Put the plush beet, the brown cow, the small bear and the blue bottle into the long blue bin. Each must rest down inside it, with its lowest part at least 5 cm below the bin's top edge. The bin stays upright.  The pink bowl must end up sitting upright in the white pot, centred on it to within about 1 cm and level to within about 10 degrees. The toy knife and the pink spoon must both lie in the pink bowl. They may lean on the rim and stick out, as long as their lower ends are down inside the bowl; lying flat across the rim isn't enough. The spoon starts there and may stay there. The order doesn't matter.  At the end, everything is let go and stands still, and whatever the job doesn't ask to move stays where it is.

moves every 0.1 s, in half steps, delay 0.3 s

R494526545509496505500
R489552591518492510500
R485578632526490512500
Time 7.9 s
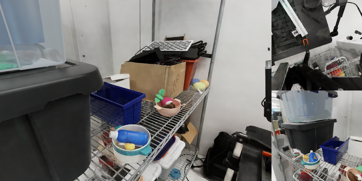C522 R541473265499596471415484450089e646407227

R486592652530488512500
R487596660530488514500
R485594658532486513500
R487592658532486513500
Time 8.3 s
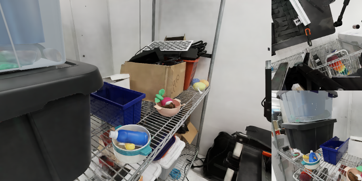C522 R538481279494598481417485446089e644406229

R486590656532484513500
R486588656532484513500
R487588658532484513500
R487590658532486513500
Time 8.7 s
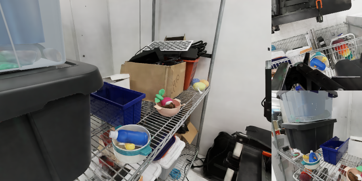C522 R535494302488599496421488439089e637403234

R485590658534486513500
R486586650532486511500
R486582641530486510500
R488570623525488508500
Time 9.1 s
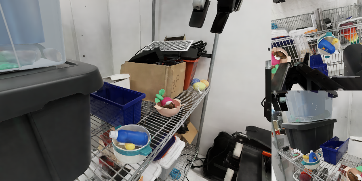C522 R533507324480597511426492433089e628401243

R490558609523488507500
R491534574517490504500
R491514548510494501500
R492500529506496501500
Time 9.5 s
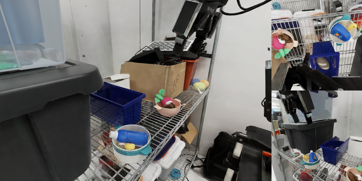C522 R531519342474594522429497429089e619401253

R495490521506496501500
R499490518506496501500
R500492516506496501500
R502494514
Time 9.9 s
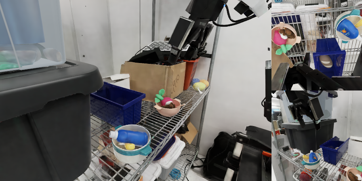C522 R530522346473593524430498428089e615401258

R501496510
R501498506
hold
hold
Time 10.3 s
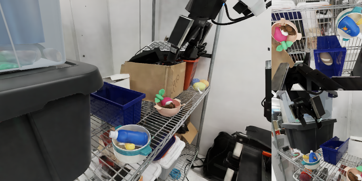C522 R530521347472592526432500427089e615401258

hold
hold
R503530546495502493460
R504558594492502487460
R506584637489504481460
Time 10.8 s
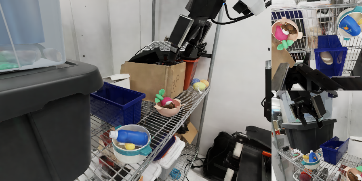C522 R530520348472592526432500427089e613402260

R505602661486504476471
R500610668486504474482
R494610669486502474492
R492608667486502476500
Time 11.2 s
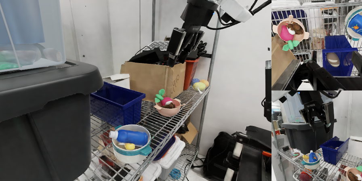C522 R533528362478594525431503428056e607406270

R490604665486502476500
R490594655487502478500
R489586645487502480500
R488572623489502483500
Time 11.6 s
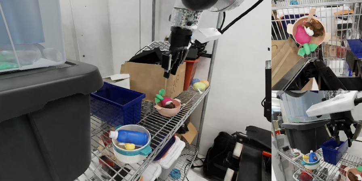C522 R535543386490597520430507429047e595418289

R485558603490502485500
R484536567492500489500
R483516537495500493500
R484502514
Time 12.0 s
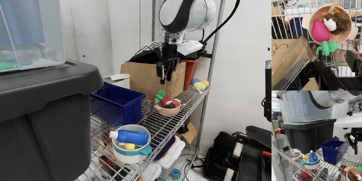C522 R536555405498599516430510430047e587433303

R488494500
R491490493
R495490491
R495492491
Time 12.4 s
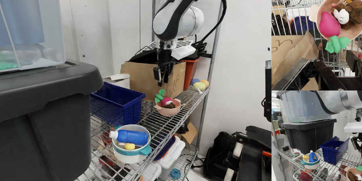C522 R534558411500599516430511429047e585440308

R495496491
R495500493
R499500494
hold
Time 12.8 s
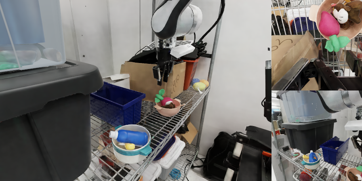C522 R534557410501599514430511429047e585440308

hold
hold
hold
hold
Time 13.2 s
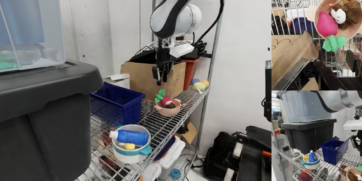C522 R533557409502599514431511429047e585440308

hold
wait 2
R498510498488482490507
R498520500477462479507
R495532509467442470505
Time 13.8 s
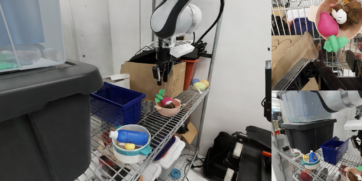C522 R534557410502599514430511429047e584441308

R487544524465432469500
R488564530472446478500
R493580533482460486500
R500578530489476496500
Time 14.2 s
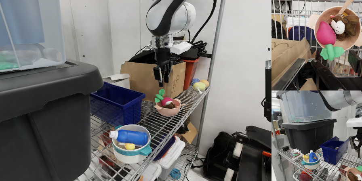C522 R535558406514599501448508415055e582447310

R504566526494484499500
R501538524496490503500
R499520518496492503500
R496506515497494505500
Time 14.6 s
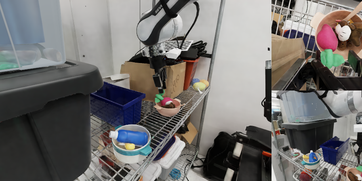C522 R535569408522597497461506408054e579460314

R496502513497494505500
R496502513499494504500
R497504510497494505500
R499506508
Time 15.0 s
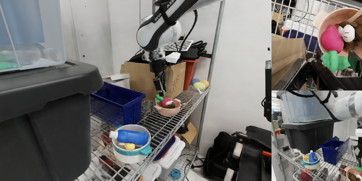C522 R535571409522597496461505408054e579464315

R501506506
R499504504
hold
R496498499
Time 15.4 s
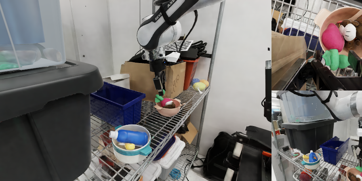C522 R535571410521598495463503407054e580465316

R498498498
hold
hold
hold
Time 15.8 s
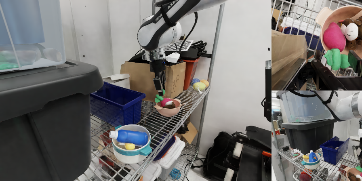C522 R535571410520598495464503407054e580466317

R502498498502500498460
R502498498502500498460
R502498498502500500460
R502498498500502500460
R502496498500502500469
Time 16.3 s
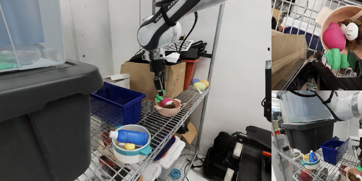C522 R535571410520598495464503407041e580466317

R502496498500502500480
R502496498500502500489
hold
R504464497
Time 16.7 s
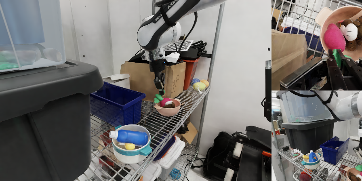C522 R535571410520598496464503407004e580466317

R501428496
R499392494
R494368489
R480356475499508504499
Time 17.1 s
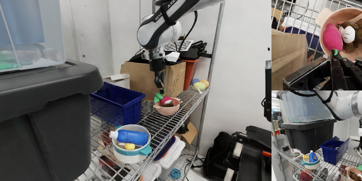C522 R535569411521598496464504407002e580464316

R466358462497514507499
R437374441494524513499
R412388424491534520499
R383414408492540525499
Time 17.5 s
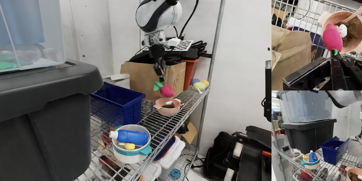C522 R533549411520598497462505408002e581457314

R368432400490546528500
R357456396490544526500
R353472396491542524500
R357490408495534519500
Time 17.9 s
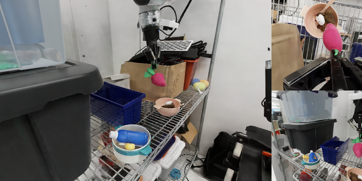C522 R518534401508599492446498416001e580449309

R363504419496528517500
R381512435498520514500
R398516450498516512500
R432514476499510510500
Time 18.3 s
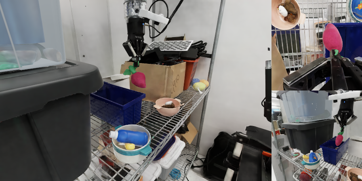C522 R497531386498599488433490427001e576446305

R457510494499508510500
R473506508499506508500
R479500511499506508500
R481500511499504508500
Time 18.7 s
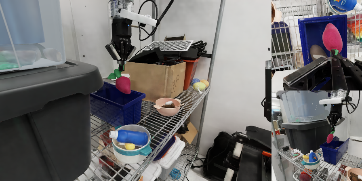C522 R487533378496599488430488430001e572447302

R481500511499504508500
R483500511499502508500
R487500508499502506500
R491500505
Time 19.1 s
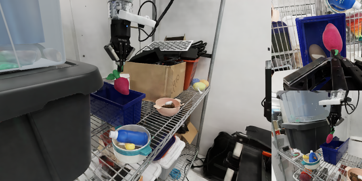C522 R486533379495599488429487431001e572447302

R494500503
hold
hold
hold
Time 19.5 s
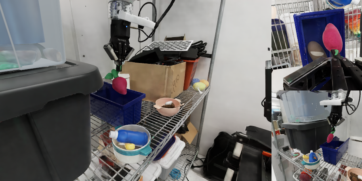C522 R484533380492599487428485432001e572448303

hold
hold
R504500497
R504500497
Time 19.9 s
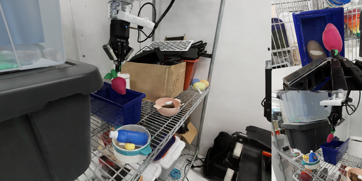C522 R484533380491599487428485432001e572449304

R504500497
R504500497
R502536498
R500572498502500498500
R498604498
R496626501503500495500
R494630499505498495500
R492626501505498495500
R492612503508498497500
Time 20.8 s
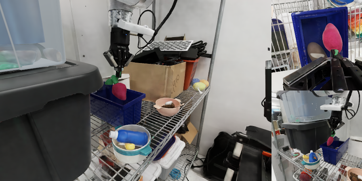C522 R484544380492599487428485432001e571453304

R493598509508498497500
R496574513508498497500
R496556513508496497500
R494532515508496497500
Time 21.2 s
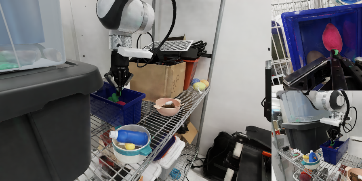C522 R483563378493599486428485433001e569461306

R494514515508496497500
R496504515508496497500
R498500512508496497500
R500502512507496495500
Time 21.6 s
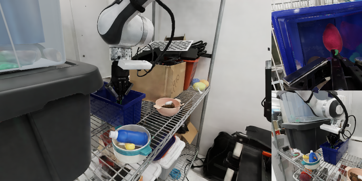C522 R483570378493599486427485433001e568465307

R501504510507496495500
R501504508505496495500
R501504504
hold
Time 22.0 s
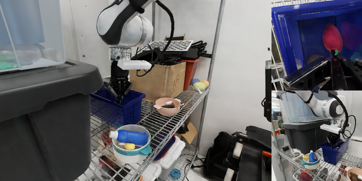C522 R482569380493599488428487432001e567466306

hold
R504500501
R504498499
R504498497
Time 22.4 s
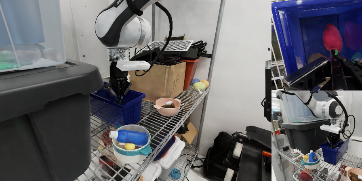C522 R482570380495599490429489431001e567467306

R503498495
R503498495
R501498496
R502498498
hold
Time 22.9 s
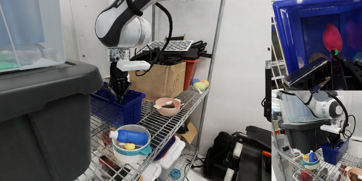C522 R482570380495599490429489431001e567468306

hold
hold
R502462498500502502540
R503424495500502502540
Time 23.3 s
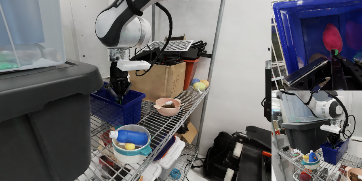C522 R483570380495599490429489431001e567467306

R518388495500508500540
R535364493500514498540
R583382500499530496540
R624408506501546494532
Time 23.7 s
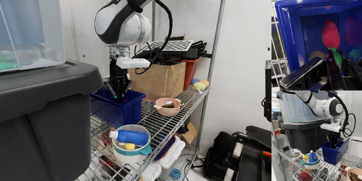C522 R481564381494599491428489431023e568464306

R664460512499560492523
R680500516501568494513
R684528517501574496500
R682538516504576497500
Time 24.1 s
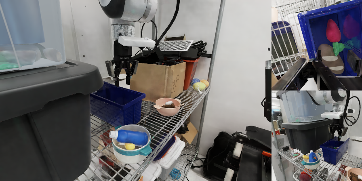C522 R493548386496600494416494445061e572451304

R676538513506576497500
R672534513506576499500
R645542507506566501500
R622554504506558501500
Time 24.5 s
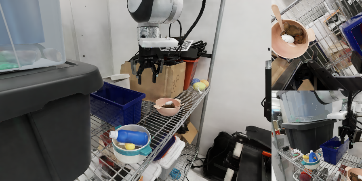C522 R520554394500600496402499479064e579440304

R576564497505540503500
R541570490505524505500
R513550490503512506500
R499532492503508506500
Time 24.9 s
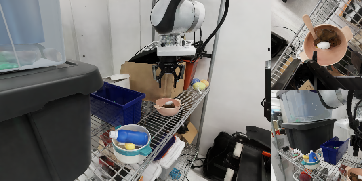C522 R541561397503600498400503509064e583437304

R495514497503506506500
R492504499505504505500
R492502499505504505500
R492502497503502506500
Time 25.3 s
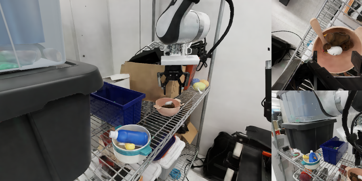C522 R543567396503600498401503513064e583439305

R495504495503502506500
R499502494
R501500494
R501496494
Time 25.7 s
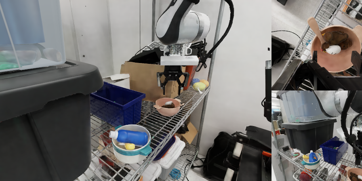C522 R542567397501600499401501514064e583439305

R501494496
R499492496
R500494498
R502496498
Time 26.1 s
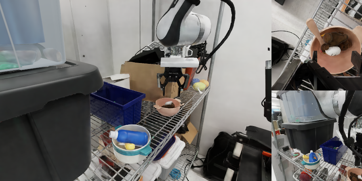C522 R542568396500600500401500515064e583438305

hold
hold
hold
hold
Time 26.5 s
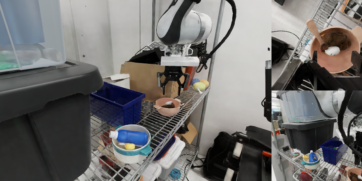C522 R542567396500600500401500515064e583438305

hold
hold
R499524504
R499548506
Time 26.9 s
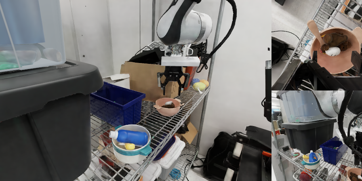C522 R542567396500600500401500514064e583438305

R499572510
R498590514
R496588517
R495576521
R491550524
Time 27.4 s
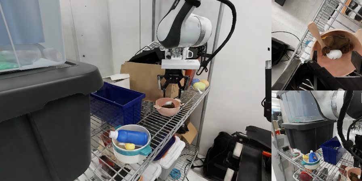C522 R543573395500600499401500514064e582440306

R490530526
R500500500500500500500
hold
hold
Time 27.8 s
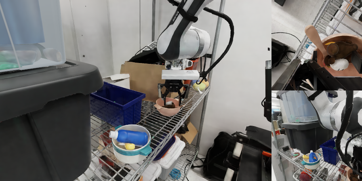C522 R544580394501600499401501514065e581444307

hold
R499500504500500500492
R495500509500500500492
R494500515502500500494
R493500519
R489504522
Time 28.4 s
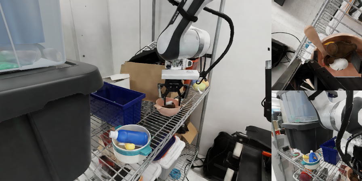C522 R543580394501600499401501514056e581444307

R489506524
R491514522
R493520519
R494526517
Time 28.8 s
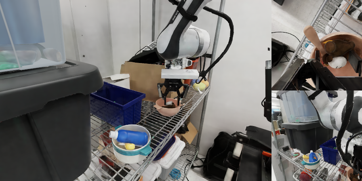C522 R543579395500600500401500514056e581444307

R494530517
R494526517
R492522517
R493516519
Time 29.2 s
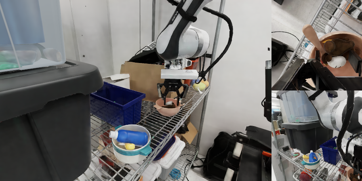C522 R543580395500600500401501514056e581445308

R493514519
R493514519
R494514515
R498512512
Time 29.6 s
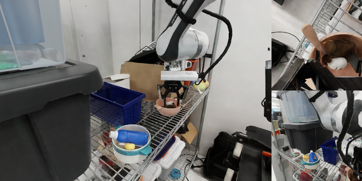C522 R543581395501600500401501514056e580446308

R499506506
hold
hold
R499496496
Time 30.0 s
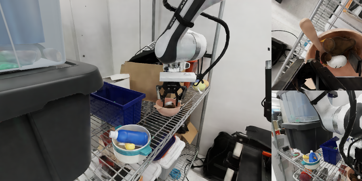C522 R542583398501600500401501514056e580448309

R499496496
R499496494
R501496496
R501496496
R501496496
R501496496
R501496496
R501494496500500500460
R501494496500500500460
R501494496500500500460
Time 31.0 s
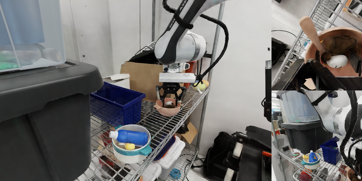C522 R542583398501600501401500514056e580449309

R503496495500500500460
R501462494500474500462
R497424492500448502463
R480398491501420504464
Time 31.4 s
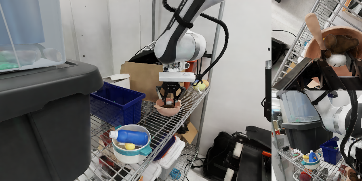C522 R541583398500600501401500514037e580447309

R468386487501406504464
R451400481501398504490
R438422477501396504490
R426444475502394502490
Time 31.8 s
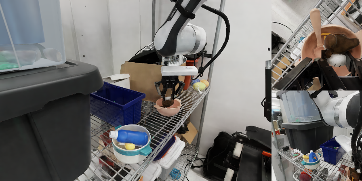C522 R538572398498600501401498486037e583443308

R418458478502394502490
R413464484504394501490
R410464491503394504490
R411464497503394504490
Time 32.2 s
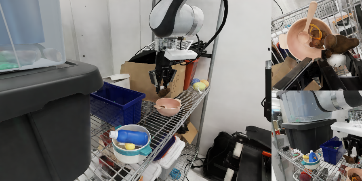C522 R527560393496600499421496439037e585437306

R409464501503394504490
R406470504505394505490
R401478502505394505490
R394492493505396505490
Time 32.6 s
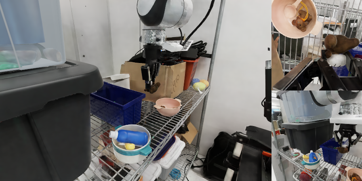C522 R513552388495600497461495408037e584437305

R387502484503398506490
R392518477503414504490
R401530476503428504490
R432532490504452501490
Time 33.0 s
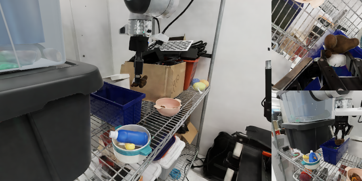C522 R499546383494600495511496401037e582441306

R458530504504470501490
R480524517504484499490
R491520522504490499490
R493518519502492500490
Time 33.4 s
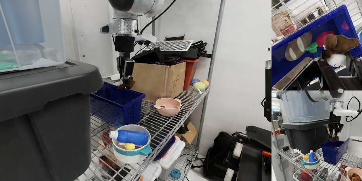C522 R488547378494600493538496408037e578445306

R492518517502494500490
R492518513
R494514511
R495508505
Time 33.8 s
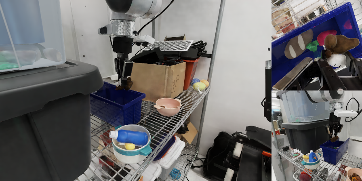C522 R487547379494600493540496409037e577448307

hold
R498496498
R502494498
R504496499
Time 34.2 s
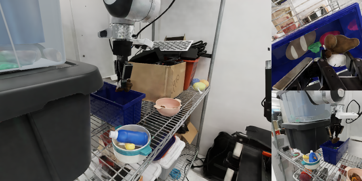C522 R486550381494600493542497409037e576450308

R506498499
R506498497
R504498497
R503498495
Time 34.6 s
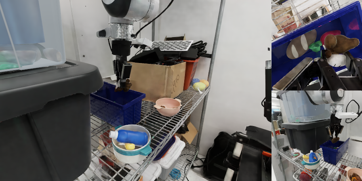C522 R486550381494600494542497409037e575451307

R503498495
R503498495
R507532495507512495490
R511564494517524489490
R505598495517524491490
R497618496513516494490
R490616499508508499490
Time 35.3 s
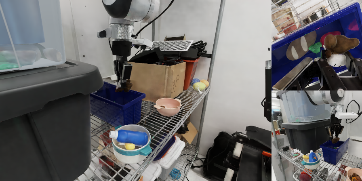C522 R487552381496600495538497408037e575451307

R489612508507506503490
R486590514507504505490
R484570516507504505490
R480542517507504503490
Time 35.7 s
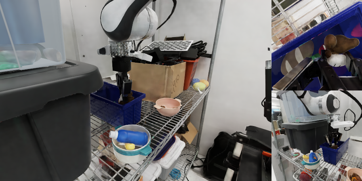C522 R489567378500600499534499406037e572455307

R480522515507504503490
R480514515507504503490
R482512513505504503490
R482512513505504503490
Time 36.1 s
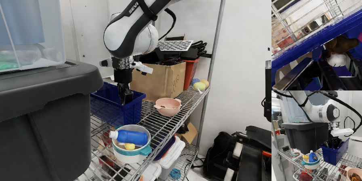C522 R489575379500600499533499406037e571460308

R483512511505504503490
R485514510
R489510506
R493508505
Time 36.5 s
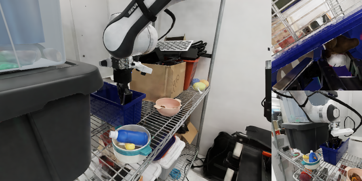C522 R488575380500600500533500405037e571461308

R496506501
R500504498
R502504498
R501502496
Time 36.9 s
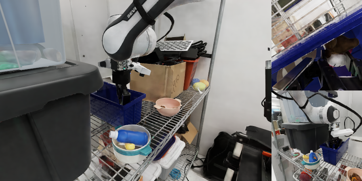C522 R486576381498600502532502405037e570462308

R501502496
R501502496
R501502496
R502500498
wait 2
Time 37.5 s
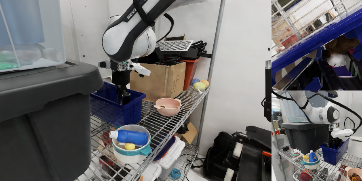C522 R486576381498600502532502405037e570463308

hold
hold
R502496500
R502496500
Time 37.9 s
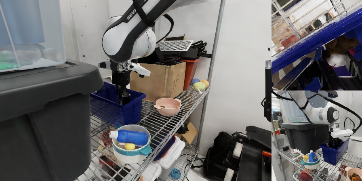C522 R486577380498600502532502405037e570463308

R502496500500500500514
R502496500500500500512
R504456497500500500512
R503418495500500500506
R507380493500502500500
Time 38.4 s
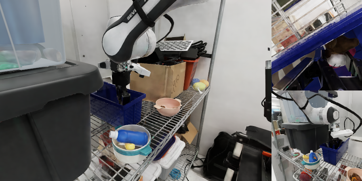C522 R486577380498600502532502405043e570462308

R514356488498504498500
R545354487492528497500
R571362490486548500500
R603408501482572501500
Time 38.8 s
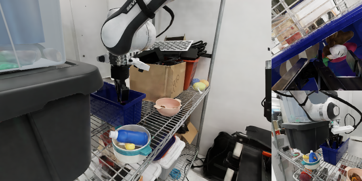C522 R485566383497600504531505405049e571457307

R625450512478588503500
R634494519476598503500
R632520519476602503500
R624532520479602505500
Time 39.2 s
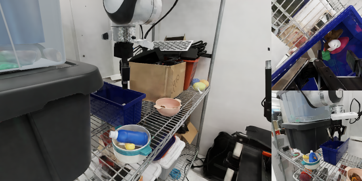C522 R494550386496600501502501400049e576447306

R614532522481602505500
R608530523483604507500
R606526523483604507500
R605524525483604509500
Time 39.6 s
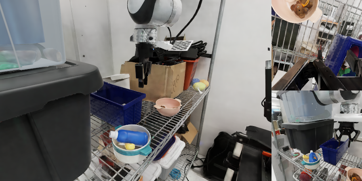C522 R513555392494600493452491413049e583443308

R605524525483604509500
R594536523485602508500
R584550518485600506500
R547562503487578506500
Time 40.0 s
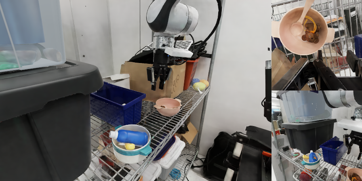C522 R530562398488599491415485450049e588442311

R513570494491558505500
R491552491495534505500
R483532492497518505500
R483510496499508504500
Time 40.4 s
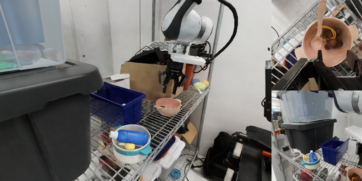C522 R542570401483598491402482491049e591443313

R486496498499504506500
R486492500499502506500
R486494498
R488494498
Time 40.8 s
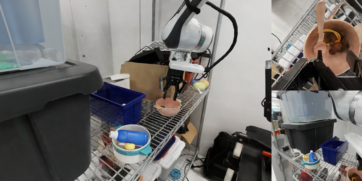C522 R541575401482598492402482498049e590445314

R492494499
R496494501
R500496502
R502496502
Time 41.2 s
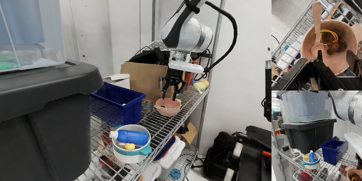C522 R540575400480598492402480500049e590445314

hold
hold
hold
hold
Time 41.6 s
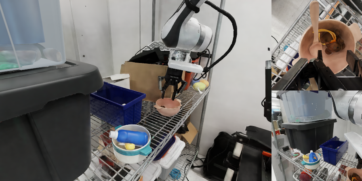C522 R539574401480598492402480500049e590445314

hold
hold
hold
hold
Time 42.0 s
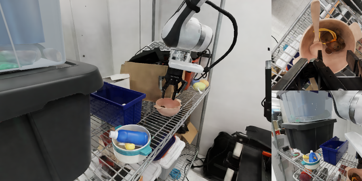C522 R540574401479598492402479499049e591445314

R495514497514490514495
R491528495526480528495
R493538493531478530495
R502544488526482526500
R502538488518488515500
R497534492511494508500
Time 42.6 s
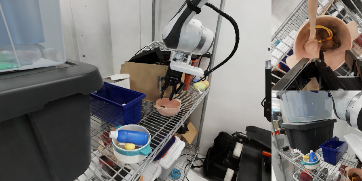C522 R537577402469595498405469490043e593445315

R495526497506498501500
R494520501
R496516503
R499514504
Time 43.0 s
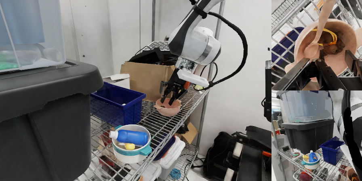C522 R537580400462593502409463483043e598446317

R501514504
R501514504
R501514504
R498512502
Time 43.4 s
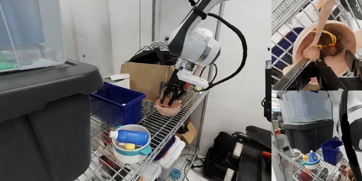C522 R537581400462593503409463483043e598446318

R498508500
hold
hold
R503498504
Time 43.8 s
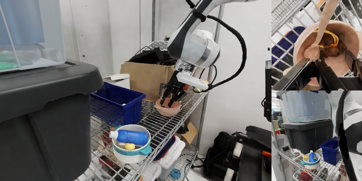C522 R536582400463593504408464483043e597447318

R503498504
R503496504
R501496504
hold
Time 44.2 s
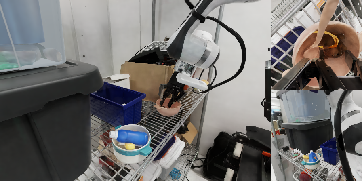C522 R536583400463593504408464482043e597447318

hold
hold
hold
hold
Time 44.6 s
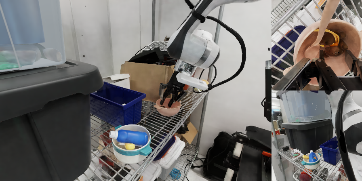C522 R537582401463593505408464482043e597447318

R500502500
R498506502
R496510503
R492516503
R490520503
R490524503
R490526503
R490526503
R490526503
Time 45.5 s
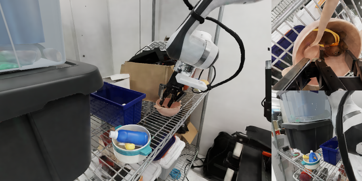C522 R536584401463593504408465482043e597448318

R491526505
R493520505
R495514505
R497510505
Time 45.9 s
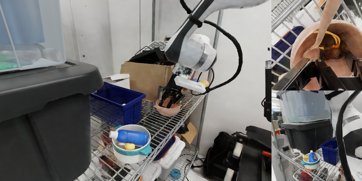C522 R535586401463593504408464482043e596451319

R499506504
R499506504
R499506504
R499506504
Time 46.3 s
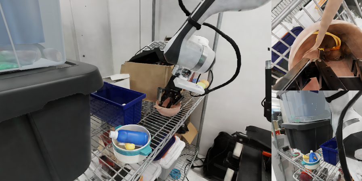C522 R534587401463593504408464482043e595452319

R498506502
R500504502
hold
hold
hold
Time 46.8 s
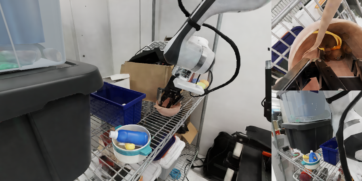C522 R534588401463593504408464482043e595452320

hold
R500500500500500502460
R500498500500500502460
R500498500500500502460
R500496500502500502469
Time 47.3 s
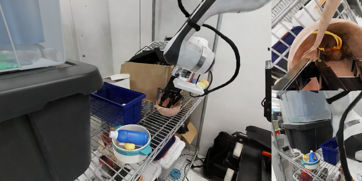C522 R534588401463593504408464482041e595453320

R500460500502498502470
R500500500500500500470
R500500500500500500471
R502504498
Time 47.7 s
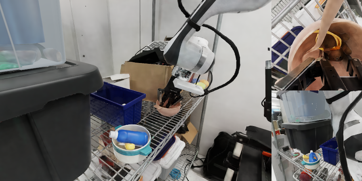C522 R534588402463593504408464482030e595453320

hold
hold
hold
hold
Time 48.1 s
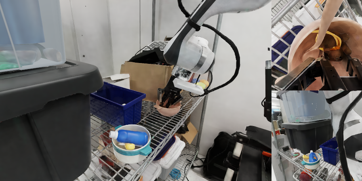C522 R534588402463593504408464482030e595452320

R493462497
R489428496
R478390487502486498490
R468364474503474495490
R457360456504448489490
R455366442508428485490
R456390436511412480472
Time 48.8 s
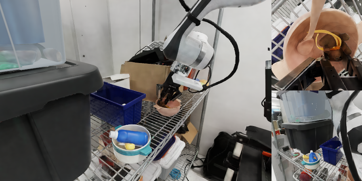C522 R531579404462592506409464478030e595448317

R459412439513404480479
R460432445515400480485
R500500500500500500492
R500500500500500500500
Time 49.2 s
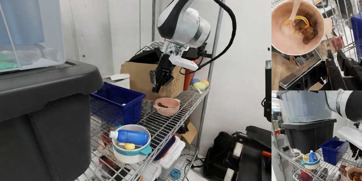C522 R522561398468595499421473445009e594440312

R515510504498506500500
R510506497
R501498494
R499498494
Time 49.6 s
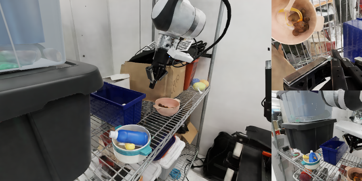C522 R520559397471596498426476437000e592438311

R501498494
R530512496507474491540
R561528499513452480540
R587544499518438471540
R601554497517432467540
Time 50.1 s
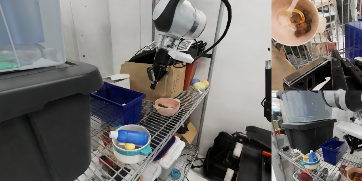C522 R520559398471596498428477435003e593439311

R584564496514440472538
R564568495513450476529
R536564495510466484519
R518558495507476491510
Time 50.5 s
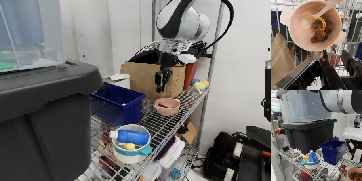C522 R532565399486599500449493414041e593440312

R508538497505486495500
R504520499504492497500
R505506503504496497500
R505500503
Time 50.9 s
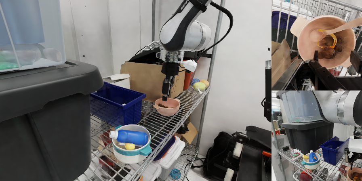C522 R537574398491600501461498408061e592442313

R505500503
R503498504
hold
hold
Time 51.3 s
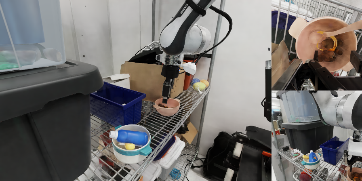C522 R537575398492600502462498408061e591443313

hold
hold
hold
hold
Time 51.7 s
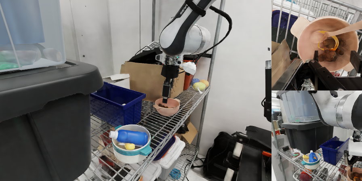C522 R537575398492600503463500407061e591443313

R495512497500498500494
R489522496500496500494
R485534496500496500495
R483542496
R486544500
R489542506
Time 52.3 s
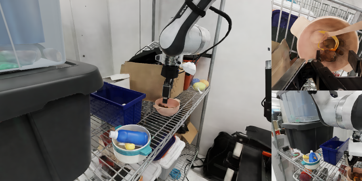C522 R536576398493600503464500407054e590444313

R492538511
R492534515
R494530517
R495530519
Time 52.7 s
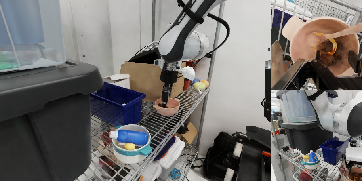C522 R535581396493600502465500406054e589447314

R495526521
R495526521
R495524523
R495524523
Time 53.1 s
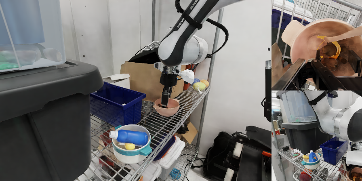C522 R536585397493600502465500406054e589449315

R497520519
R496516517
R496512513
R496510513
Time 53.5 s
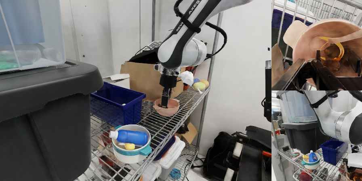C522 R536587398493600503465500406054e588451316

R496510511
R496510511
R495510509
R497508507
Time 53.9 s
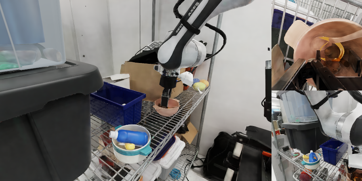C522 R536587399493600503465500406054e588452316

R499504504
hold
hold
R497496494
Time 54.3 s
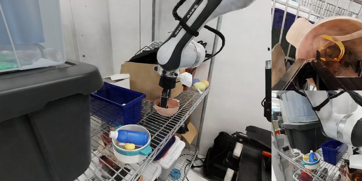C522 R535588400493600503465501407055e588454317

R497496494
R499496494
R501496494
R503496495
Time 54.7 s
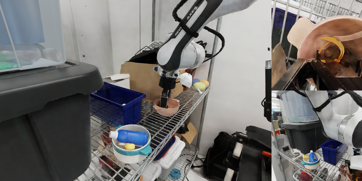C522 R535589401492600503464500407055e588454317

R503496495
R503496495
R502496498
R502496498
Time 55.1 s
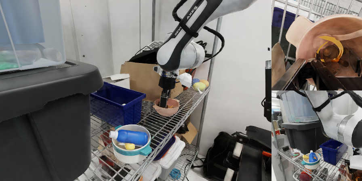C522 R535589400492600503465500406055e588454317

R502496498
R502496498500500500460
R502496498500500500460
R502496498500500500460
R502498498500500500460
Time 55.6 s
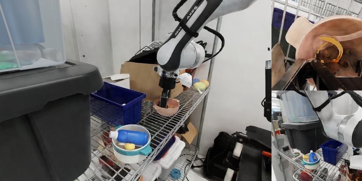C522 R535589400492600503465500406052e588454317

R502500498500500500460
R501500496500500500460
R501500496500500500460
R501500496
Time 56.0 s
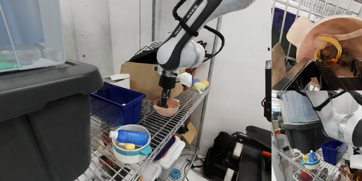C522 R535588401492600503465500406042e588454317

hold
hold
hold
hold
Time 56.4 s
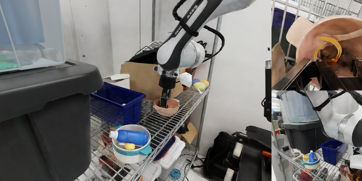C522 R535588400493600502465500406042e588454317

hold
hold
hold
hold
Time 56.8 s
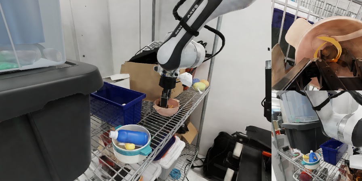C522 R535588400493600502465499406042e588453317

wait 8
R498492502
R500484502
R500476500
R500468500
R502474498
R503484493
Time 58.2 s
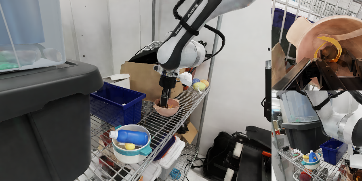C522 R535587400492600503465500406042e589453317

R505492491
R505498491
R503498493
R503498493
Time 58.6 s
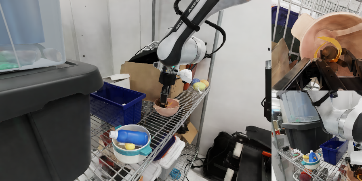C522 R535584401492600504465501406042e589451316

R503498495
R503498495
R501498496
hold
hold
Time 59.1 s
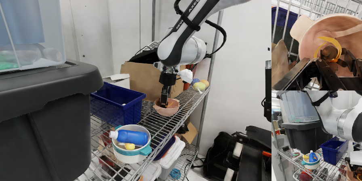C522 R535584400492600504465500406042e589451316

hold
hold
hold
hold
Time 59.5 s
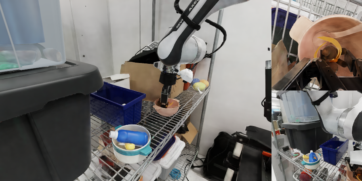C522 R535584400492600503465500406042e589450316

R500464502498494500490
R500428502498488500490
R492392499498478498490
R485370496497470496490
R461366481495454493490
R437372471495442491490
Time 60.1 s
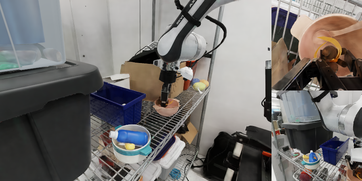C522 R535577400492600501468499405042e590447315

R403394462495428491490
R379414457494420489490
R360446452494422489490
R347470450495428491490
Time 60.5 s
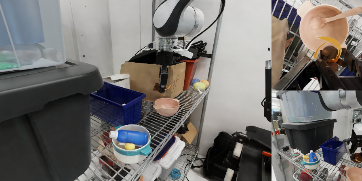C522 R528557395496600496493496400042e590439310

R350502453497444492490
R357526460497456494490
R379542471499470496490
R394546481500478498490
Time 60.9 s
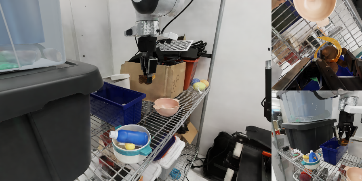C522 R508546384504600492529491405042e584441307

R427538499500486500490
R455528513500492502490
R475520520
R485514522
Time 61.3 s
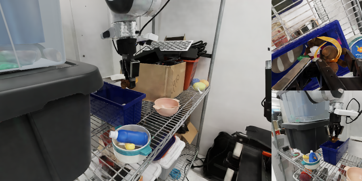C522 R494549376507599491541489409042e576448306

R486512518
R486514514
R486512512
R487508510
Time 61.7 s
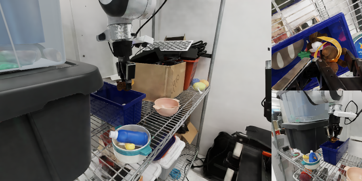C522 R492550377507599491542489410042e574452306

R489502506
R492496503
R498494500
R502494500
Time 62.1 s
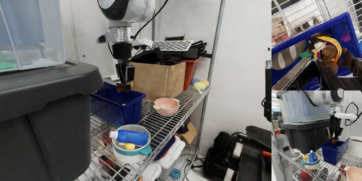C522 R491553379506599491542489410042e573454307

R504498501
R506498501
R506500499
R504498499
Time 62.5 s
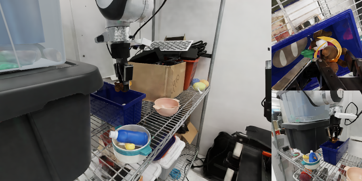C522 R490552379506599491543490410042e572455307

R504498497
R502498498
R501498496
R502498498
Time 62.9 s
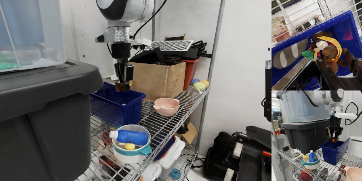C522 R490552379506599492543490410042e572455307

R502498498
R504498497
R504498497
R463516522515496518490
R423534544530494536490
R394552560539492549490
R388562563542490554490
R401574555535492547490
R416582549528494538490
R437584540520496527490
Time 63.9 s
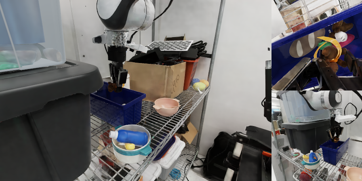C522 R477556387487599508545513412042e572457307

R448582534513496520490
R458566530510498513490
R462554530508500511490
R468534527505500509490
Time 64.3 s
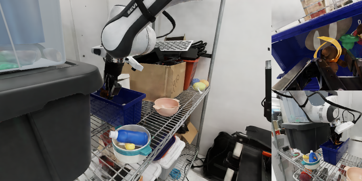C522 R469568390473595518544528415041e571464309

R473520524505500507490
R479510523505500507490
R483506519505500505490
R486506516505500505490
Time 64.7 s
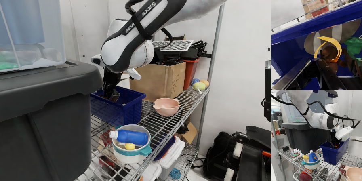C522 R467574392471594518544530416041e569471309

R488508514503500506490
R490508512
R491506509
R493504505
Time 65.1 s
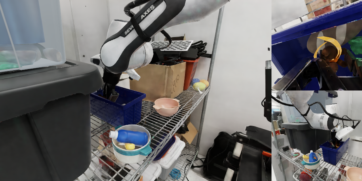C522 R466574393470594519544531416041e569473309

R494500503
R496496499
R498496498
R500496498
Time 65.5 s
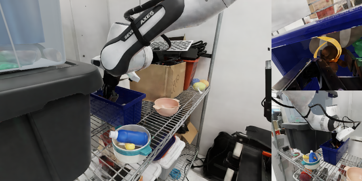C522 R465575395469593521544533416041e569475309

hold
R504500497
R504500497
R504500497
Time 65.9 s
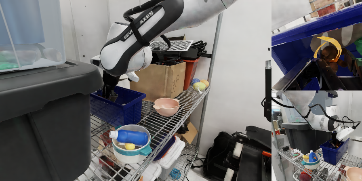C522 R464575394468593521543533416041e568476309

R504500497
R504500497
R504500497500500498527
R504498497500500498527
R504460501500500498527
R505422505500500498520
R516384498498502498510
R528362486493502497500
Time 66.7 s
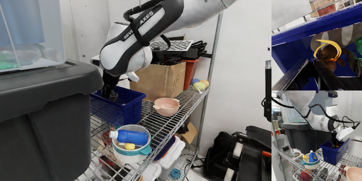C522 R464575395468593521544534416058e569474309

R563372446488506498500
R592390410481508497500
R623432371475512498500
R641464344473516498500
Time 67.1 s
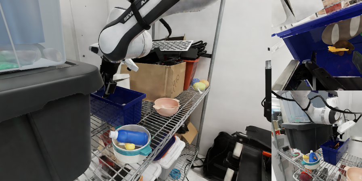C522 R463558397466591522543536417068e572464309

R660498321471518498500
R675530301469518494500
R685552285467518493500
R688558282467518493500
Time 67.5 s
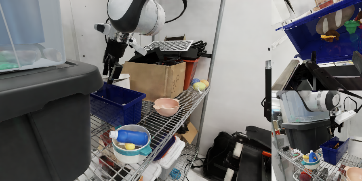C522 R473543386463591517538531413068e581443306

R675558299469520496500
R653548328474522500500
R605560377480520501500
R563578416482520501500
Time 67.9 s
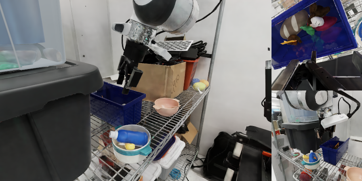C522 R493551358465593503533516407068e592427301

R522582454486516502500
R491582479488516504500
R482558499493514505500
R481536507495512505500
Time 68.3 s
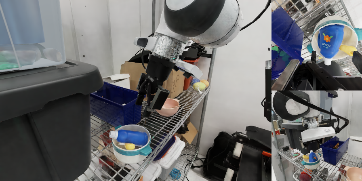C522 R506561341466594496527506404068e598423300

R482516517498510502500
R485504520498510502500
R487500520500510502500
R490500518500510500500
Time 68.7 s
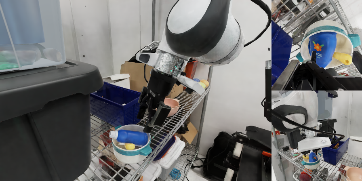C522 R505568338464593493526503403068e596427303

R492504513500508500500
R495504509
R497504505
hold
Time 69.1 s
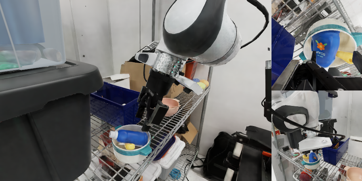C522 R504568340463593494523503403068e596428304

hold
hold
hold
hold
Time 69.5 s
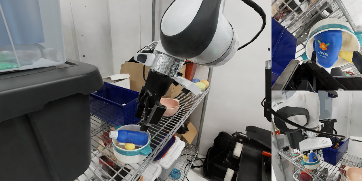C522 R503569341463593495521503402068e595429304

hold
R496512499501496504505
R490526497501494508505
R486538498501492510505
R483546496501490510500
R484542500501490510500
R484534502501490508500
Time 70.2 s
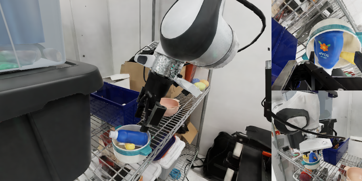C522 R503571341462592496521504402073e594430305

R484526502501492506500
R484520502503492506500
R484518502503492504500
R484518500503492504500
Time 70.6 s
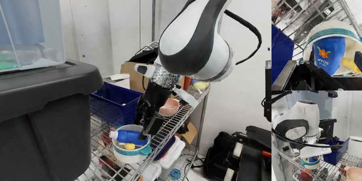C522 R501577340460591495522504403074e593435309

R484518500502492502500
R486520500502492502500
R486522502504492501500
R488524504504492501500
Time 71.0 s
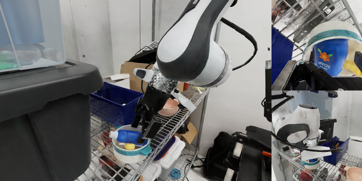C522 R500579340459591495522504403074e592438310

R492518503504492501500
R494512503504492501500
R497506505504492501500
R499504504504492499500
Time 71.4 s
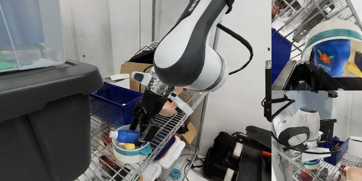C522 R498582340458591494522504403074e591440311

R499502504504492499500
R501502504504492499500
R500502502502494500500
hold
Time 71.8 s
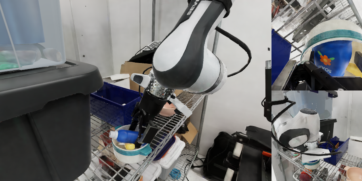C522 R497583340458591495523505403074e591441312

hold
hold
hold
hold
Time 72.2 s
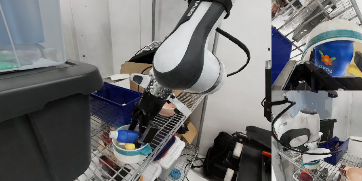C522 R497583340458591495525506403074e590442312

hold
R502498500500500500460
R502498500500500500460
R502498500500500500460
R502498500500500500460
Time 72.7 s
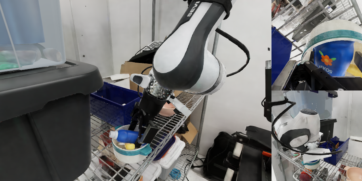C522 R497583340458591495525506403072e590442312

R504458497500500500460
R504418497500500500460
R504380497
R509352493
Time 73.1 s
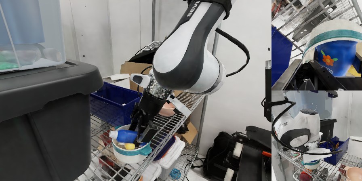C522 R497583340458591495525506403062e591440311

R517342489
R522340485497506494490
R519346503497520490490
R516352524496534486490
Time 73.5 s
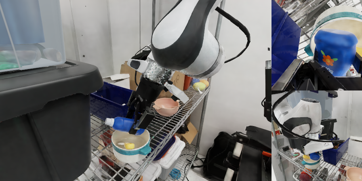C522 R494567343456590495527508404062e595433307

R502390568495560479490
R485426607496582472490
R469468634497594468490
R454502644497598468490
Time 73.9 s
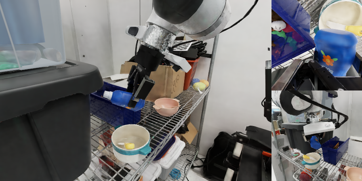C522 R495547348460592499516506401062e597423298

R450522631498588474490
R451536622499578478490
R460534585500552486490
R467526551501532492490
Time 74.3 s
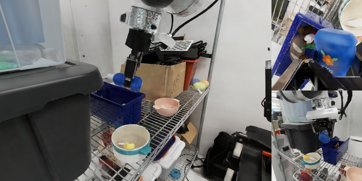C522 R493541367479597512472506404062e587424293

R475514524500518498490
R483504509500510498490
R488498502500508498490
R490496497500506498490
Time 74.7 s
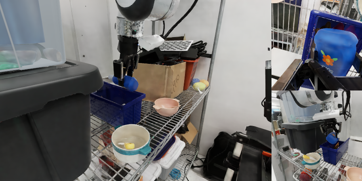C522 R490546378487598516454509411062e578432296

R491498495
R493502495
R498504498
R502504502
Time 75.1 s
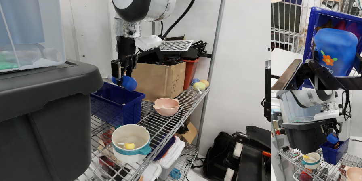C522 R488545378488598516452509413062e577433296

R502502502
hold
hold
hold
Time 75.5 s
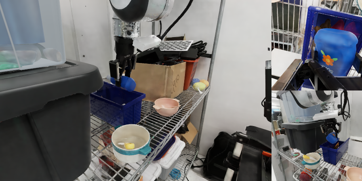C522 R488546378489598516451509413062e577434296

hold
R498518502499506506490
R495536505499512510490
R491552507500518512490
R489564508500518514490
R489564508500516514490
R491560505500514514490
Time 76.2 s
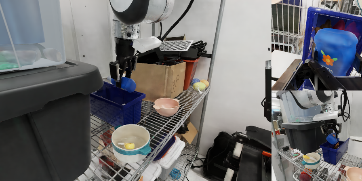C522 R488549378488598517448508415062e576435297

R490552503500510512490
R492546501499508510490
R494540501499504508490
R494536501501504508490
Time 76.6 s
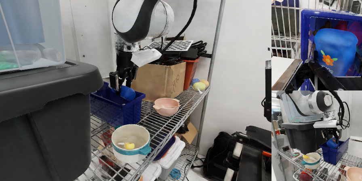C522 R487558379486597517443506418062e574440299

R492524503501504508490
R493514505501504506490
R492506503501502506490
R492500503501502506490
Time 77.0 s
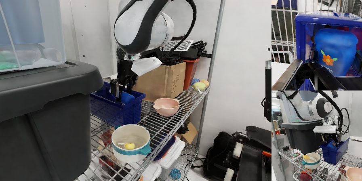C522 R488564379486597517442506419062e573442300

R492498503501502506490
R492498503501502506490
R494500503
hold
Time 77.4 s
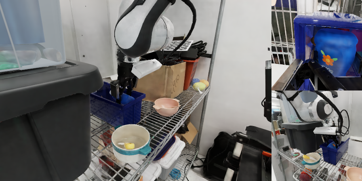C522 R487564379485597517441506419062e573443300

hold
hold
hold
hold
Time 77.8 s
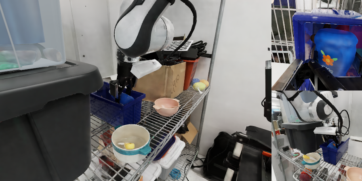C522 R487564380483597518440504420061e573443300

hold
hold
hold
hold
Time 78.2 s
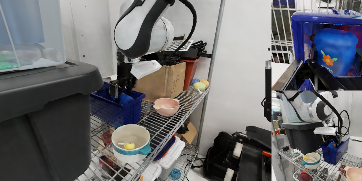C522 R486565379483597518440504420061e572443300

hold
R502498498500500500514
R502498498500500500510
R507458491490508499510
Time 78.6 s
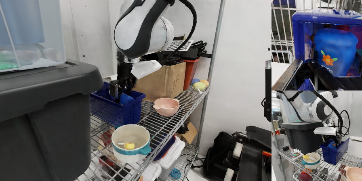C522 R487565380483597518441505420061e572443300

R510418484480516499500
R529398447461528498500
R546388412447538496500
R564416369437546497500
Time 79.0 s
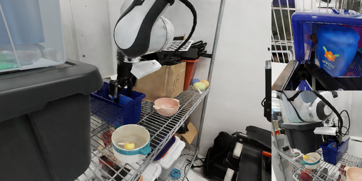C522 R487563379483597516439502421071e574441299

R578452339433552496500
R577498325432554494500
R571528324434552491500
R548556345440546491500
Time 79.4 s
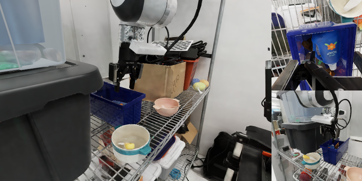C522 R492550366483598493425482436071e579434297

R527572369448540491500
R508572404459532494500
R494570430467526495500
R488546461479518495500
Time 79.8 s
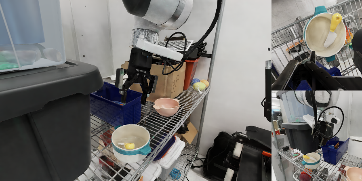C522 R499558344481593468413469462071e583430297

R487522482488512498500
R485502496494510499500
R482490503496508501500
R484488504496508499500
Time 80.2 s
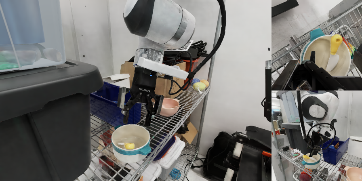C522 R501568334480589458410467473071e582433299

R486488504496506499500
R489492506496506499500
R494496503
hold
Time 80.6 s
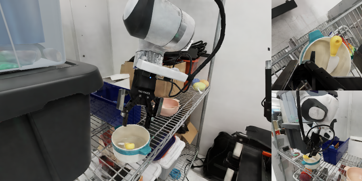C522 R499567334479588458409466475071e582433300

R504504497
R506504497
R504504499
hold
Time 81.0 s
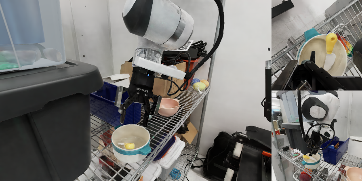C522 R498566335477588458409466478071e582434301

hold
hold
hold
hold
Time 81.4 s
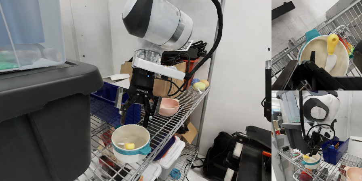C522 R498567335479588457408467477071e582434301

R497512492500500500464
R492526485498502500464
R487538480498504500466
R482546476498506500476
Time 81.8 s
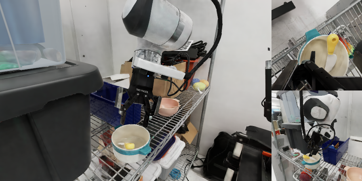C522 R498567335479588457408467477069e582435301

R479546481500506502487
R476542485502506502500
R476538489503504504500
R476534489505504503500
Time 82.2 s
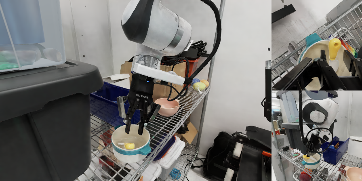C522 R498572331480587455408467479034e581437302

R476532491505504503500
R478532491505504503500
R479524495505504503500
R484520498505506503500
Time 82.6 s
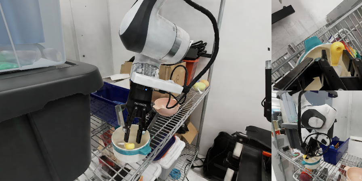C522 R497576329480587454408467479035e579440303

R486516500505506503500
R486510502505506503500
R486506502505504503500
R486504502505504503500
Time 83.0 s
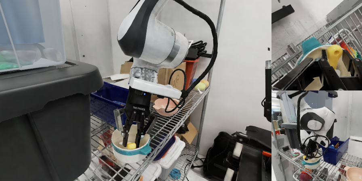C522 R496578328480587454408467479035e578441304

R490504501
R496504501
R502504502
R506504501
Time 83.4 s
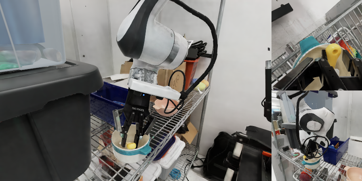C522 R494579328478587456408466480035e578441303

R506502501
R506500499
R504500497
R504500497
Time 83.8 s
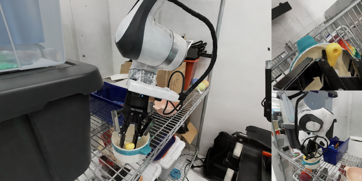C522 R494579328478587457408467481035e577442303

R504498497
hold
hold
hold
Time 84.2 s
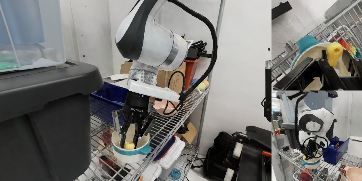C522 R494579328478587456408467480035e577442303

R502498498500500500466
R502498498500500500466
R502496498500500500468
R502496498500500500475
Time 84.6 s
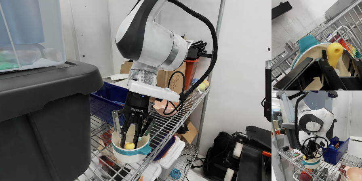C522 R494579328478587456408466480032e577442303

R516464502500500500475
R531432504500500500475
R546402511500502500490
R557380514
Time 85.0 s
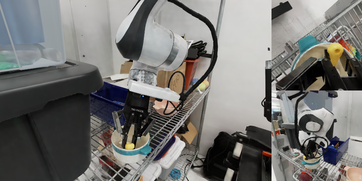C522 R494579328478587456408466480026e578440302

R573376530498510498490
R583380544497518496490
R590412576499532492490
R593440598499544490490
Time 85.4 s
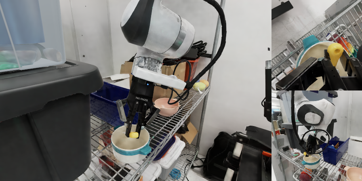C522 R499567332476588459408466481026e583432299

R588478617498556488490
R579504628498564488490
R569522638500568488490
R560532645502568488490
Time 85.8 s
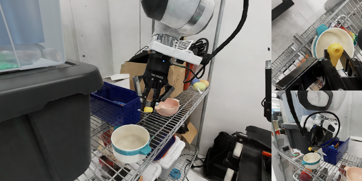C522 R512556346472590466405469497026e590425297

R549536642502564488490
R539538640503562490490
R526536625503554492490
R518534611501546494490
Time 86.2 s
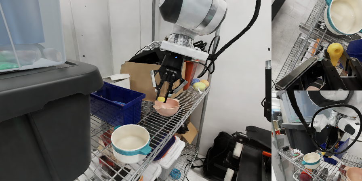C522 R526558366468592478407474527026e593425299

R503526576499530496490
R493518550498518498490
R484514531498512500490
R483510521498508500490
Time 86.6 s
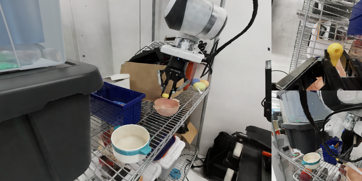C522 R532562381468594488414477546026e593429303

R485508518498506500490
R484508516498506500490
R486508514
R489508508
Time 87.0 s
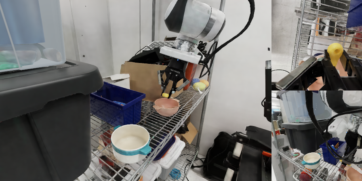C522 R532563383468594489416477549026e592431304

R494506503
hold
hold
R506496499
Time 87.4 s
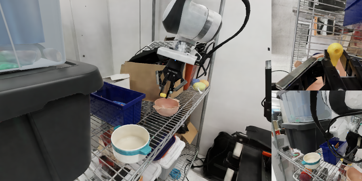C522 R530564385467594489417477551026e591432305

R506496497
R506496497
R503496495
R501496494
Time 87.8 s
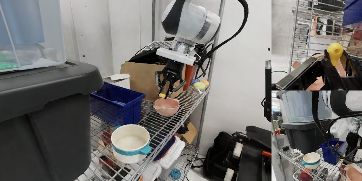C522 R530564385467594489417477551026e591433306

R501496494
R501496494
R503496495
R503496495
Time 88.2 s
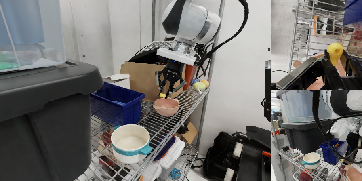C522 R530564385468594489417477551026e591433306

R509514507495496495490
R514532516495492491490
R516548524495492491490
R513562531497492490490
R506568527497494494490
R500568524499496496490
R497562521
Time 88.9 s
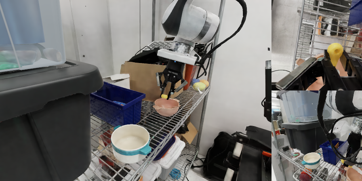C522 R533567385472595485414482548026e591435308

R495554519
R494540517
R494528517
R496518517
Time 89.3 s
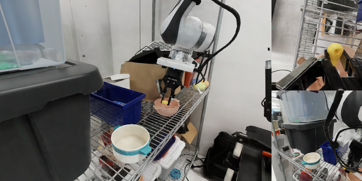C522 R533574386474595483414485548026e590440311

R496514517
R496514515
R498514512
R499512510
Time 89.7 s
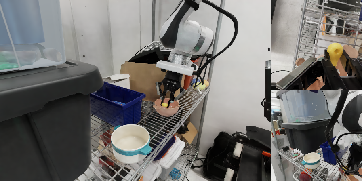C522 R533576387474595483414485548026e589442312

R499508508
R499504506
hold
hold
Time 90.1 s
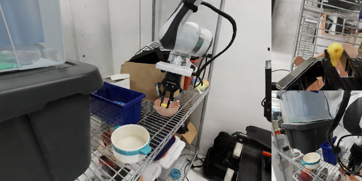C522 R533578388474595484413484547026e589444312

hold
R497500496
R497500496
R497500496
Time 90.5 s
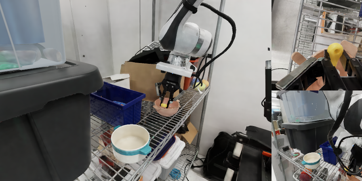C522 R533578389474595484413484546026e589444312

hold
hold
hold
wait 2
R502498498500500500514
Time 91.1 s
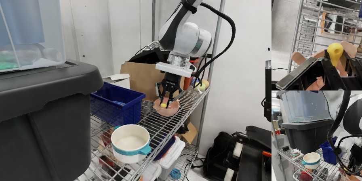C522 R533578389474595484413484547026e588444312

R502498498500500500512
R521466505507494495512
R538432513515486490505
R576406519522476485500
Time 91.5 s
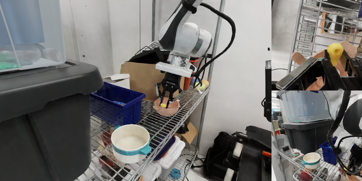C522 R533578389474595484413484547033e588443312

R608388519528470482500
R619408513529470480500
R622436504527470480500
R586488492520476485500
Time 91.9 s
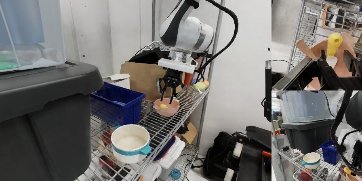C522 R539570394479597492409484538038e589439309

R548526485512484488500
R522532483507490493500
R508522487503492493500
R503508493501494496500
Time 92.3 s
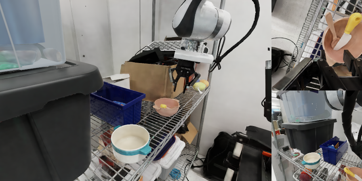C522 R553565397486599501404486526038e592432305

R504498499501496496500
R504496501
R506496501
R504496499
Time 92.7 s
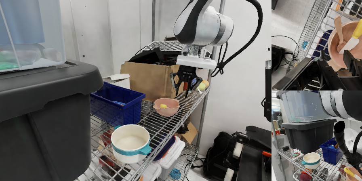C522 R553568395487599502404487525038e592432305

R502496500
R502496500
R502496500
R500496498
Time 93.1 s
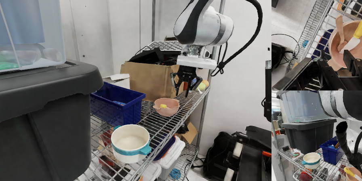C522 R554568395489599503403489522038e592432305

R500496498
hold
hold
hold
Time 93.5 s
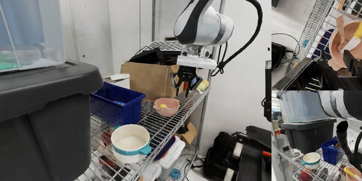C522 R554568395489599503403489523038e592432305

hold
hold
hold
hold
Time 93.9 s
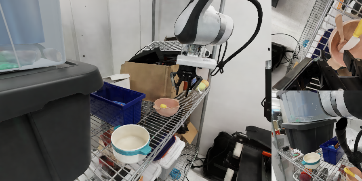C522 R554567395489599503403489523038e592432305

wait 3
R498518500500498502488
R494538503500498502488
R493554505500498502491
R492568511
R492572513
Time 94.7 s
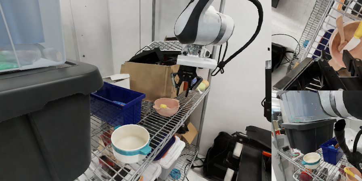C522 R554568394489599502403489523026e592432305

R490570518
R487562522
R485554524
R486540526
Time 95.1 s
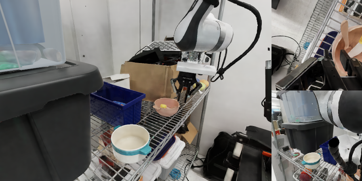C522 R554575393490599502403490523026e591435307

R488530526
R489522524
R489518524
R489516522
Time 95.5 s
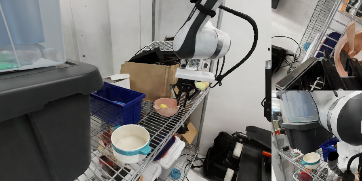C522 R553580393490599502403490523026e590438309

R489516520
R490516518
R494514513
R497508507
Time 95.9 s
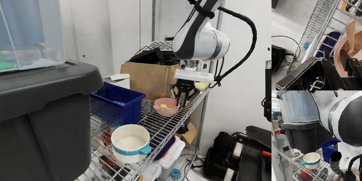C522 R553580394490599502403489523026e590439310

R498502502
hold
R500494498
R502494498
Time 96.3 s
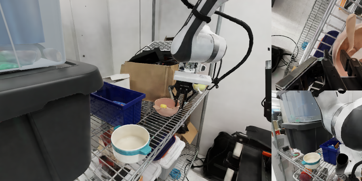C522 R552583396488599503403488523026e589442311

R501496496
R501496496
R501496496
R503496495
R503496495
R501496496
R501496496500500500474
R501496496500500500474
R503496495500500500477
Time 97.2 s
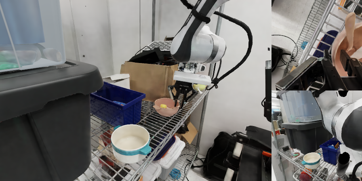C522 R552583396488599503403488522026e589442311

R503496495500500500487
R503496493500500500495
R501496496500500500495
R506468487500500500495
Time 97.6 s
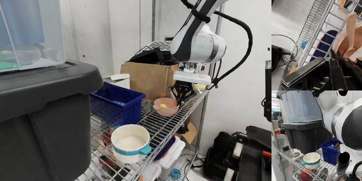C522 R552582396488599503403488522005e589441311

R511442480
R509422450
R507412424
R493424384
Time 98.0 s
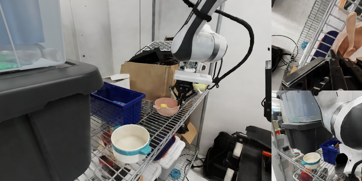C522 R552580395488599503403488523005e590438309

R481438357
R467454341
R458464338502506498495
R443468345502506498496
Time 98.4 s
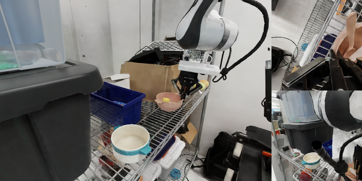C522 R552569384487599502403487521005e592428301

R434470354502508498496
R418472370502506498496
R408474382504506499496
R403480401504506499496
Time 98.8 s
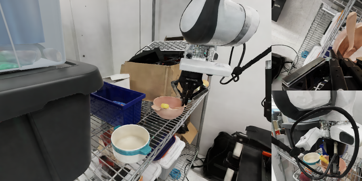C522 R544565360488599501403488520005e591419289

R399486416504506497496
R397494434504506497496
R396498451504506497496
R405502469504506497496
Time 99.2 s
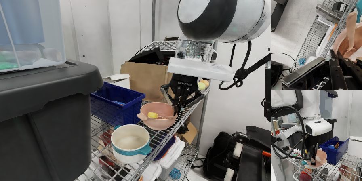C522 R529563341487599501403487521005e588415280

R411506487504506497496
R436510505504506497496
R460514516501504496496
R477514524501504496496
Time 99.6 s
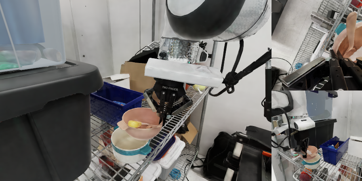C522 R516561331487599502403487521005e585415276

R483514525501504496496
R485512522501504496496
R485510522501504496496
R486510518501504496496
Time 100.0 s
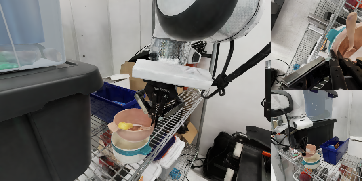C522 R513562330486599502403486521005e583416275

R490508512
R492504503
R496500499
R499496496
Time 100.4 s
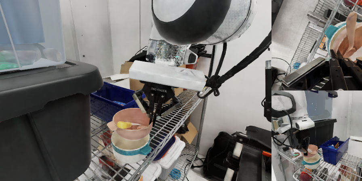C522 R512563333488599503403487523005e581417276

R501496496
R504496497
R504496497
R504496497
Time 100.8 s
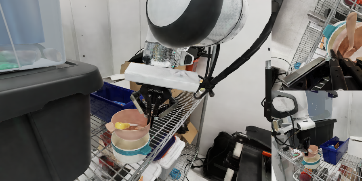C522 R511563334489599503403488523005e580418277

R504496497
R504496497
R504496497
R504496497
R502514500
R499534504
R497546508
R494558511
R488560516
R483558521
R481552519
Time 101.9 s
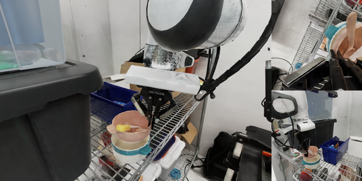C522 R512566333490600502403490523005e579420277

R480548517501500506496
R482538515501500506496
R484530513501498506496
R485522510501498506496
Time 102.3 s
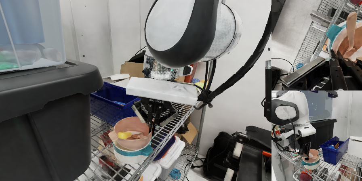C522 R512572334491600503403491523005e576423279

R485518508501498506496
R487518508501498506496
R487518508501498506496
R489516508
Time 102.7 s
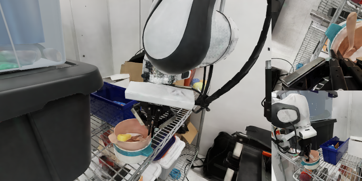C522 R512573334491600503403491523005e575424280

R493512507
R495506505
R496500503
R496496501
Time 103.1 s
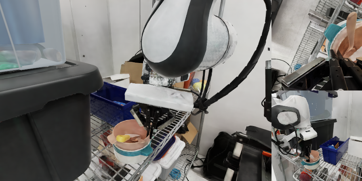C522 R511575335489599503403489523005e574425282

R498494500
R500496500
R502496498
R502496498
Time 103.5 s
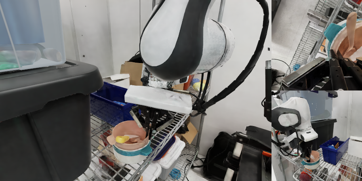C522 R510576336489599503403488522005e574426282

R502496498
R502496498
R502496498
R502496498
R502496498500500500540
R502496498500500500540
R506468497500502500540
R510440497500502500540
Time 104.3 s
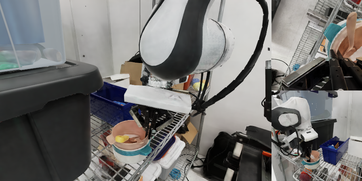C522 R510576336489599503403488522007e574426282

R513410504498506500540
R519388507494508499540
R517374530488520498540
R511368551484530498534
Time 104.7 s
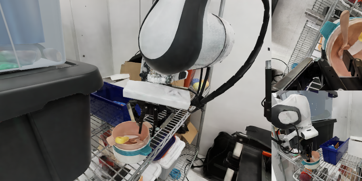C522 R508570337486599504404486523045e576423281

R501370575480540501525
R489374593478546503515
R483380602476548503506
R477386606474550502500
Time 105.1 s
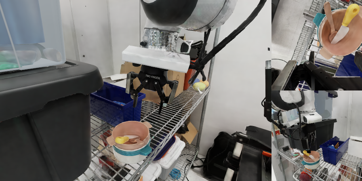C522 R509551344485599501407486533083e584417278

R476396600474546502500
R474406597476544501500
R474428587480538499500
R477448576481534497500
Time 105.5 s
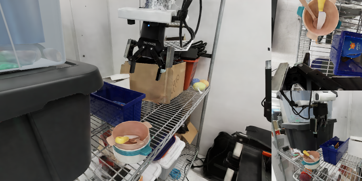C522 R507530359480598494417486555089e588415280

R481480551487524496500
R487502532489516494500
R492518515493510493500
R495520509493506493500
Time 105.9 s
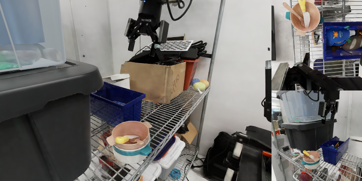C522 R504517370475596491427488568089e588417283

R497518507495506493500
R499516504495506495500
R501512506495504495500
R501510506
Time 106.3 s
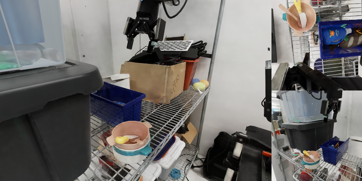C522 R503518371476596489429490569089e587418285

R503504504
R501500504
R502498500
hold
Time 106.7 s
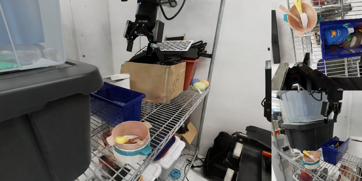C522 R503519372478597488430493571089e585420286

R504498497
R504500497
R504500497
R504500497
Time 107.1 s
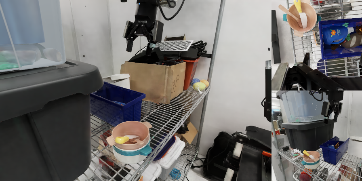C522 R503520372478597488430493571089e585420287

R504500497
R504500497
R504500497
R504500497
R504500497
R504500497
R504500497
R504500497
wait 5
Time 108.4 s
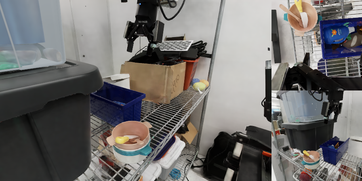C522 R503519372478597488430493571089e585420287

done
